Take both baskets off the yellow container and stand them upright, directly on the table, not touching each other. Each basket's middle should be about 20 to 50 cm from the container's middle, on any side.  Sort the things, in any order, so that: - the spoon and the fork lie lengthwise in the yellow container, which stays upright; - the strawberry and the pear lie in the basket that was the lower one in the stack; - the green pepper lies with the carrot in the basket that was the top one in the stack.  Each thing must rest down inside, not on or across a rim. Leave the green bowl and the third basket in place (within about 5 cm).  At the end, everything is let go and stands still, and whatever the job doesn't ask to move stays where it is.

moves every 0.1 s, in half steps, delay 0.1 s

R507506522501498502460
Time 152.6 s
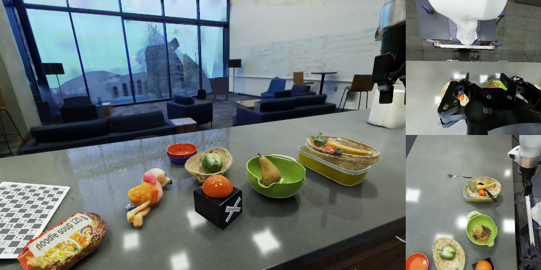C519 R611528359496597475406488469088e653470266

R512512544502494503460
R524522586505490506460
R537530619506486505460
R545536645508482507464
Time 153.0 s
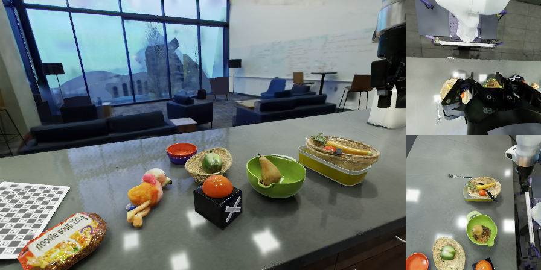C519 R612530365494597477407487467061e653469269

R547536658508480507473
R548536665508478507482
R550534669506478505491
R552534670506478505500
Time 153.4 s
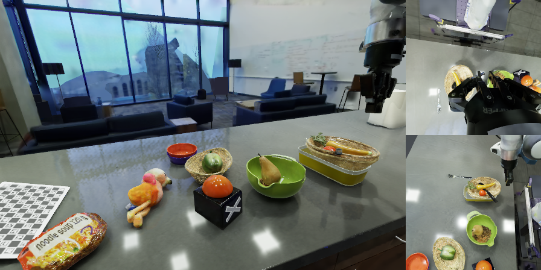C519 R618536385491598481410484459029e651463282

R550534671506478505500
R548532663508478504500
R545530652508480504500
R535522623505484503500
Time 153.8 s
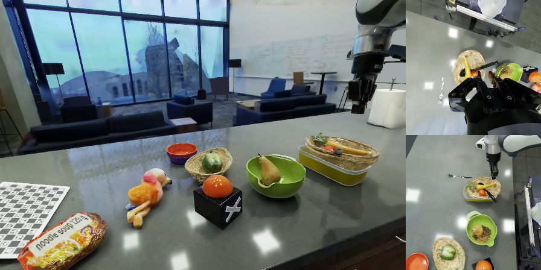C519 R625542407489598484415482450029e646460300

R525514597505488503500
R512504564504492505500
R504496540504494505500
R501490524504496505500
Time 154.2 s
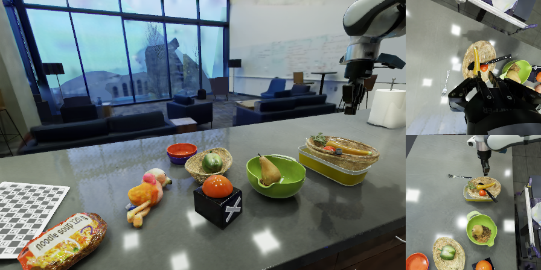C519 R629546419490598484418483445029e643460312

R500490516
R501490512
R500492510
R502494509
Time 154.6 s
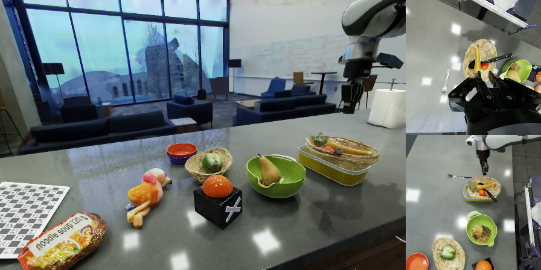C519 R629545421489598485419483444029e643460313

R502496506
R501500504
hold
hold
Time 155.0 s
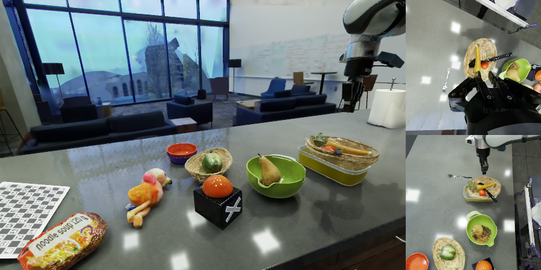C519 R629545422488598486419482443029e643460313

hold
hold
hold
hold
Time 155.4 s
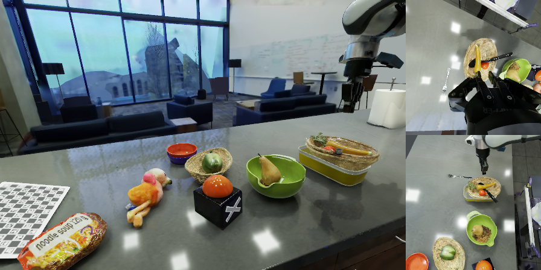C519 R629545422488598485419482444029e643460314

hold
R512516506495502506500
R524532512490504516500
R551562523479508529500
R573586535470512539500
R582598537465512543500
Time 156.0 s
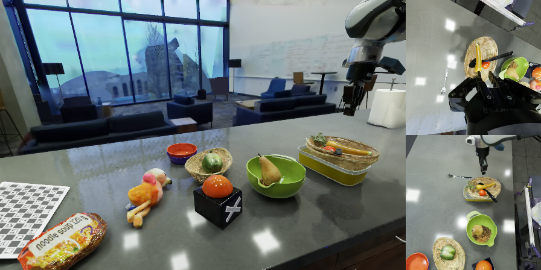C519 R632549424478596482420472447029e643461319

R580602541463512544500
R553592532468508537500
R527580522473504531500
R499564506481500518500
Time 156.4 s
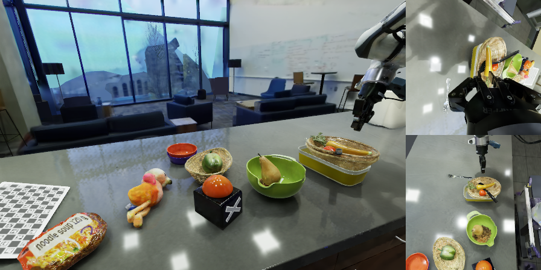C519 R644565428456585472425448459029e643467338

R482550494487498510500
R472534484492496503500
R470524478
R474512480
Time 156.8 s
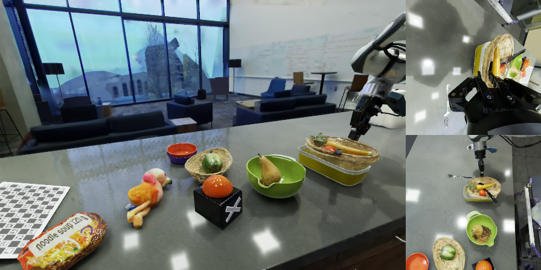C519 R644575429452581467429441462029e643472348

R481506482
R486502485
R490498487
R491496489500500500470
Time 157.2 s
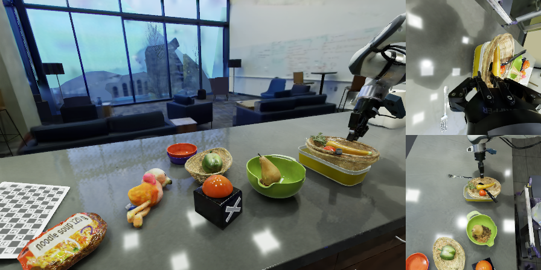C519 R642576428452580465429441462029e642472348

R493494491500500500470
R494492492500502500474
R498494494500502500483
R500496497500502500492
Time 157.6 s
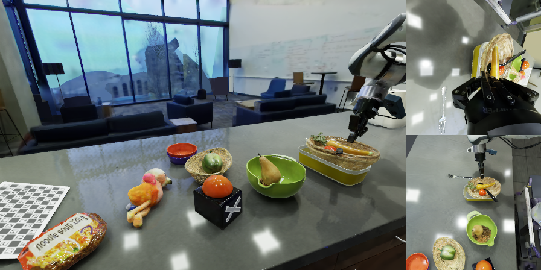C519 R641576427452580465429441461006e642472347

R502500499500502500495
R503500500499502498495
R501500502499500498495
hold
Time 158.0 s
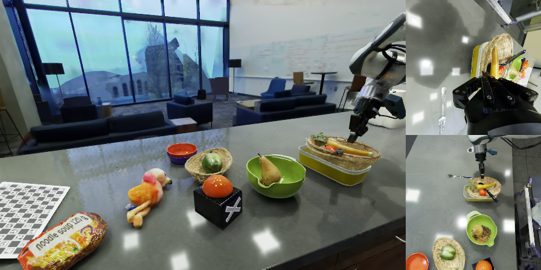C519 R641576427451580466429441461005e642471346

hold
hold
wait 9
R503472500
R502444499
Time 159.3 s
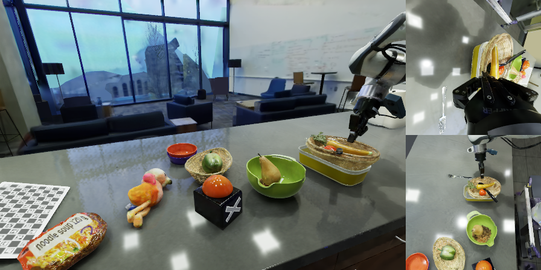C519 R641576427452581466429441461005e642471346

R506410498
R509384493
R523394490500510503495
R537416489499518506495
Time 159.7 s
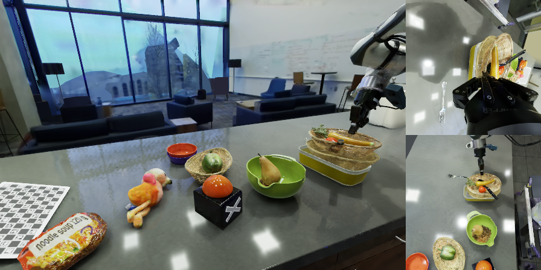C519 R641566429453582466428442461005e643470344

R570450489501536507495
R595474489499550508495
R614488490501564512495
R622496494503572513495
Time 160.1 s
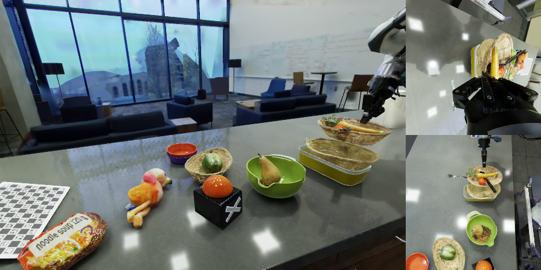C519 R653557429449582475422443474005e646468339

R624500497507576512495
R621500499507576512495
R620498500509576511495
R619498503509576511495
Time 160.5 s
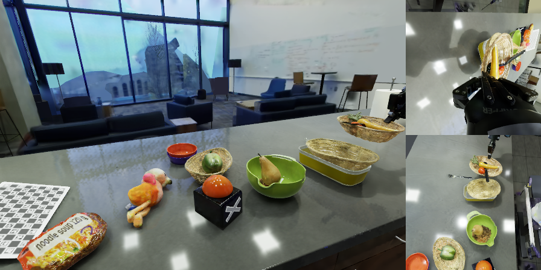C519 R675558428441581496419441503005e652467336

R611506505507576509495
R602514507507574509495
R579538504507558509495
R561556503506542508495
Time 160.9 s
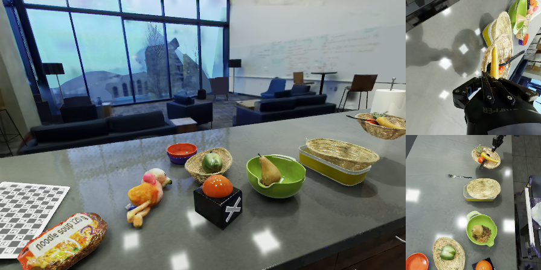C519 R694560429442579520426439530005e655466334

R537584502505526506495
R525608506504514505495
R516624508504506502495
R513630507
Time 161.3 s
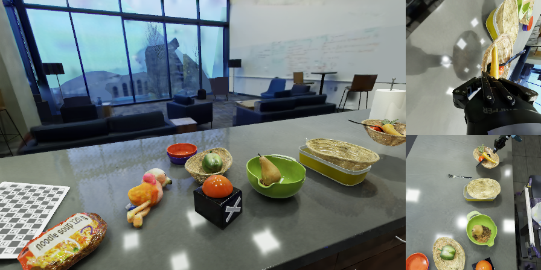C519 R700570428444578528433437539005e657468336

R512612509
R512588509506500501495
R513564507507500499495
R513548507508500501495
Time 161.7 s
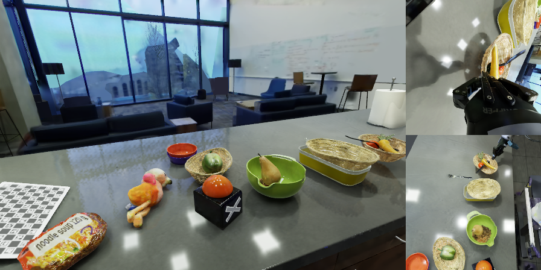C519 R700586428444578527433438540005e659472344

R513528507510500500495
R513516507510502500495
R512508509509502498495
R510504510507500499495
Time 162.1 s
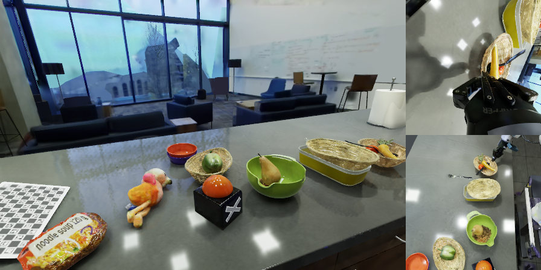C519 R701590428443578528433437540005e660474347

R509504508507500499495
R509504508507500499495
R508504507507500499495
R505506503
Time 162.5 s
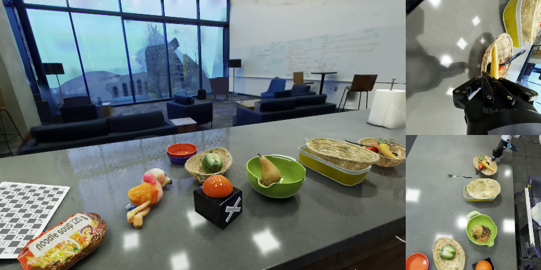C519 R701590429444577529433437539005e660474347

R504504502
hold
hold
hold
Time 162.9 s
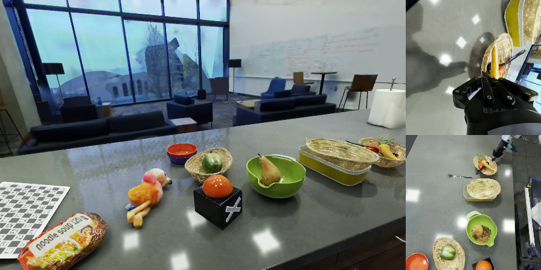C519 R702591429444577531433436538005e660475347

R498498501500500500531
R500498500500500500531
R500500500500500500529
R499500498498500501521
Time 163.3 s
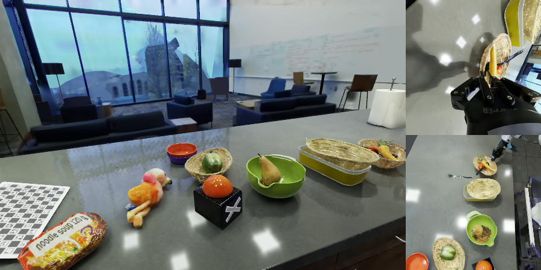C519 R702591430444577531433436538020e660475347

R498500497498500501512
hold
hold
hold
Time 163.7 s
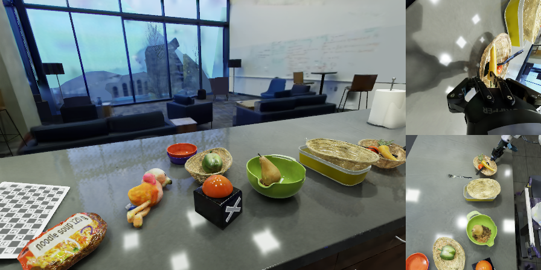C519 R702591430444577531433436538036e660475347

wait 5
R513480490
R525460483
R531422481
R532390480
R512376486
R490376490
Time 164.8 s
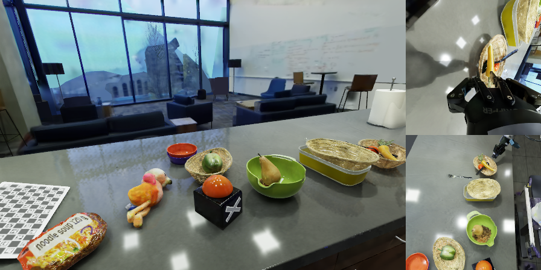C519 R706583428443577530434436538036e661473345

R458404492499486498500
R437430494499472496500
R395460498497452492500
R364480505497436490500
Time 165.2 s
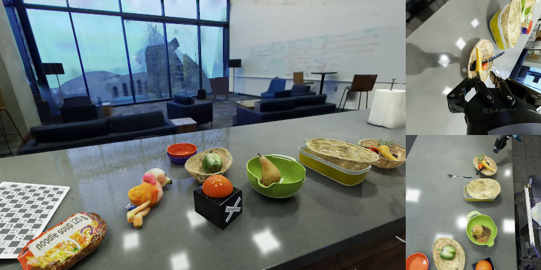C519 R702569427441577527431436533036e659469338

R339492509497424487500
R331496508500418487500
R332496506500416487500
R337492503503414488500
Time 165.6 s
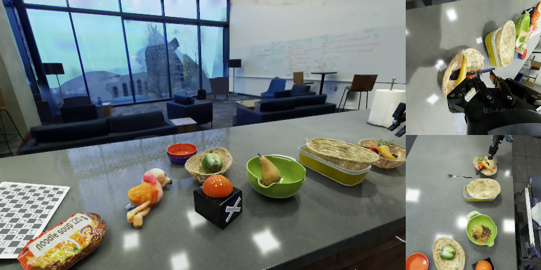C519 R678569430439580503421439507036e653468339

R349490501503418488500
R362490501501422489500
R394490501503438490500
R424494501502450493500
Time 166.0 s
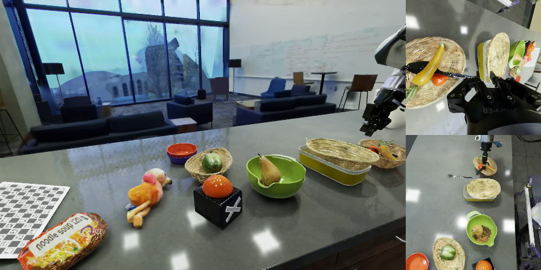C519 R653569431447582480421444476036e647469341

R467496500502468496500
R494500499502482499500
R510500500502490499500
R512500499502492499500
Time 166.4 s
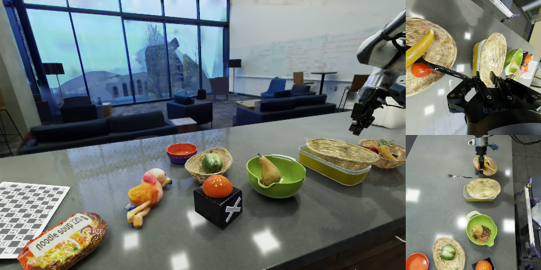C519 R645568431452584473424445465036e645469342

R512500499502492499500
R510500500502494499500
R507498499
R504500502
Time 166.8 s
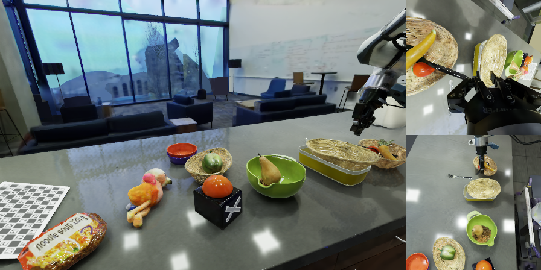C519 R646568431453584473425446463036e645469342

hold
hold
hold
hold
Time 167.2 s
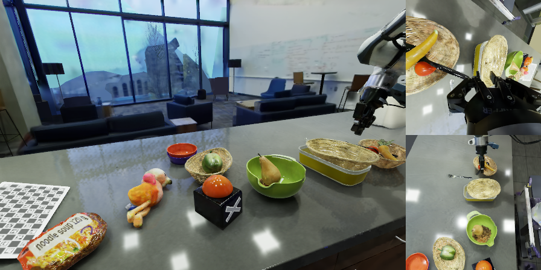C519 R647568431453584473425446462036e645469343

hold
hold
hold
hold
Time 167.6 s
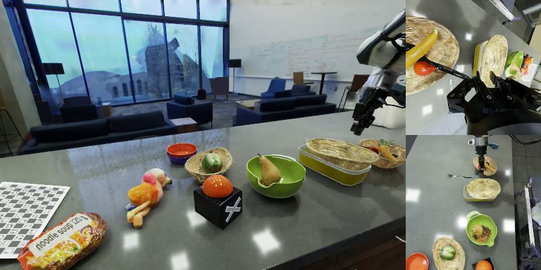C519 R646568431453584473425446462036e644469343

R489520493498500501500
R479542486496500501500
R470558481
R464570480
R464568483
R466560486504504502500
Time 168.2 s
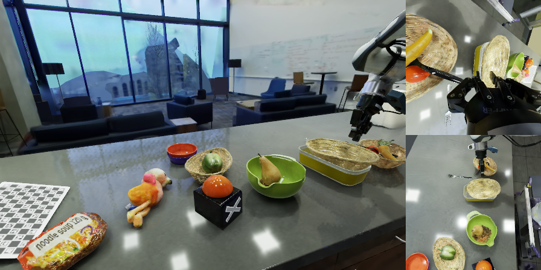C519 R643575428454583469426445463036e643470344

R473540491505506503500
R480522498507506502500
R485510504508506504500
R487506505508506504500
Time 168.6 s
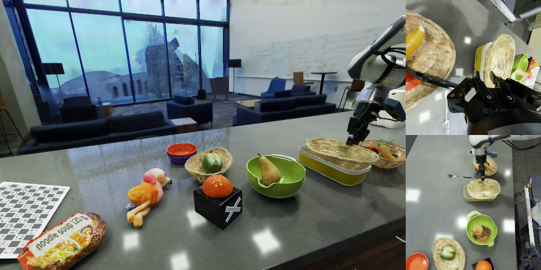C519 R641581426455583467425445463036e643471345

R487504505508506504464
R488504504508506504464
R488502501505504503467
R492498496504502502476
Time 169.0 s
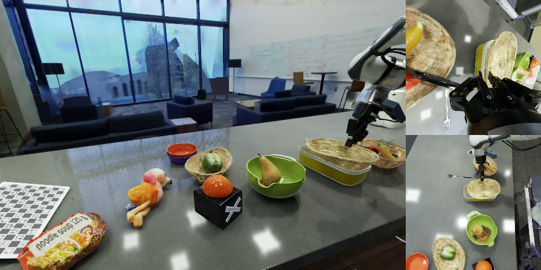C519 R640582427453583470425445463019e643470345

R496494495503502500485
R500494497503502500494
R503496498500502500495
R502496499498500501495
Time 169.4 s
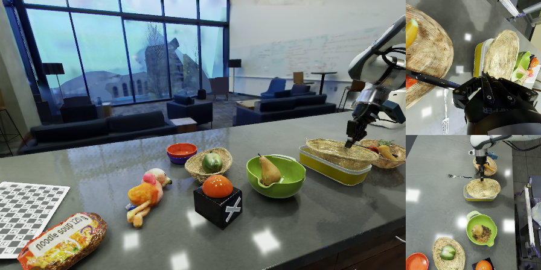C519 R639581427453584472425445463005e643470344

hold
hold
hold
hold
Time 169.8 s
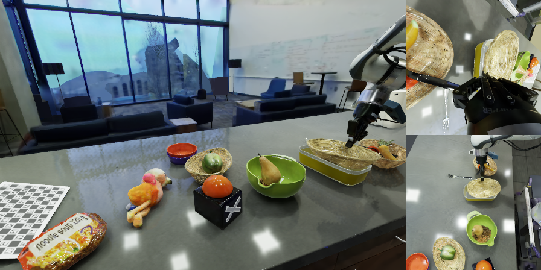C519 R639581426452583472425445463005e643469343

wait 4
R501474502
R501448502
R501416504
R498392504
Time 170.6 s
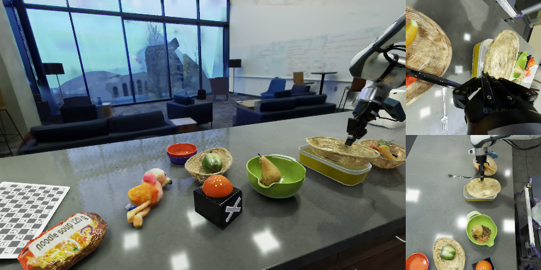C519 R639578427452583471426444462005e643469343

R483400511499508496495
R472418517501514494495
R437454534498522494495
R404480549498530494495
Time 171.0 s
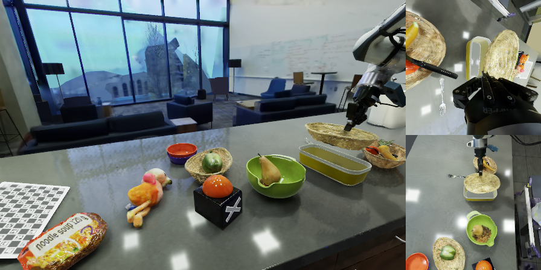C519 R636564430450583474426444464005e643467339

R371500573499536496495
R355512588501542494495
R350518597502544496495
R351522601500546497495
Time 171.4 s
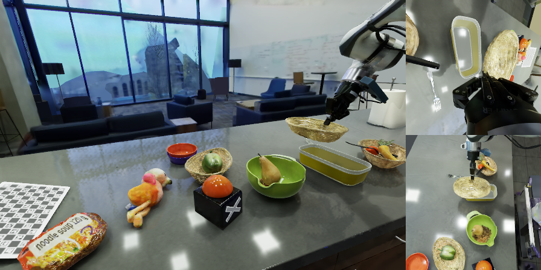C519 R618561439447583482421444476005e640467339

R359526602500548497495
R365530603500548497495
R389548589500540497495
R409564576500534497495
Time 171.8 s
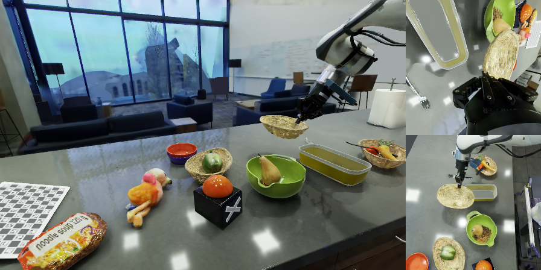C519 R596563451444583494418444493005e635469342

R442590556499524496495
R465610543499516496495
R482620532499510496495
R491620527500508497495
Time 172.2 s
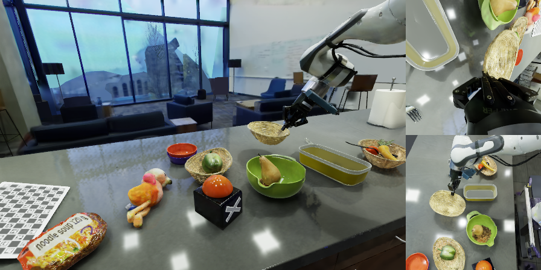C519 R586574457444583498417444501005e630473348

R494600522
R495580519
R495560519
R494550518
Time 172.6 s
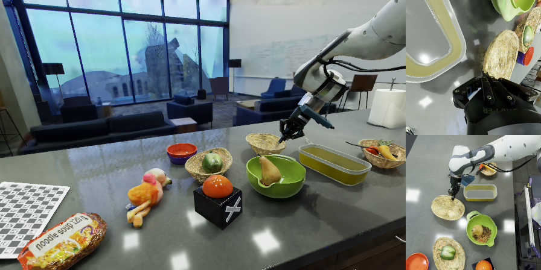C519 R585588459444583498417445504005e628478354

R496534518
R500524516
R501516514
R501512514
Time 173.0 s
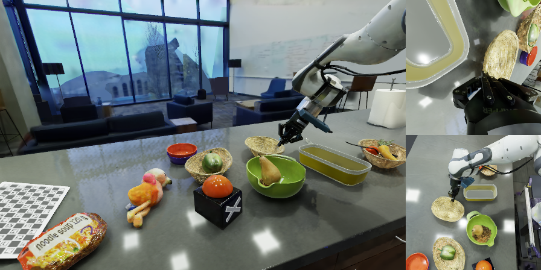C519 R584592459444583498417445504005e627479356

R500512513
R501512512
R500512510
R499510506
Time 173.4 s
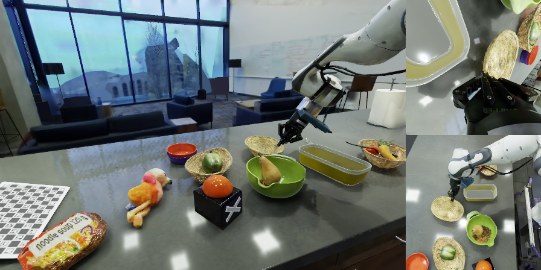C519 R584592460445583500417445504005e627480356

R500506503
hold
hold
R498498501500500500531
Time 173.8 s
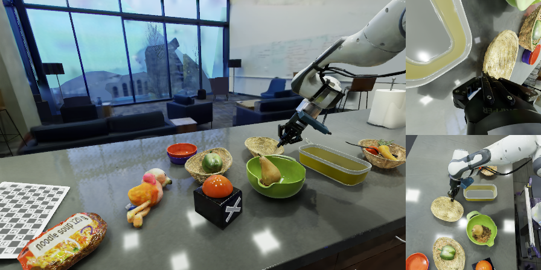C519 R585594461445584501417445503005e627480357

R499498498500500500531
R499500498500500500529
R500500497500500500521
R500500497500500500512
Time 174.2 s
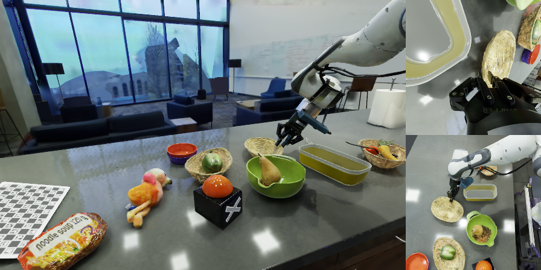C519 R584593461445583501417445503028e627480357

hold
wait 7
R515478496
R528456496
R535426496
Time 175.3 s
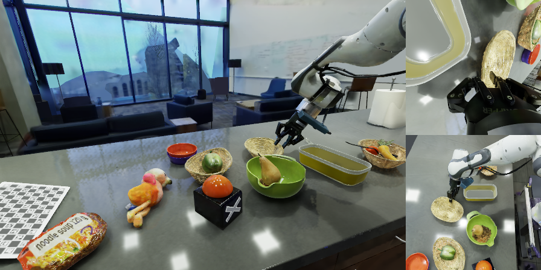C519 R585593461445583501417445503036e627480356

R535400493
R542404492496494495500
R550420496496492488500
R583454512496486475500
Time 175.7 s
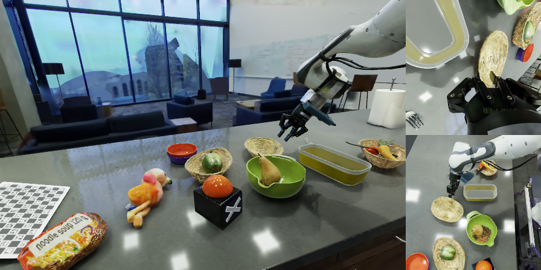C519 R589582463445584503416445501036e629477353

R611482528497482467500
R638500544497478457500
R660510558499476453500
R668516569499472447500
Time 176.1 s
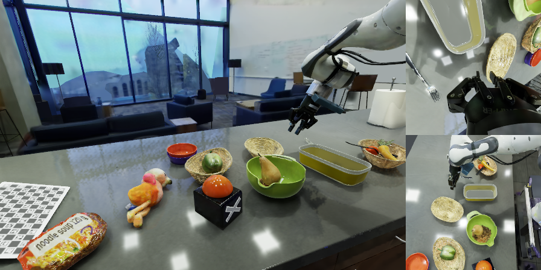C519 R604578466459591501409459491036e631477353

R672520574501470446500
R665520572502470448500
R657518571501470449500
R628514557498476458500
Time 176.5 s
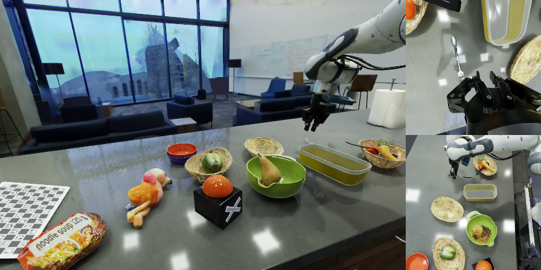C519 R628580476483599501404484477036e632482360

R601510545497482467500
R565506528496488478500
R541502516495494487500
R525498506495496491500
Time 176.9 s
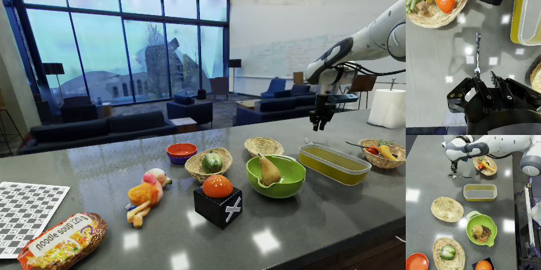C519 R641582482497600502405498469036e632487365

R521496501495498494500
R520496500495498494500
R520496500495498494500
R517498499494500495500
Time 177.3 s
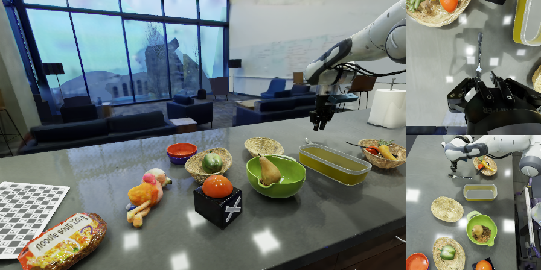C519 R642582483498600502405499468036e632488365

R511500501
R507502502
hold
hold
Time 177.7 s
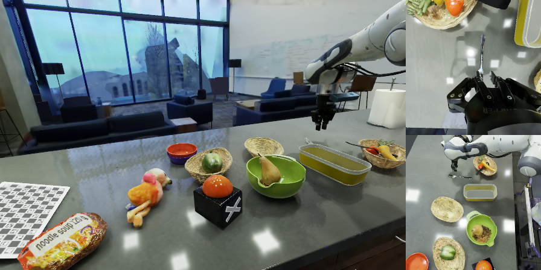C519 R644581483500600499405500467036e632489366

R494500499
R496498498
R496498498
R496498498
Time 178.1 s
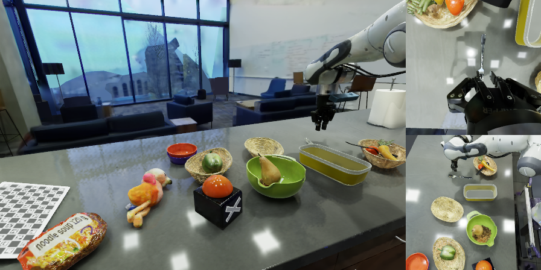C519 R644582483500600499405500467036e632489367

R496498498
R498498497
R498498497
hold
hold
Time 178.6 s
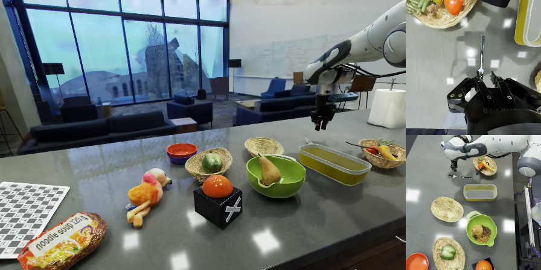C519 R644582483500600499405500468036e632489367

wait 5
R501522489501498502492
R504546479501498502492
R508576471503498500494
R509596470
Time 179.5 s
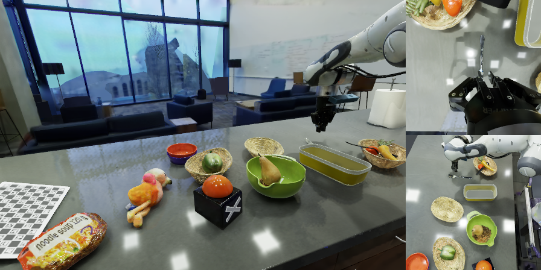C519 R644585482500600498405500468028e632489367

R507594474
R505584481504496502500
R504570492506494501500
R504562502506494501500
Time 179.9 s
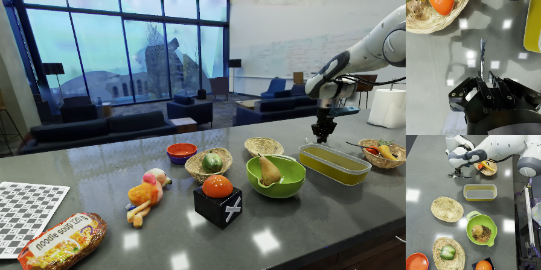C519 R644597477501600497405500469028e632490367

R506546508506494501500
R507532512506496501500
R507520515507496502500
R507514515507496502500
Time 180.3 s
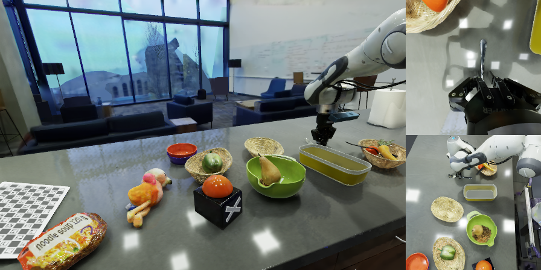C519 R644602476501600497405500469028e631490368

R507512515507496502472
R505514513505496503472
R505512509504496502475
R503512508502498503484
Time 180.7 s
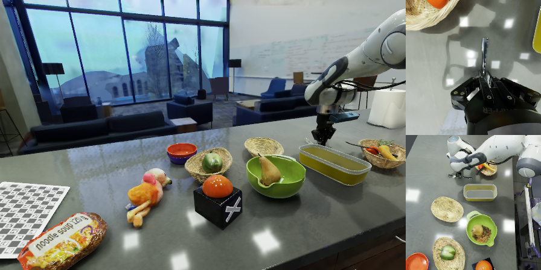C519 R645603477501600499405500468011e632491368

R501508504501498502493
R500508503501500502493
R500508503500500500493
R498508501
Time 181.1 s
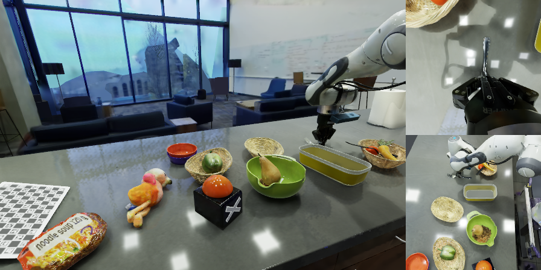C519 R645603477500600500406500467007e632491368

R498508501
R498508501
R498508501
R498508501
R498508501
R498508501
R498508501
R498508501
R498508501
R498508501
R500508500
R500480500
R500452500
R500406500
R499364498
R498336484
R497328470
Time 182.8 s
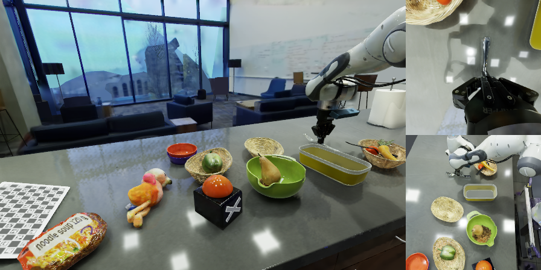C519 R644595480499600502406500467007e632489366

R490354439495498497493
R481384414494494495493
R463424371492488493493
R448450335492484493493
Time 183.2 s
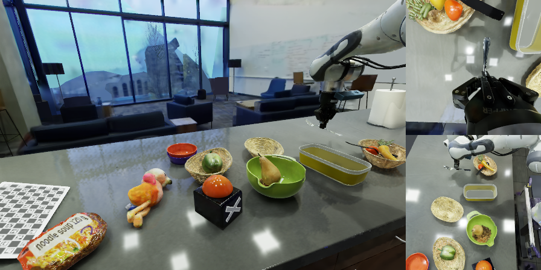C519 R642576477498600503407499463007e633480358

R438464307494480495493
R434466295498480497493
R436470294500478497493
R438476297502478499493
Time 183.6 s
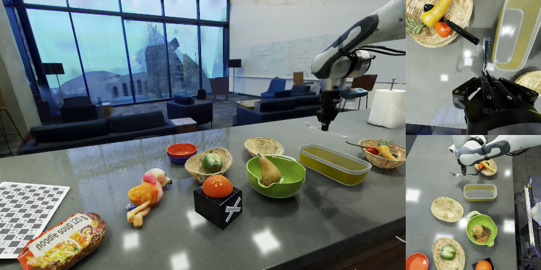C519 R633574456499600499412499453007e633470343

R450502326502484499493
R463526351503490498493
R479560392
R491584423
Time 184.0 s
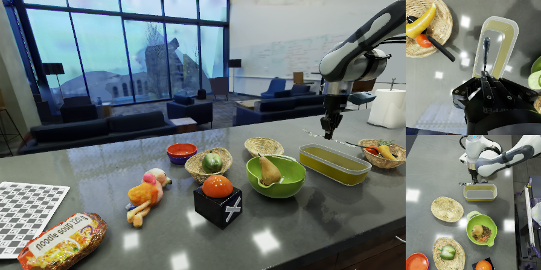C519 R624576434498600499417498444007e637463326

R498594448
R500596464502504496493
R497576477500506497493
R495560484500506497493
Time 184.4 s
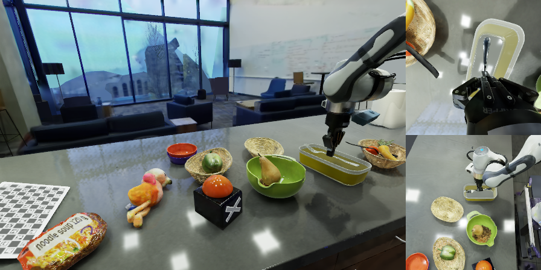C519 R623591425499600500418499443007e637462326

R490542487
R489532489
R488516491
R491504495
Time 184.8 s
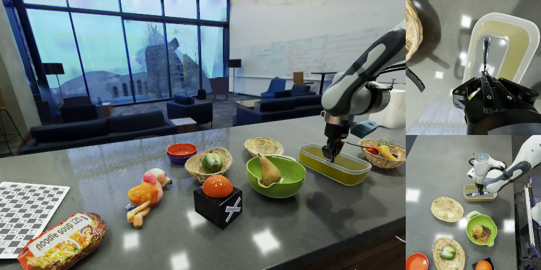C519 R623600423500600500418500443007e635464329

R493494498
R494490499
R494490499
R496490498
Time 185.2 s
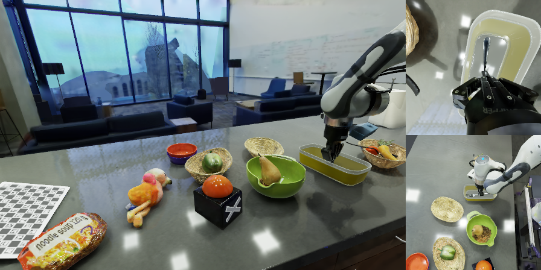C519 R622601423500600500417500444007e634464330

R500490500
R503490500
R504492499
R503494498
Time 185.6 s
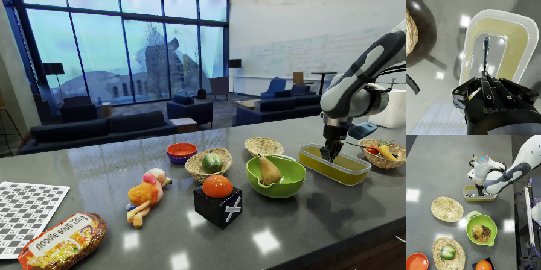C519 R621600423500600501416500445007e634464330

R502498496
R501500494
R501502494
R501502494
R501502494
R502502496
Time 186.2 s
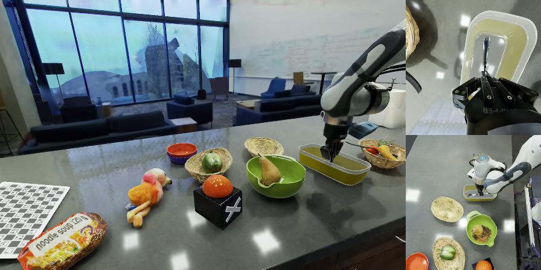C519 R621599423500600501416500445007e635464329

hold
hold
hold
hold
R503500500500498500514
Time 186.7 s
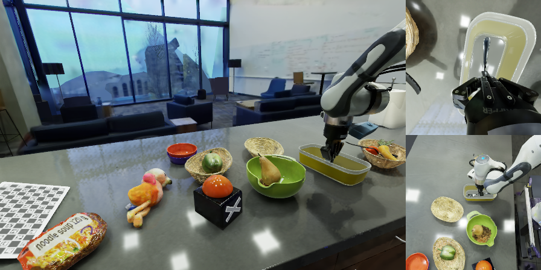C519 R621600423500600500416500445007e635464329

R503500500500498500510
R503500500500498500510
hold
hold
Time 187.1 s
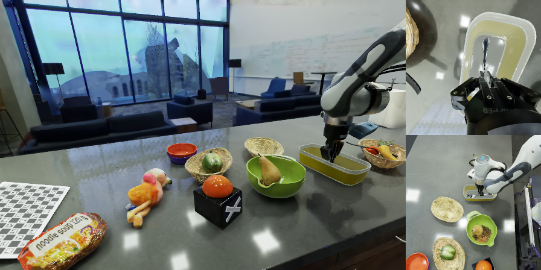C519 R621600423500600500416500445016e635464329

hold
hold
hold
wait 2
R500476500
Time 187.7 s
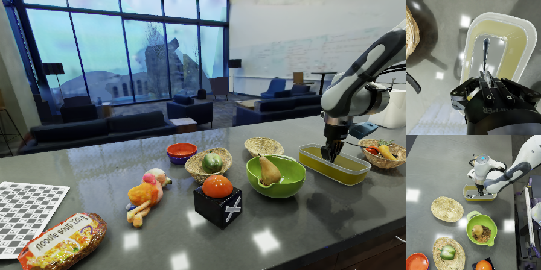C519 R622600423500600500417500445016e635463329

R500450500
R502408503
R506374508
R519370518500496500529
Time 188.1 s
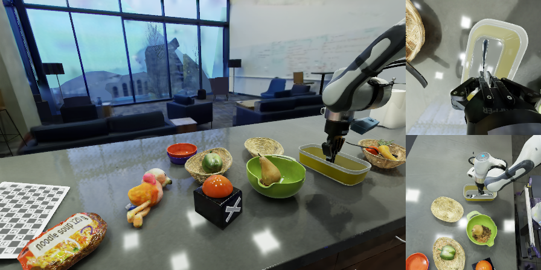C519 R622593423500600499418500443016e636462326

R530380525502490499529
R548408539502466499526
R559434550500442500517
R575458566500424500509
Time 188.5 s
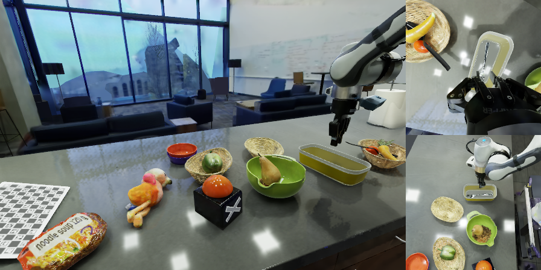C519 R627576426500600500424500435041e641461318

R586474578499416498500
R586486585499416498500
R581494587499420498500
R559500578497436500500
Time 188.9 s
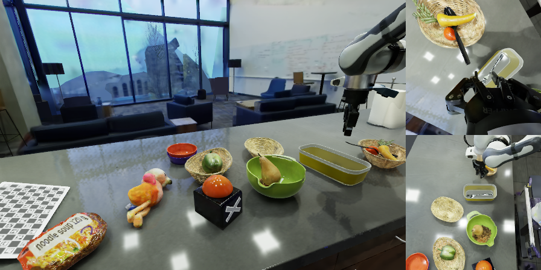C519 R641569433500600501457501410046e642461320

R537504567497452500500
R512508551496470501500
R497510538497484502500
R488510530498494504500
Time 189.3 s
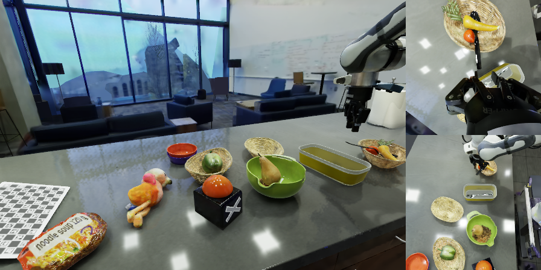C519 R649568440501600500480501402046e641462326

R488510524
R489508521
R488508520
R491508517
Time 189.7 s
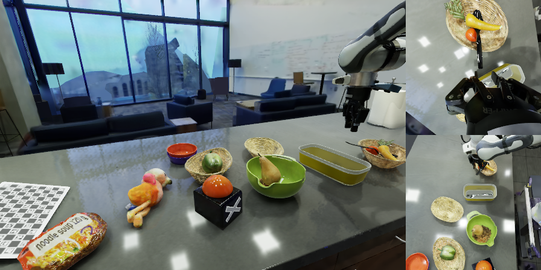C519 R648568441501600500482500402046e640463328

R493508513
R496506508
R498502504
hold
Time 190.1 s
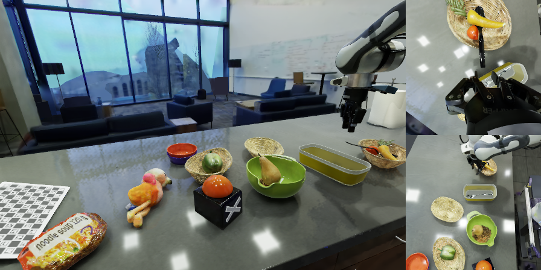C519 R648569443500600500482500402046e640464330

R498496497
R499496496
R499496496
R499496496
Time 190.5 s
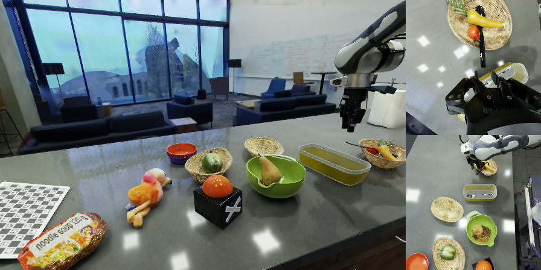C519 R648569443500600500482500402046e639464331

R499496496
R499496496
R499496496
R499496496
R499498496
R499498496
R499500496
R499502496
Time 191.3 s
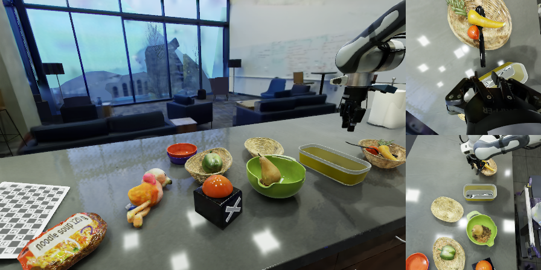C519 R647569443500600500482500402046e640464330

R500504497
R500504497
hold
hold
hold
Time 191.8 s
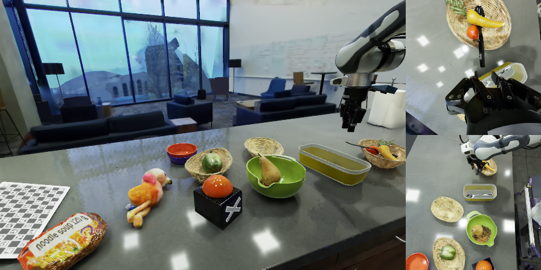C519 R647569443499600499482499402046e640464330

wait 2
R523518497502496499500
R545538493502492499500
R563560489502488499500
R574576491502486499500
R559578497503490498500
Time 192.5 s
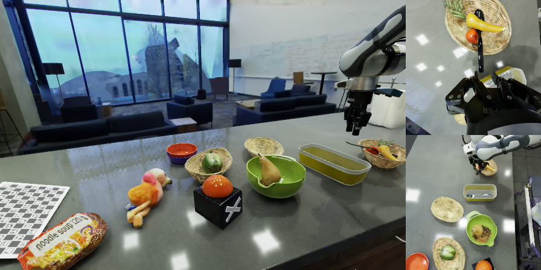C519 R653573440499600499485499401046e640464330

R541578504502494499500
R520572512
R508566517
R505548519
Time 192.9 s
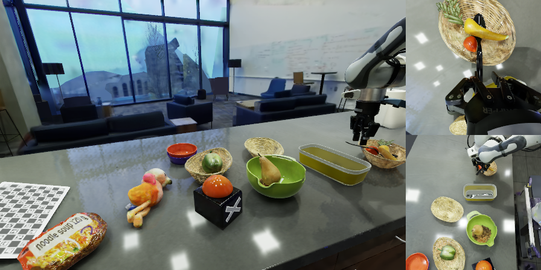C519 R658583438500600499488499401046e641465333

R506532518
R505518519
R504510518
R504508518504498499460
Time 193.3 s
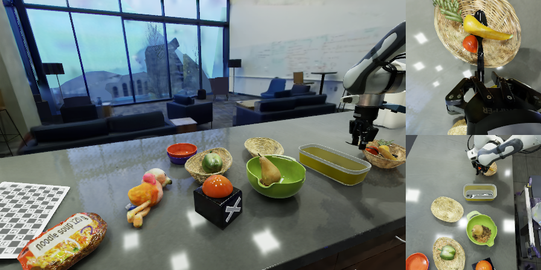C519 R659587438500600498488498401046e640465335

R504508518504498499460
R504510515503498500460
R505510509500500500467
R505508506500500500476
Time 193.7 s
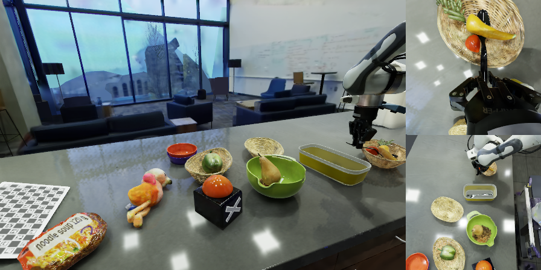C519 R658587440500600500489500401022e640466336

R505504503499500498480
R505504503499500498480
R505504503499500498481
R507504502
R506504501
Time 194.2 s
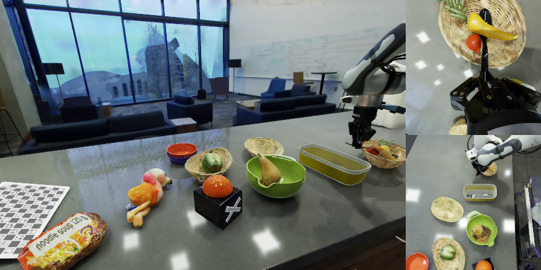C519 R658587440499600500489500401019e640466336

R507504499
R506504498
R506504498
R506504498
R506504498
R506504498
R506504498
R506504498
R506504498
R506504498
R502500499500500503490
R498496497501500507490
R490490497501500514490
R484484495502500522490
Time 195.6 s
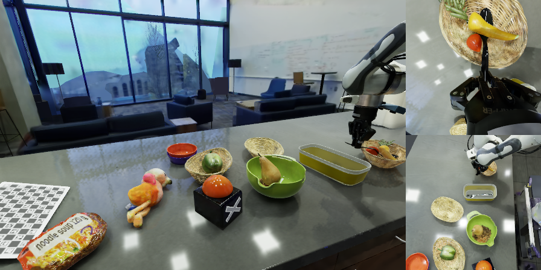C519 R658587441498600501489501401019e640466336

R477476493501500527490
R470468491501498530490
R463458486499498531490
R459452484500498533490
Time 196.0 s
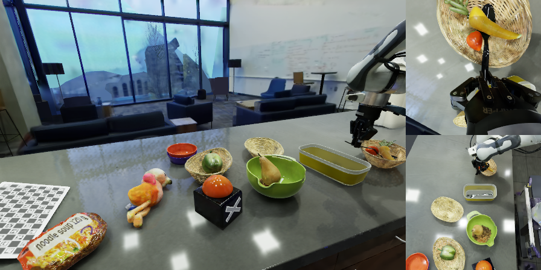C519 R657586441486599503488501401019e641466336

R464444483500498533490
R464438480501498534490
R467436477501496534490
R469434476503496533490
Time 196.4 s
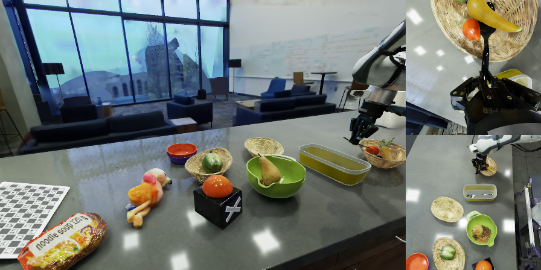C519 R654583441472596504487501401019e643466336

R472434477503496533490
R473436478503498533490
R476418478501498527490
R480402480502496522490
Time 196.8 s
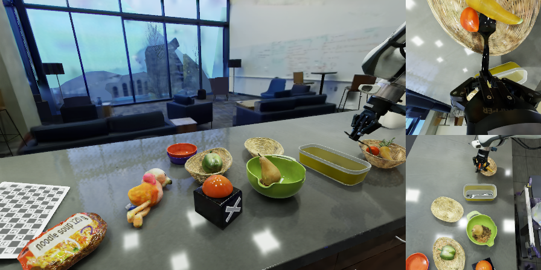C519 R652577440459591506487501401019e644465334

R481370482501496514490
R481344482500496510490
R474352480498500507490
R472372474494502502490
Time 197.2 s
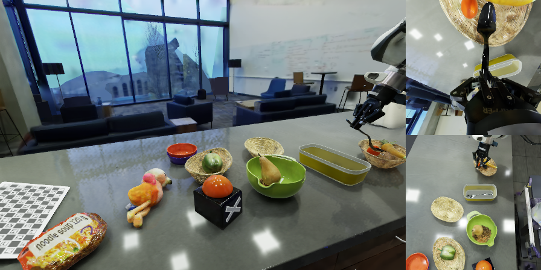C519 R651563441453588507489502401019e645464330

R465420469485518487490
R459458466476532476490
R436498466465548461490
R418524470462560451490
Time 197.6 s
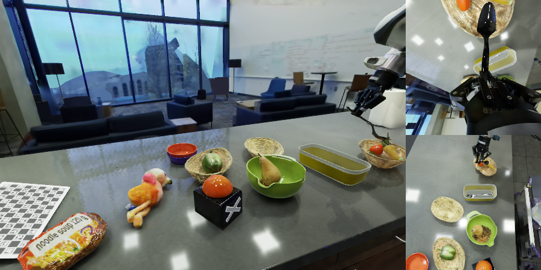C519 R648553440458591506480497402019e645462325

R408544470461570444490
R407552469462574441490
R414554471463576440490
R422556478464576437490
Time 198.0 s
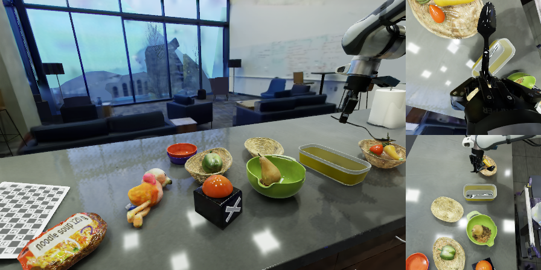C519 R634560437483598495448487416019e641462326

R431560483462576438490
R437558488461576437490
R452558494467562447490
R462558500474548457490
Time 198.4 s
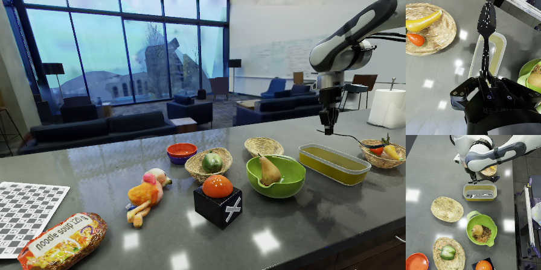C519 R622571433505597478419491441019e634466335

R476566501484530470490
R486570498491518479490
R492564499496512485490
R491560502501508489490
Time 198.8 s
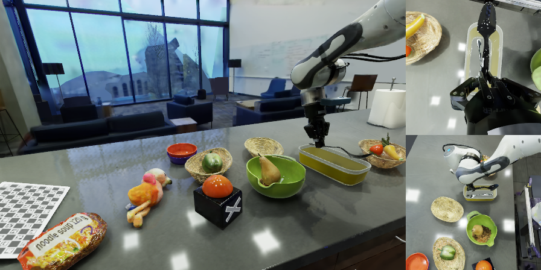C519 R617585433512594468411496454019e628473347

R486538511511506494490
R481520515517504499490
R480506513522504503490
R482496506525506506490
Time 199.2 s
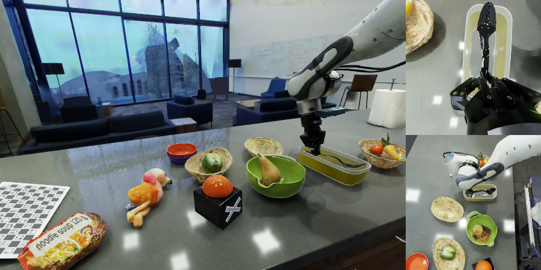C519 R615594437513595471411498454019e626475351

R485492497527506509490
R486486485530506512490
R490480477527506512490
R490482475523506510490
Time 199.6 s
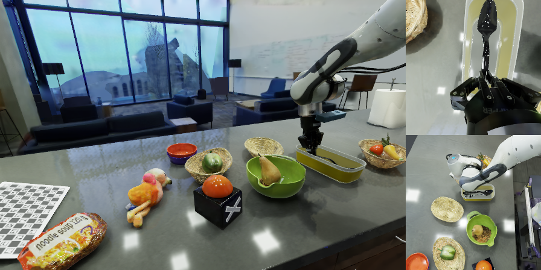C519 R614596441509598484411500455019e627474348

R493484472513506507490
R493484472508504504490
R495484474505504503490
R494484477
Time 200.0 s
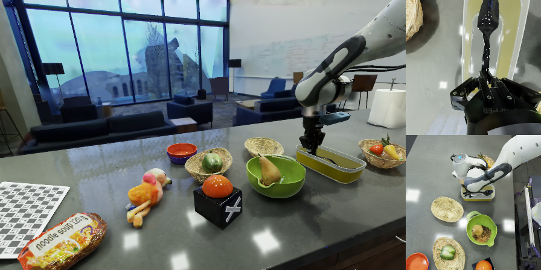C519 R613596440506599490411501455019e628471345

R494484477
R494484477
R494484479
R495484484
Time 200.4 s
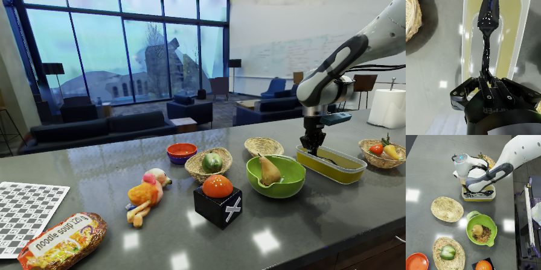C519 R613596439505600491411500455019e629470343

R498488491
R502492499
R502498503
R504502505
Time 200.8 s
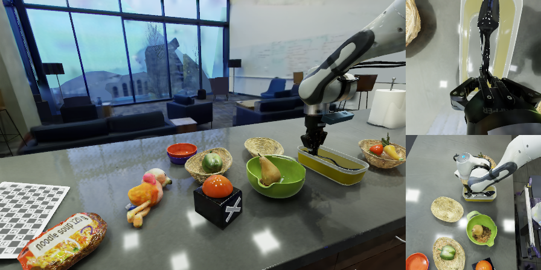C519 R612594437504600492410500457019e630469341

R501504504
R501504504
R501504504
R501504504
R501504504
R501504504
R501504504
R501504504
R501502504
R499500506
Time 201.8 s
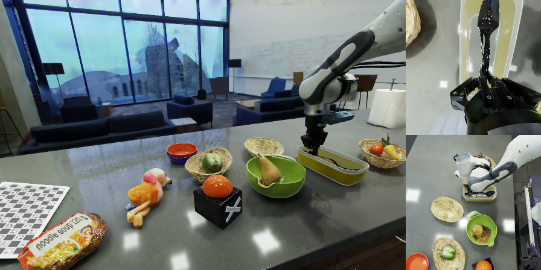C519 R613594437504600492410500457019e630469341

R499500506
R499498506
hold
R500498500499500498515
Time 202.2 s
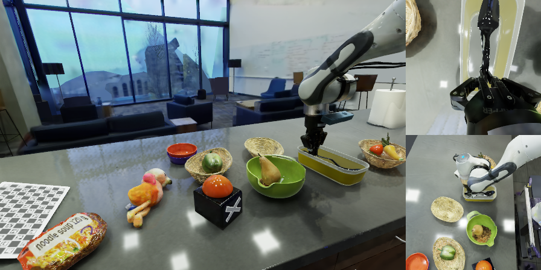C519 R613594437504600492410500457019e630469341

R500498500497500500515
R500500497497500500515
R500500497497500500508
R501500494
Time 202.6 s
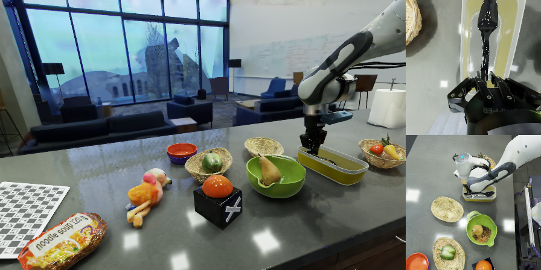C519 R613594438505600492410501457034e630469341

R501500494
R499498496
hold
hold
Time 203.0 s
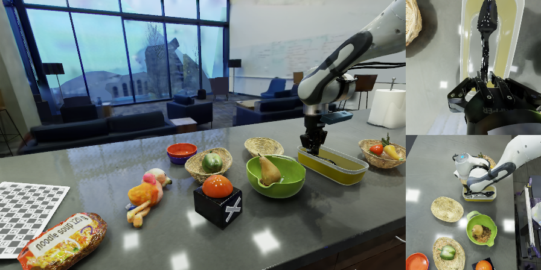C519 R613594438505599491410500457034e630469342

hold
hold
R500474500
R500446500
R496404495
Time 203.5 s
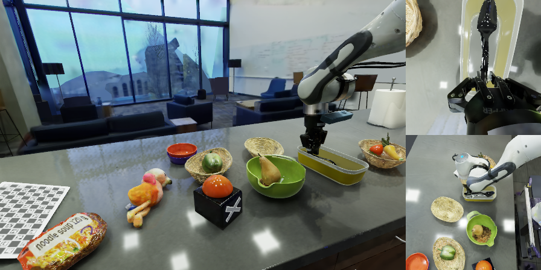C519 R613593438505599491410500457034e630469341

R493368491
R480366475506502501540
R468380462507504502540
R441416434512510503540
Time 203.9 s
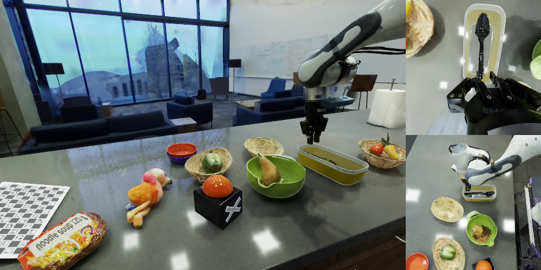C519 R611578438504599491410500457041e631466336

R421446415515514503540
R398476389518518504533
R386492376522520506525
R379500371526522507516
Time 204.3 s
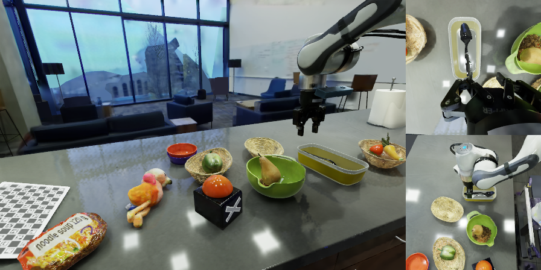C519 R597569428502600495407501464076e633462324

R381502370529522508507
R385502372529522508500
R387500372529522508500
R395500382527522509500
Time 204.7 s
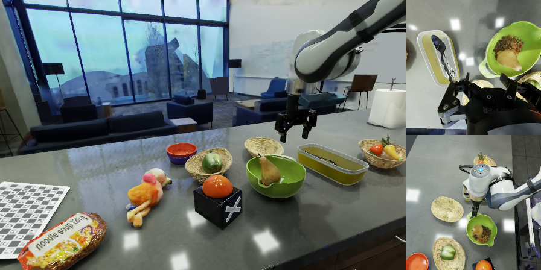C519 R576569410500600505403502475088e634460312

R401500390527520509500
R426500415523516507500
R448500437518514506500
R477498467512508506500
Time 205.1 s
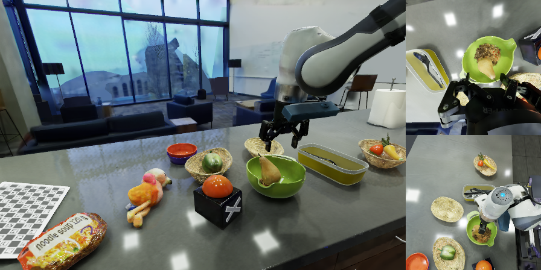C519 R559569394500599516401502484088e635460304

R496498488509506505500
R506498501509502505500
R507500502506500505500
R508500501506500505500
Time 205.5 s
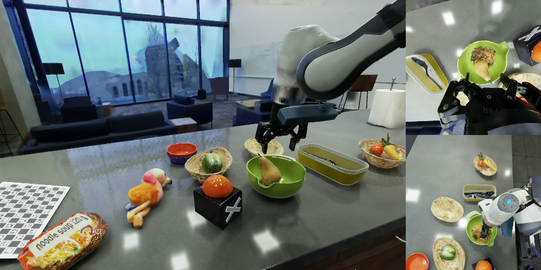C519 R557569391499598518401502487088e635460302

R508500501505500503500
R510498500505500503500
R510498500
R506498501
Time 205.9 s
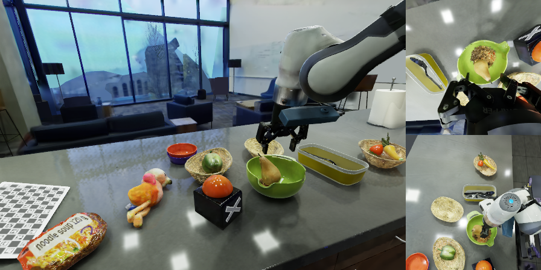C519 R557570391498598520401500487088e636460301

hold
hold
hold
hold
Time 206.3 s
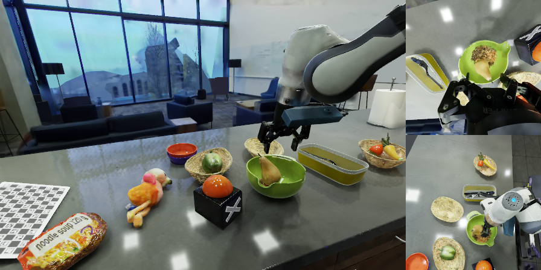C519 R558569391497598521401500487088e637460299

hold
hold
hold
hold
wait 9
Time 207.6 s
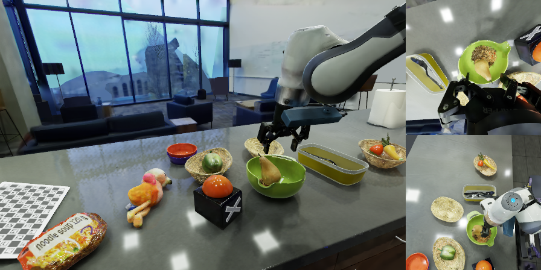C519 R558569391497598521401500487088e637460300

hold
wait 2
R500522503511502501500
R498546507522502503500
R496580511536504504500
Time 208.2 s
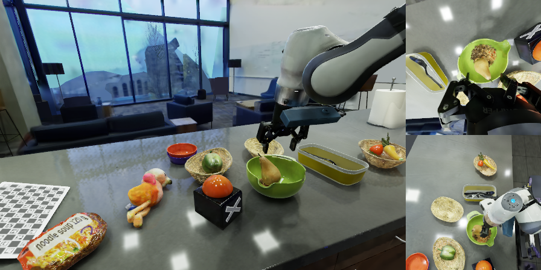C519 R557570393497597523401500487088e636460301

R497602510541506504500
R500586500531506504500
R499576498518504506500
R496562508509504505500
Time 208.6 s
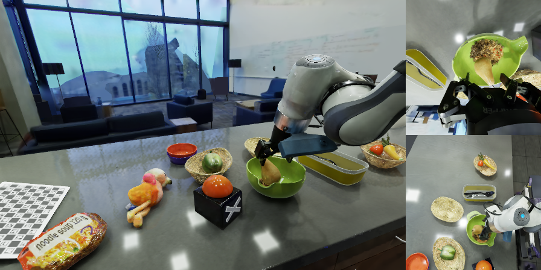C519 R556582395497591542401502489088e631460304

R498558520506504505500
R497560522
R493556523
R488552524
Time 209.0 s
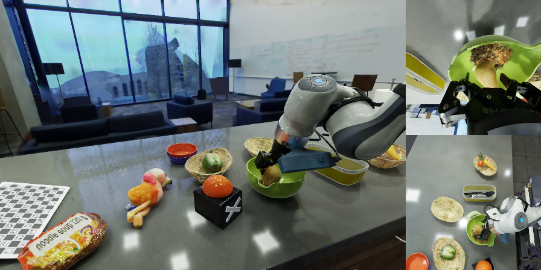C519 R557591397497589546401502490088e628461312

R485536517
R486520508
R487508503
R492500499
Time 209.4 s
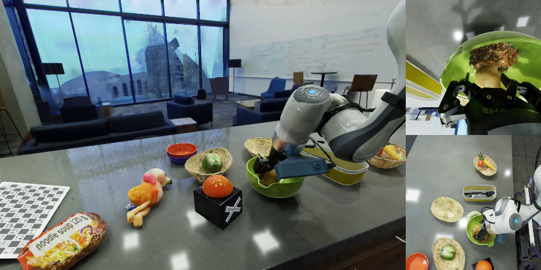C519 R557596400497589545400501490088e626462321

R496496498501500502460
R498496497501500502460
R499496498501500502460
R500496500500500500460
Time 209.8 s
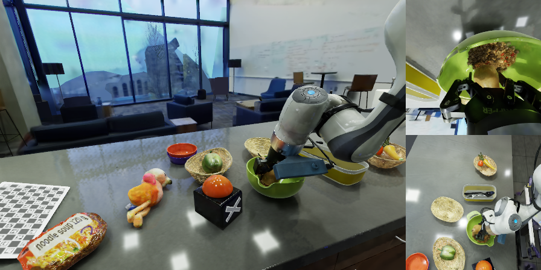C519 R556597400496589545400500490070e626463321

R503496500500500500460
R503498498500500500460
R503498498500500500460
R503498498500500500460
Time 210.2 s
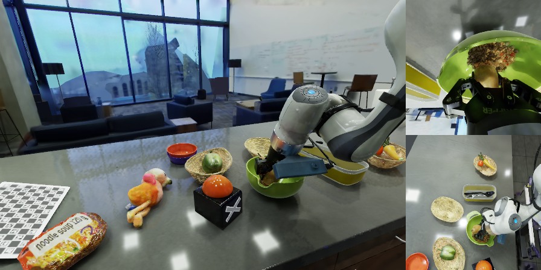C519 R555596400496589545400500490061e626463321

hold
hold
R503500498
R503500498
R503500498
R503498498
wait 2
R502472499
R500446500
R500406500
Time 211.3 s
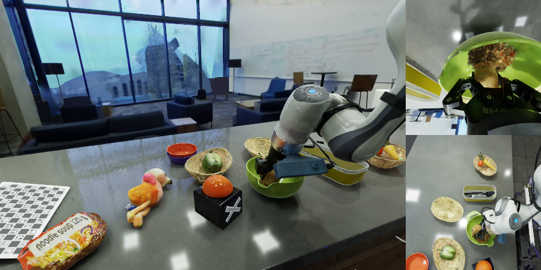C519 R556595400496590544400499491061e627462319

R500374500
R504358499505496496490
R510352497505496494490
R517374509498502494490
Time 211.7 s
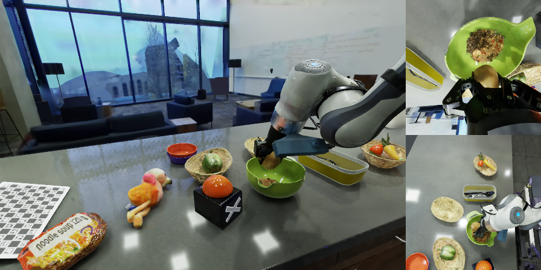C519 R554579401493589544400497491061e629460307

R518400524491506495490
R518436562473516498490
R514466593458526502490
R513490630444534506490
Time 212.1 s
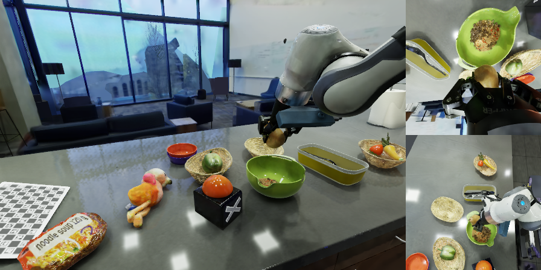C519 R558562406496590542400496498061e634460299

R506510658433538509490
R501524677429540510490
R498532689427540511490
R495538689429542513490
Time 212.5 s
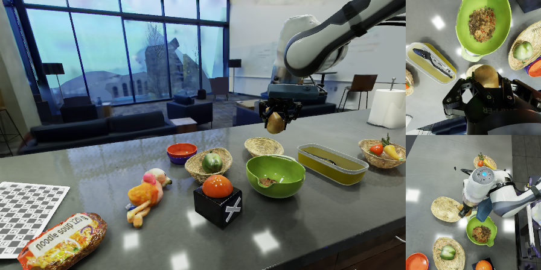C519 R564558424496598518403492522061e631462317

R492540681431540513490
R486538635446528509490
R483548618455524507490
R481558599458524505490
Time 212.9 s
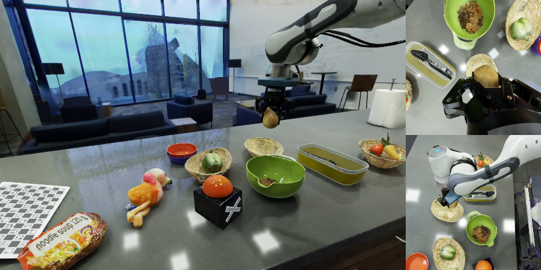C519 R567561447490599491409495542061e625473346

R483584576467518503490
R488610565477512500490
R492632545483506498490
R490640526488504497490
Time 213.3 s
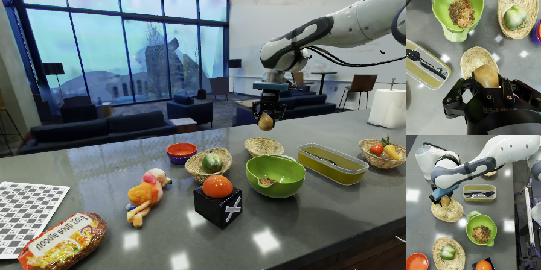C519 R567570458486597480413497549061e623486361

R491630517490502497490
R491618515493502498490
R493598513
R494582512
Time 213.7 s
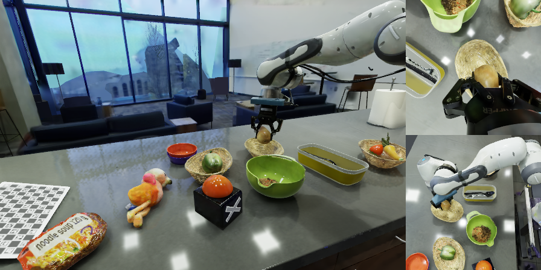C519 R566586460485596477414499551061e621493367

R496572511
R497566512
R497554510
R496544508
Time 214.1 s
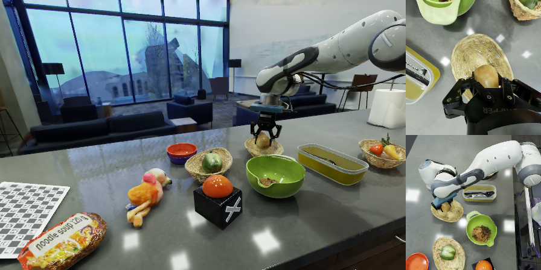C519 R566592461485596477414499552061e621496369

R497538505
R495532504
R495532504
R496532501
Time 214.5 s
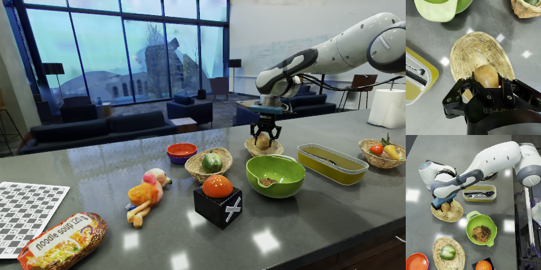C519 R566593462485596477414499552061e621497370

R496532501
R497524500
R497510500
hold
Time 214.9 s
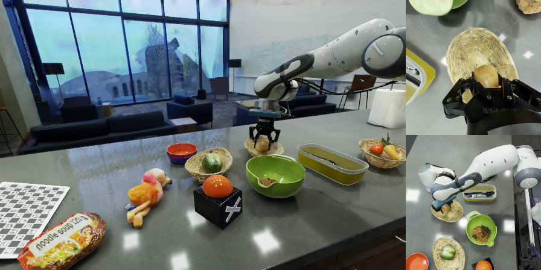C519 R566598462486596476414500551061e619500371

R502494499
R503496495
R505496494
R502496493
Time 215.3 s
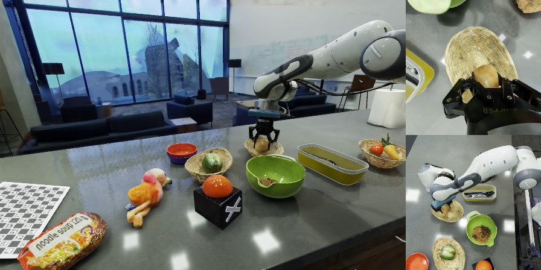C519 R565598463486596476414500551061e619501372

R502496496
R502496496
R500496497
hold
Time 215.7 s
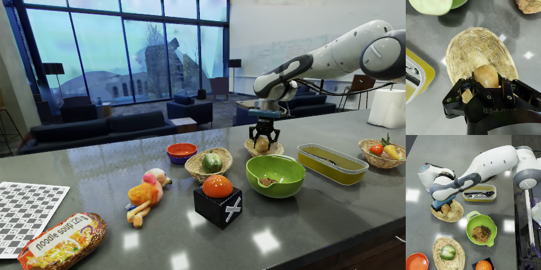C519 R566598462487596476414501550061e619501372

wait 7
R500498497500500500519
R500500497500500500519
R500500497500500500519
R500502497500500500512
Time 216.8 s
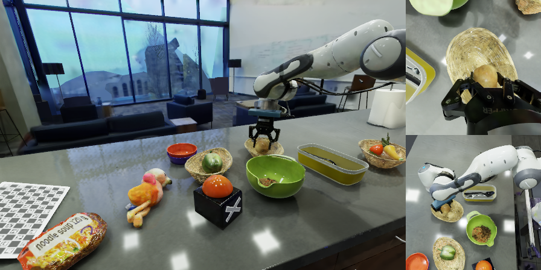C519 R566597462487596476414501550072e619500372

hold
R502502496
R502502496
hold
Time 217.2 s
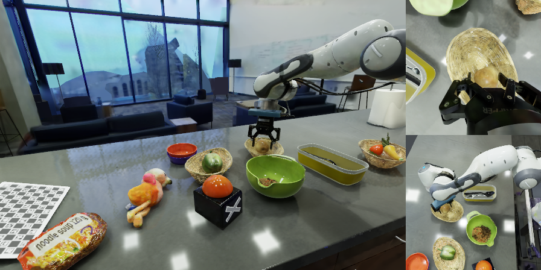C519 R566597462487596476414501550080e619500372

hold
hold
hold
hold
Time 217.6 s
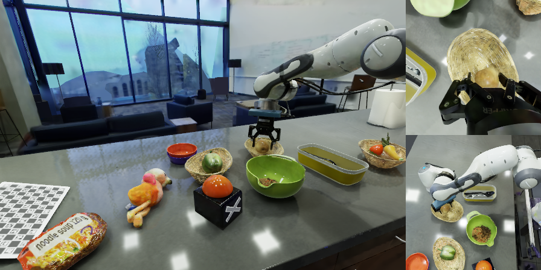C519 R566597462487596475414501550080e619500371

R502476509
R507452515
R508414517
R508386517
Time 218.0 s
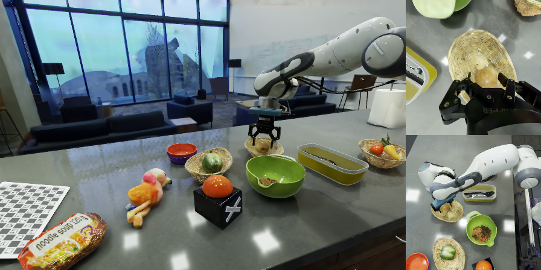C519 R566594462487596476414501550080e620499371

R514386512500500500486
R521398507500500500486
R546430500502488499489
R569458494503476500500
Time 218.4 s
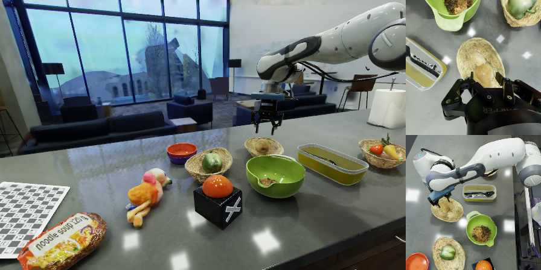C519 R568578463486596477413499549066e621495368

R610482488506462501500
R644496479509452498500
R670502474510446497500
R679500472516442498500
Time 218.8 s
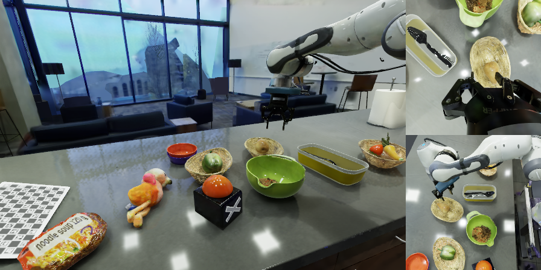C519 R583573462488597477406496533065e626489365

R679500469516440498500
R677500466519440498500
R674498466519438498500
R673498469519438498500
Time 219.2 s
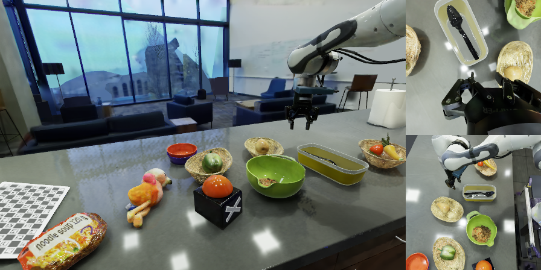C519 R609573458493598480400494504065e635480357

R673498469519438498500
R672498473519438498500
R671496475520438497500
R671496478520438497500
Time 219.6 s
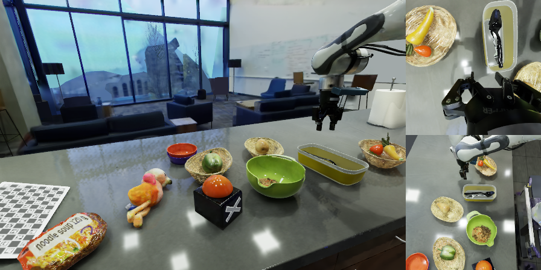C519 R635574453496599485404492474065e641473349

R669494480520438497500
R669492480519438498500
R660492484518440496500
R651492489518444496500
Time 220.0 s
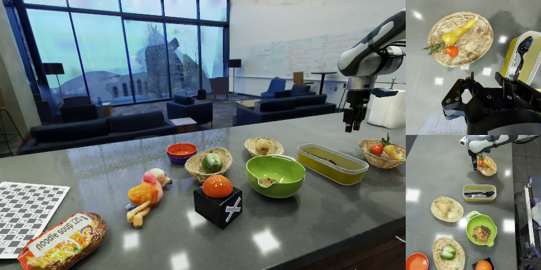C519 R661574448498600492416494446065e646469341

R619492496515454496500
R588492502512464496500
R549492510509476495500
R522492518508486497500
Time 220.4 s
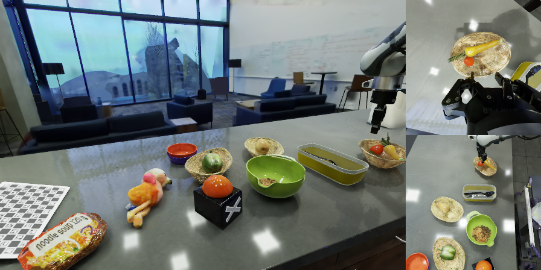C519 R679574445498600497429497430065e650467338

R509492521508490497500
R504492522508494497500
R504492522508496497500
R506492521505496496500
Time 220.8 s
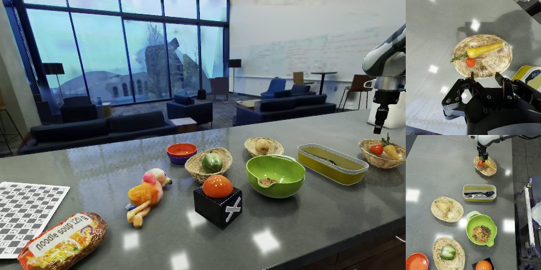C519 R680574445499600498432497427065e650467337

R504492518
R503494513
R503496510
R502498509
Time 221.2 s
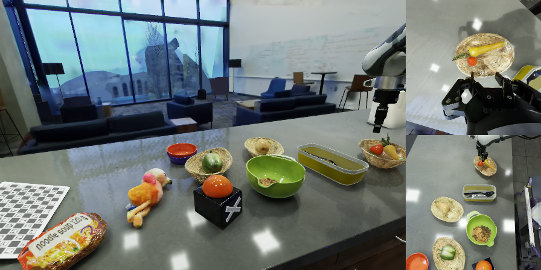C519 R680573446499600500433499426065e650467337

R505500506
R504502505
R502504503
R501504502
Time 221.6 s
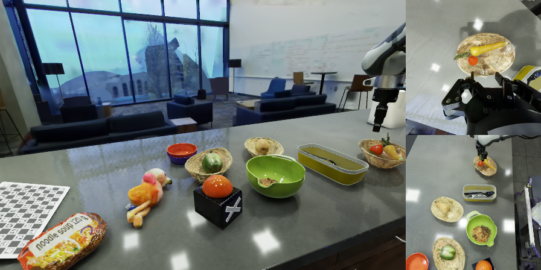C519 R681572447500600500433500426065e650467337

R501504502
R501504502
R501504502
hold
hold
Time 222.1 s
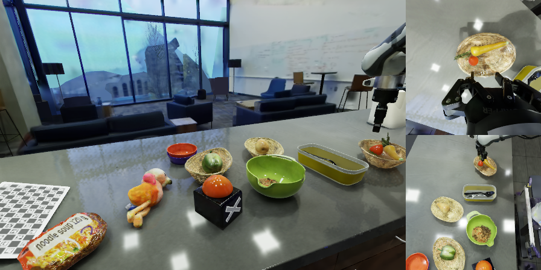C519 R681573447500600500433500425065e650467338

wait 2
R499498496
R499498496
R499498496
hold
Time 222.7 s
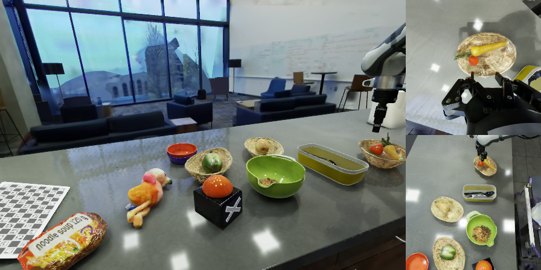C519 R681573447500600500433500425065e650468338

hold
hold
R510516500511496494490
R518534501520488487490
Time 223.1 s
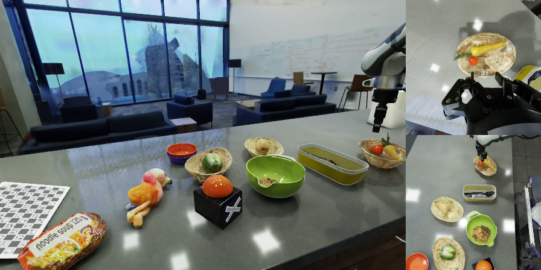C519 R681573447500600500433500426064e650468338

R532562503534478476493
R538582496544470468500
R531580488539470472500
R522570483530474479500
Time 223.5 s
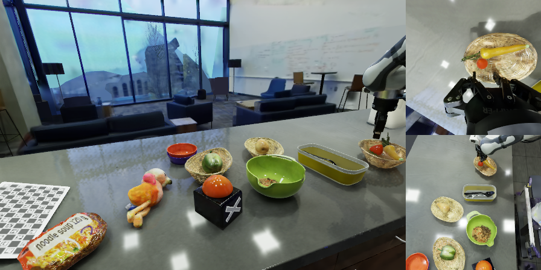C519 R686582451512598514440518422055e650467338

R515558486520482490500
R513552497513488495500
R512550509509492495500
R513552513506492498500
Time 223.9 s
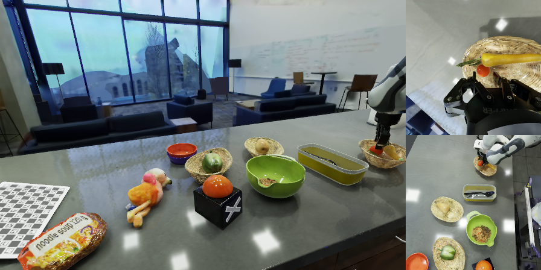C519 R689591449516596523447528420055e651468339

R507538512506494498500
R506524511504494499500
R506508511506496498500
R506500511506496498500
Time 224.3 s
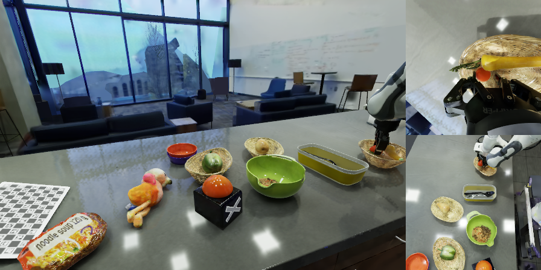C519 R689597449516596524447529420055e652470342

R506498511506496498460
R505500509506496498460
R504502505503496498460
R501504502502496499460
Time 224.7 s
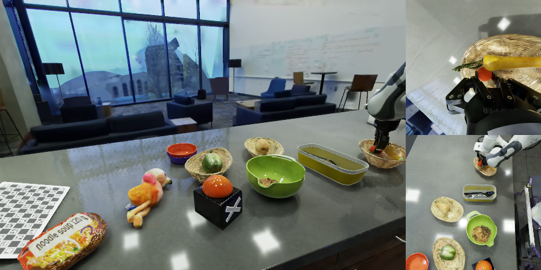C519 R690596451517595526448530420044e653470343

R499504498500498500460
R499504498500498500460
R500504497
R500504497
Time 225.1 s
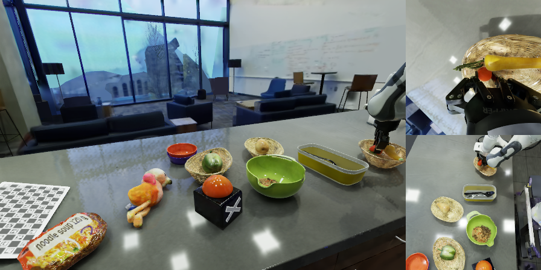C519 R690596451517595526449531420044e653470343

R500504497
R500504497
R500502497
R500502497
R500502497
R500502497
R500502497
R499502498
R499502498
R499502498
R500502497
R499502498
R499502498
R499502498
R499502498
R499502498
R499502498
R499502498
R499502498
R499476498
R499448498
R498404497
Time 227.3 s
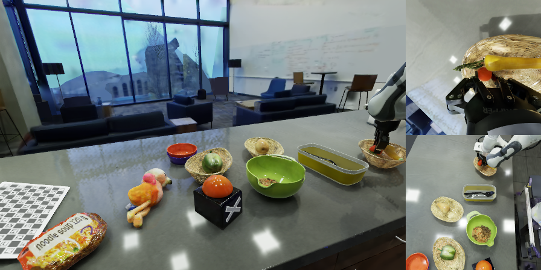C519 R690596451516595526449531420043e652470342

R499362498
R489336499
R476330498
R451358495501506502490
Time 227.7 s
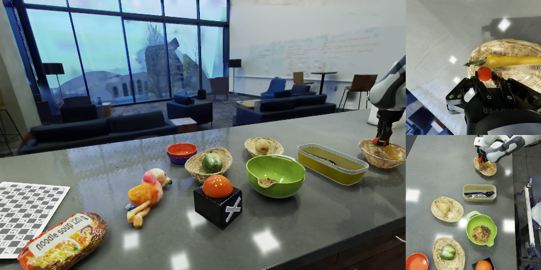C519 R691584451516595526449530420043e651467337

R429390494498510504490
R392426495495520506490
R361450497493528508490
R338464500495534509490
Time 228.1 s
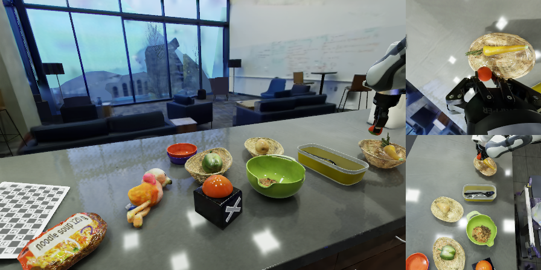C519 R680572450515596523445527421043e647464329

R328466500493536508490
R331466498495536506490
R334462498494538505490
R336462498494538505490
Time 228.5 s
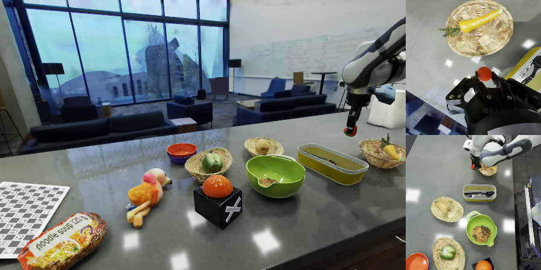C519 R653573450511598517433520429043e642463329

R338462500494538505490
R337466506494540505490
R335472510492540506490
R332476512493540508490
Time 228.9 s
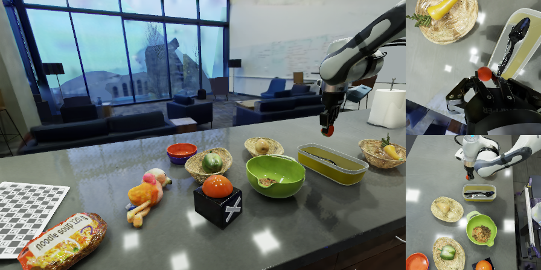C519 R627571448509599511421514440043e638464330

R329478515493540508490
R327478516492540509490
R326476514492540509490
R330480516492540509490
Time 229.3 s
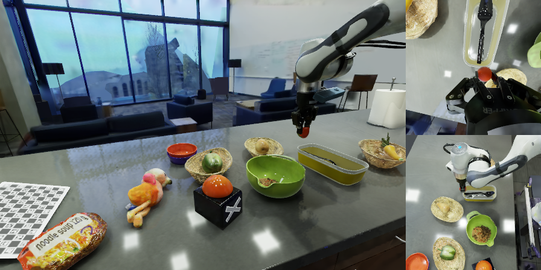C519 R600571447505600506412507453043e633466336

R334484518492540509490
R361504517493534508490
R387524517494528505490
R425552518496520501490
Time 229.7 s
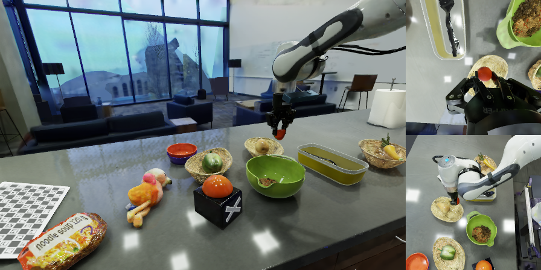C519 R577574447500600501406501467043e628471344

R451572518499514498490
R470576521502512499490
R481574525506510498490
R487554525508508497490
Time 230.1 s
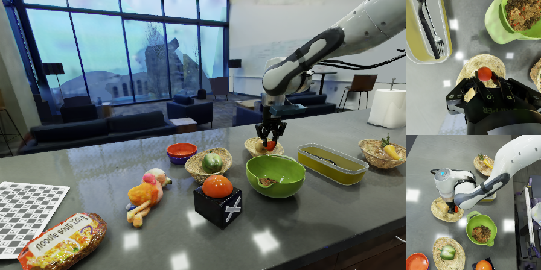C519 R569587446499600497404498471043e624476351

R491536525508506497490
R492520522509506495490
R492512522509506495490
R493498521509506495490
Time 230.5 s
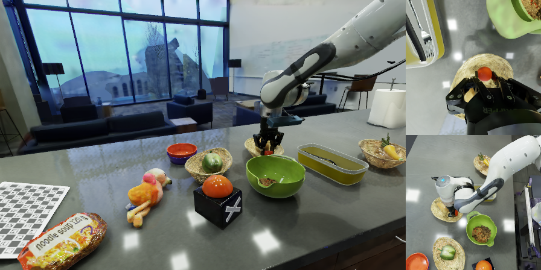C519 R567597446498600496404497472044e623480355

R493498521509504495490
R494498522509504495490
R494498522509504495490
R494498522510506497490
R494498522510506497490
R494498522510506497490
R494498522510506497490
R494498522510504497514
R494498522510504497514
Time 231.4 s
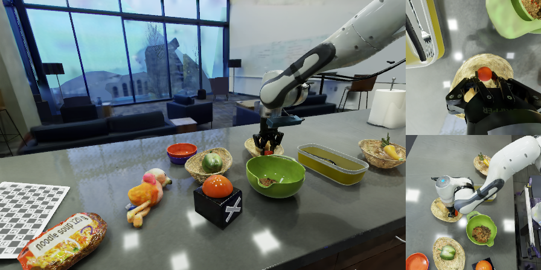C519 R567597446499600496404498472043e622480355

R494498522510504497514
R496496518508504497509
R500488513505504496500
R500482510503504498500
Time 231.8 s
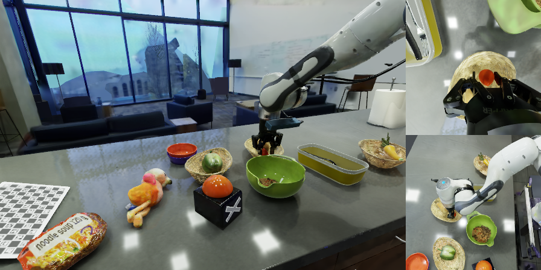C519 R566599448499600499404499473058e622481356

R502480509
R502484503
R504490499
R505494494
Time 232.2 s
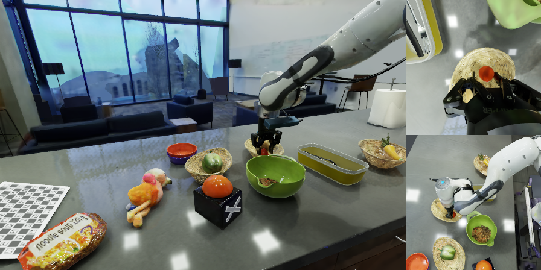C519 R566597450499600501403500474058e622481356

R505496491
R505468491
R504440492
R494406492
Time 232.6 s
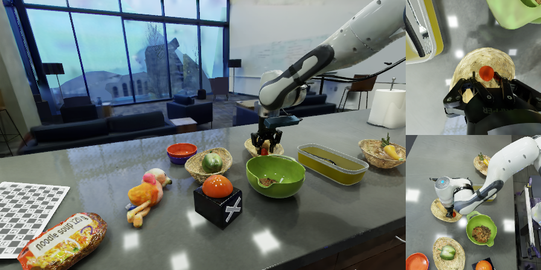C519 R566596450500600500403500474058e622480356

R483382488
R458390479498502501530
R435408472497502502530
R394440461497504505527
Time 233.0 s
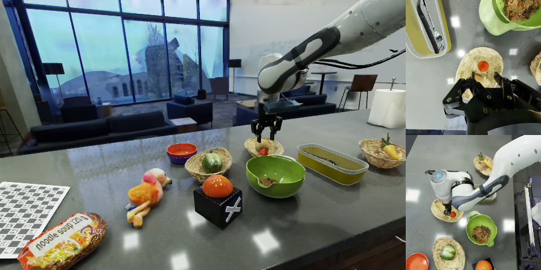C519 R565580449502600502403503474065e622477351

R362466453497506505518
R337482450495508504510
R324490450494508505500
R319494456495508504500
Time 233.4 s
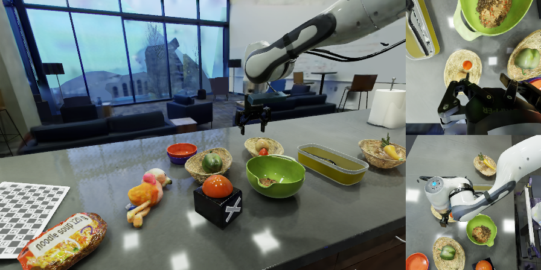C519 R546571442502600502403502477088e617477348

R320498465495508504500
R329500473496508501500
R336500478496508501500
R366504488496508501500
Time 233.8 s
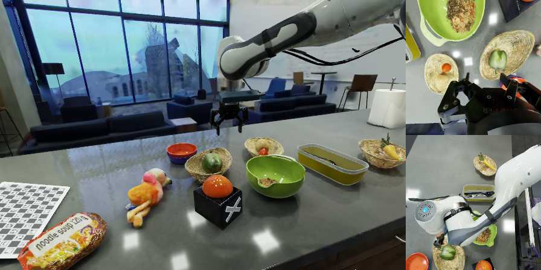C519 R521568433501600502402502481088e606482349

R394508497495506504500
R436512509495504504500
R467514516
R486514518
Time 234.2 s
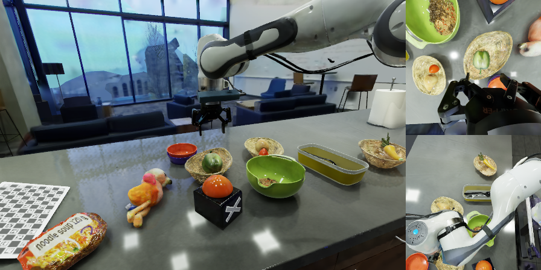C519 R506567429501600502401501483088e598490352

R494514515
R493514511
R495514509
R495514506
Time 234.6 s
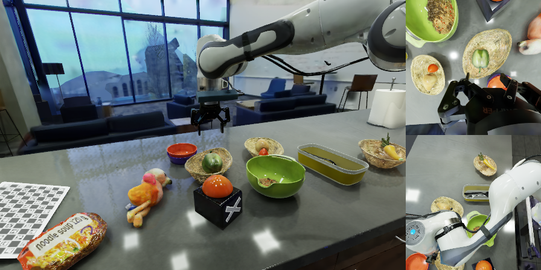C519 R505567431501600501401501484088e597492353

R495512504
R497506502
hold
R500496497
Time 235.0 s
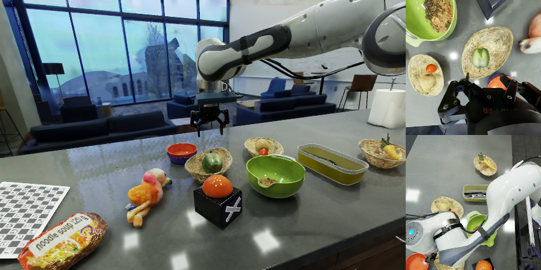C519 R505569432501600501401501485088e596494354

R502494496
R502496496
R502498496
R503498498
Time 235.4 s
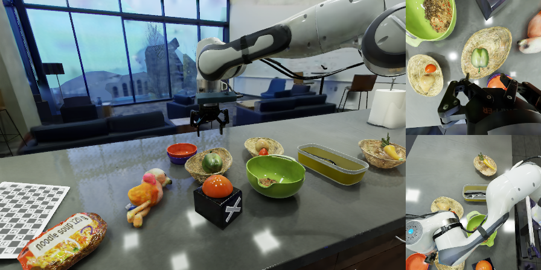C519 R504569432500600500401500485088e596495354

R503498498
R503498498
R503498498
R503498498
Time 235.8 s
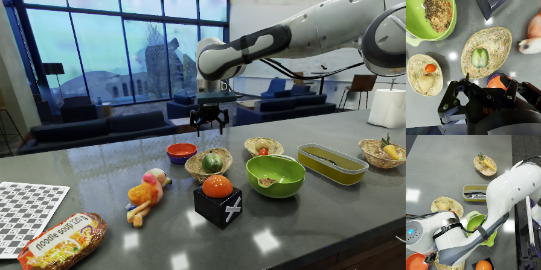C519 R504569432500600500401500484088e596494354

R503498498
R503498498
R503498498
R503500498
R503500498
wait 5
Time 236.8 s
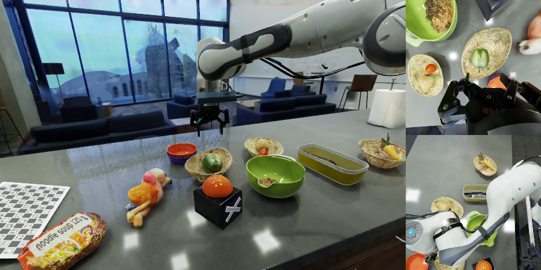C519 R505568431500600500401500484088e596494354

hold
hold
hold
R501520492
R505538481500498500500
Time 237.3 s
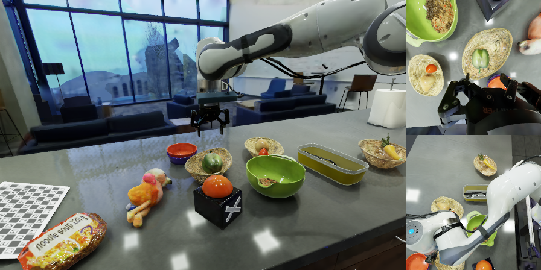C519 R505569431500600500401500484088e597494354

R506564472500496500500
R507580467501494502500
R505578471
R506566478
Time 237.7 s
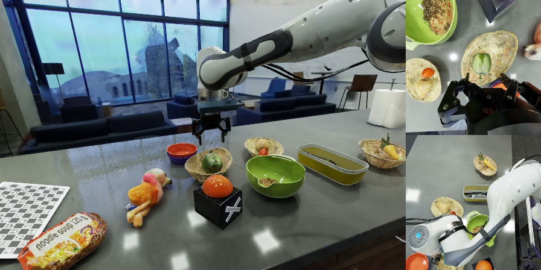C519 R506577427501600499402501482088e597492353

R505554486
R502544493
R500542497
R498544501
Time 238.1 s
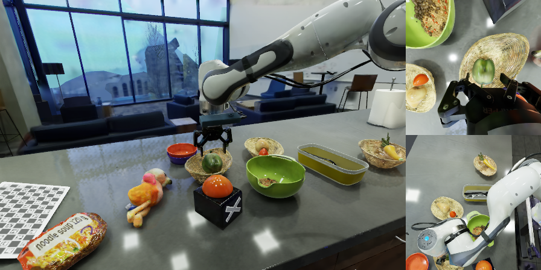C519 R507587424502600498402501481088e598492353

R495544504
R492544506
R489530506
R486520508
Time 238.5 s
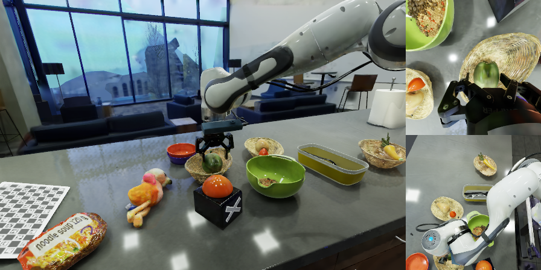C519 R509593423502600499402501480088e598492353

R483512511
R483508511
R483508511504500502460
R483508511504500502460
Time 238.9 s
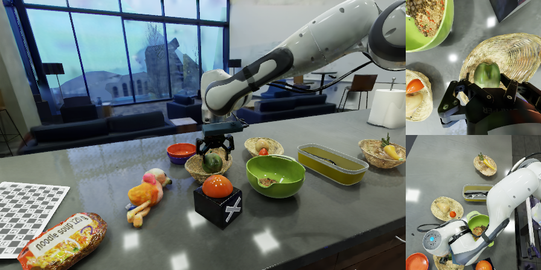C519 R509594423502600499402501480086e598492353

R485508510504500502460
R486508508503500500460
R489510506503500500460
R491510505500500500460
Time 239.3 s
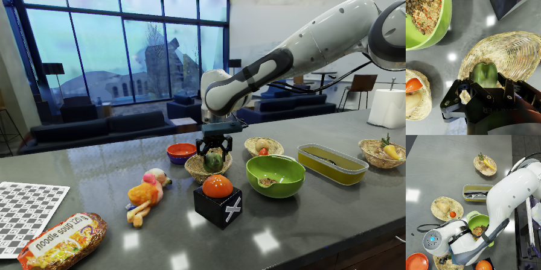C519 R508593424500600500402500480075e598492353

R492510503
R495510504
R497508502
R498508501
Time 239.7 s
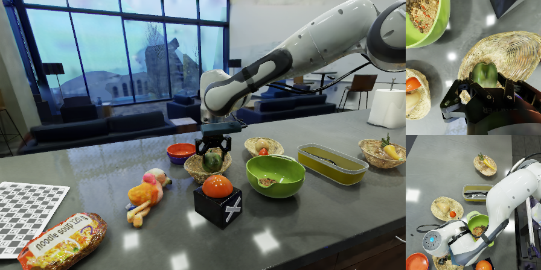C519 R507593424500600500402500480074e598492353

R499508498
R500508497
R500508497
R502508496
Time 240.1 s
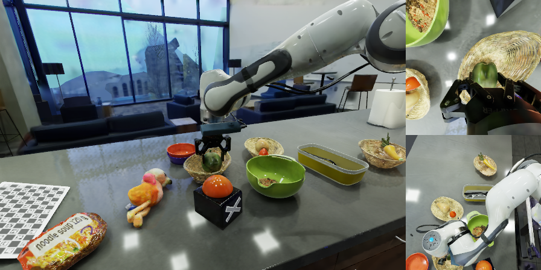C519 R506594425500600500402500480074e597493354

R502508496
R502508496
R503508498
R503508498
R502482496
R502454496
R505412496
R508372494
R524360492
R539364488
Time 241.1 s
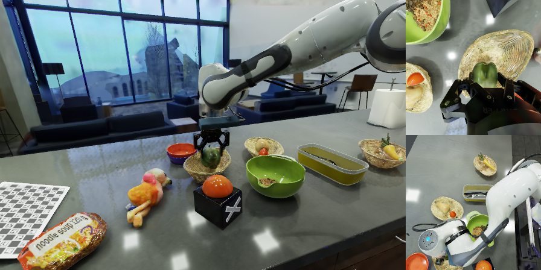C519 R505586427500600501402500480074e598492353

R570392483496506498490
R598418482494510499490
R640446484494514499490
R677464483493518498490
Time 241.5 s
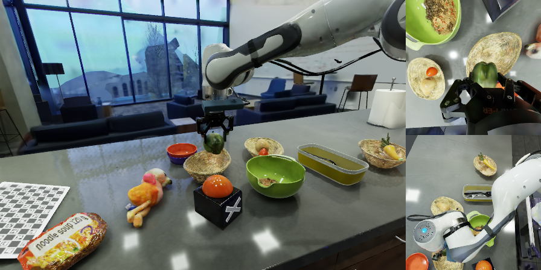C519 R511573429500600503401500484074e602486350

R698472480494518499490
R705474480497518502490
R706476474498518504490
R705476470498518504490
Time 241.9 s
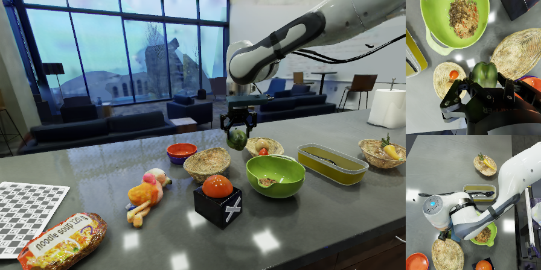C519 R536572432502600501400502494074e613477345

R699476466498518504490
R695476467501518504490
R691478468501518504490
R689478469501518504490
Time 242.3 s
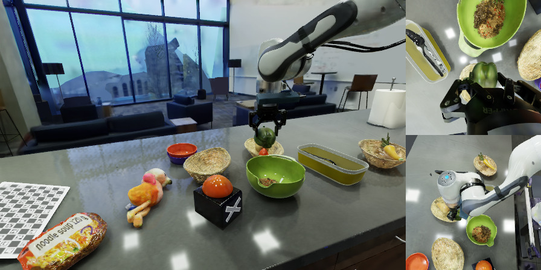C519 R564571434503600500400503505074e623469337

R685480470499518506490
R681480472501518507490
R678480475501518507490
R676482475502518506490
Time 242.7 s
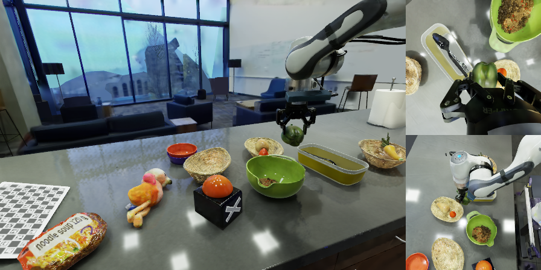C519 R592570435504600499401504516074e631464330

R672482477503518508490
R670482477503518508490
R668482478503518508490
R666482479502518509490
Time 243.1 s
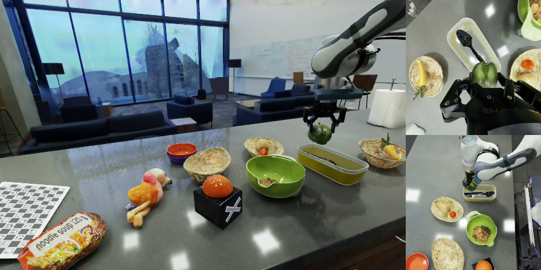C519 R620570436504600499404504527074e636463326

R665482483503518508490
R661484486503518508490
R660484487502516506490
R658484491502516506490
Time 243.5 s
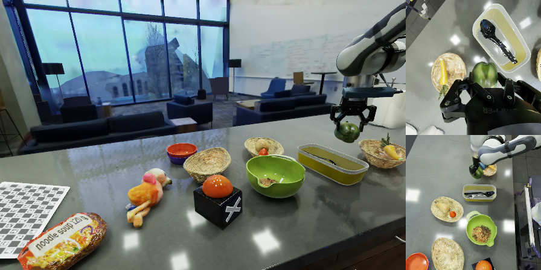C519 R648570437503600499407504537074e641462325

R646494495502516506490
R634506502502516506490
R598532505502510506490
R565552508502504506490
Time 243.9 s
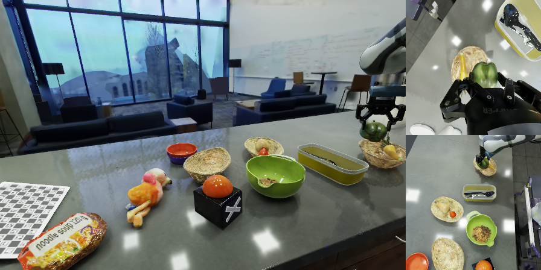C519 R672570436503600499411503546074e645463327

R532570508501500507490
R514576505501498507490
R505566503502498506490
R504554499502498506490
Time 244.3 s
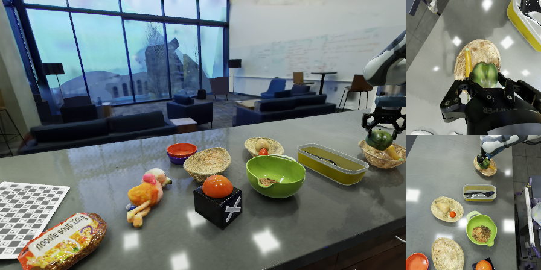C519 R679581437503600499412504548074e646465333

R503540495503498508490
R504530492503498508490
R503516490505500506490
R500504490505500506490
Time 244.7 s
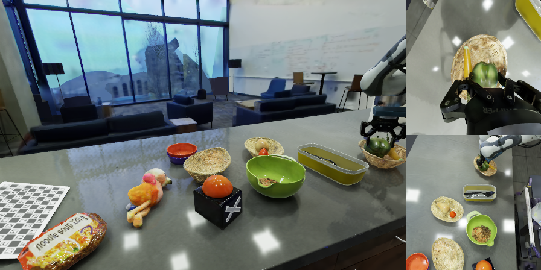C519 R680589438503600498412504547074e646467338

R497496490505500506490
R496492488503498508490
R496492488503498508490
R496492488502498506490
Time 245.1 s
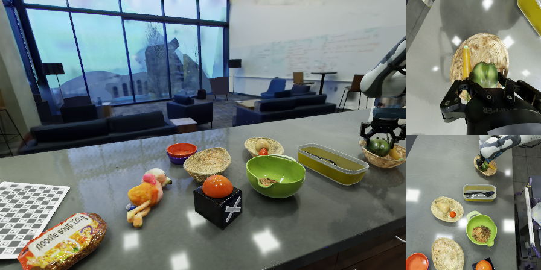C519 R680590438503600499412503547074e646467339

R497492487
R496492488
R496492488
R495494491
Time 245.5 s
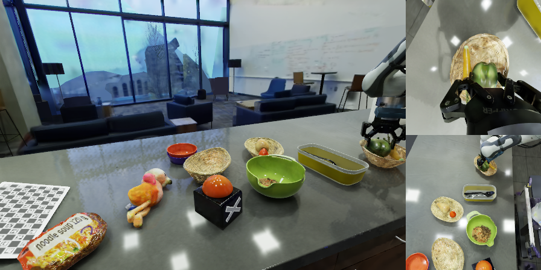C519 R680589438501600499412501547074e647467338

R494494495
R494496499
R495498504
hold
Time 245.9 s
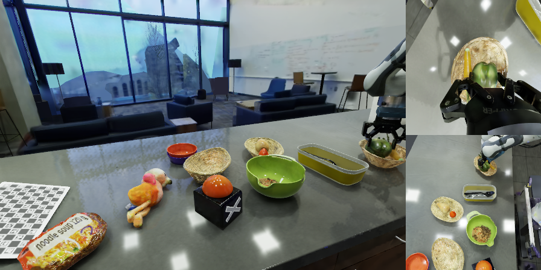C519 R680589436500600500412501547074e647466337

hold
hold
hold
hold
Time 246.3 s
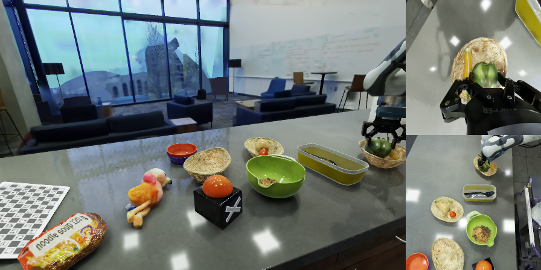C519 R679589436500600500411500547074e647466337

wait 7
R502500503500502500514
R501500502500502500513
R501502502500502500513
R501502502500502500508
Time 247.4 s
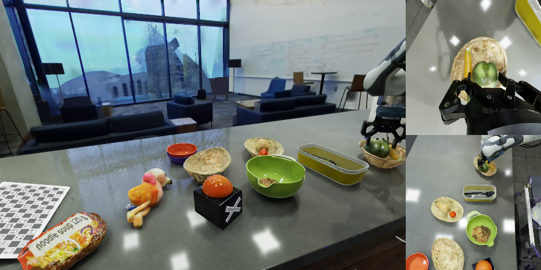C519 R680588437500600500412500547084e647466337

hold
hold
hold
hold
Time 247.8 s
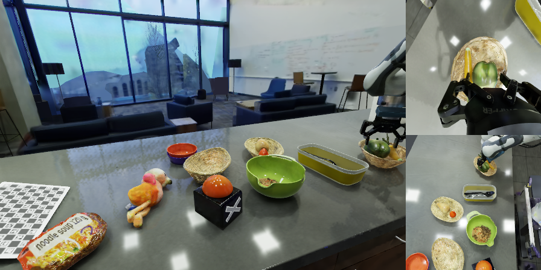C519 R680588437501600500412500547087e647466337

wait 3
R500474500
R500450500
R498404497
R496366488
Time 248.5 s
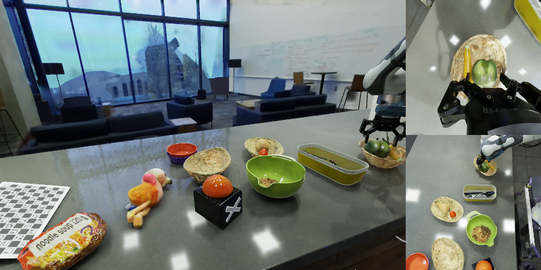C519 R680586439501600501412500548087e647466336

R495342481
R499334476
R501364472
R502398470495498497500
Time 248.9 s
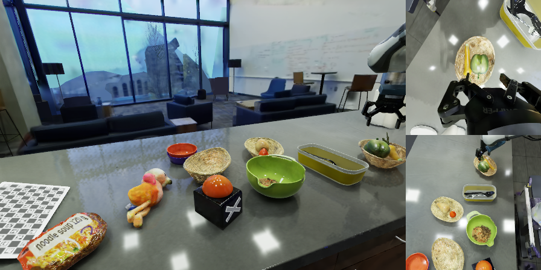C519 R679566440499600503412498548087e646464330

R503442472493498498500
R503474475492498496500
R504492476492498496500
R504496476492500496500
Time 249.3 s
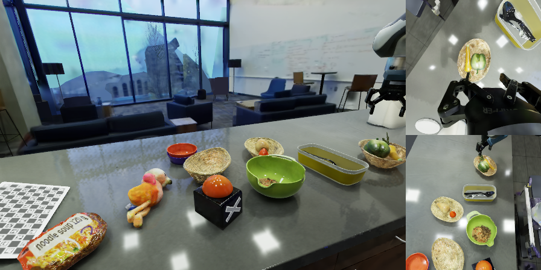C519 R679557440499600503412497547087e646462326

R504496479492500496500
R504496479492500496500
R502494483
R501494489
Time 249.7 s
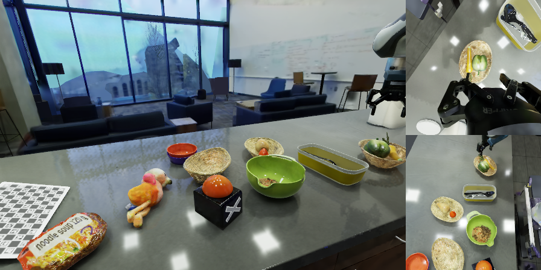C519 R680557438500600501412500548087e646462326

R499494493
R498494497
R498496497
hold
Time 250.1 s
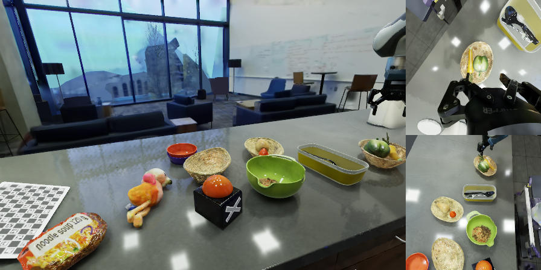C519 R680556437501600499412501548087e646462325

hold
hold
hold
hold
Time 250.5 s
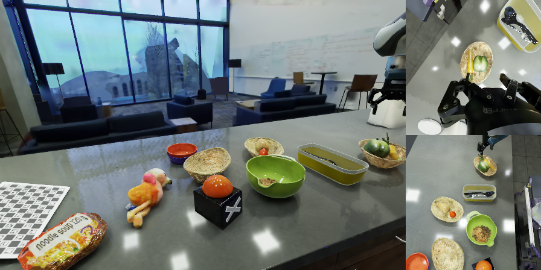C519 R680556437501600499412501548087e646462325

hold
hold
hold
hold
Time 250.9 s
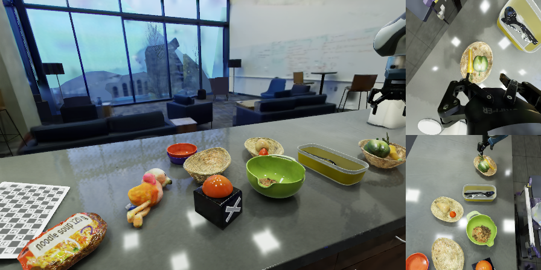C519 R680556437501600499412501548087e646462325

hold
hold
hold
hold
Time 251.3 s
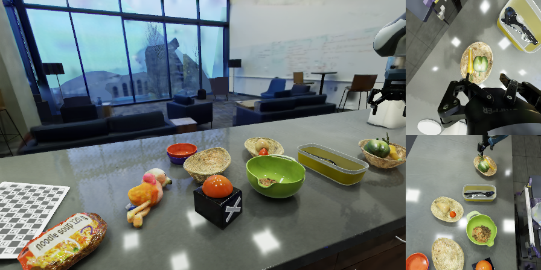C519 R680556437501600499412501548087e646462325

hold
hold
hold
hold
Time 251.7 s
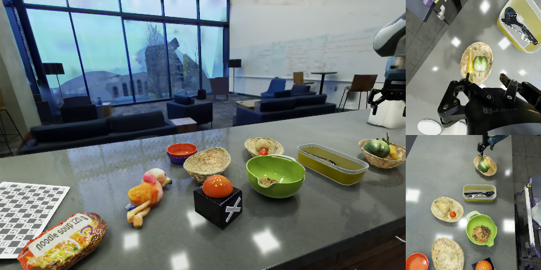C519 R680556437501600499412501548087e646462325

done
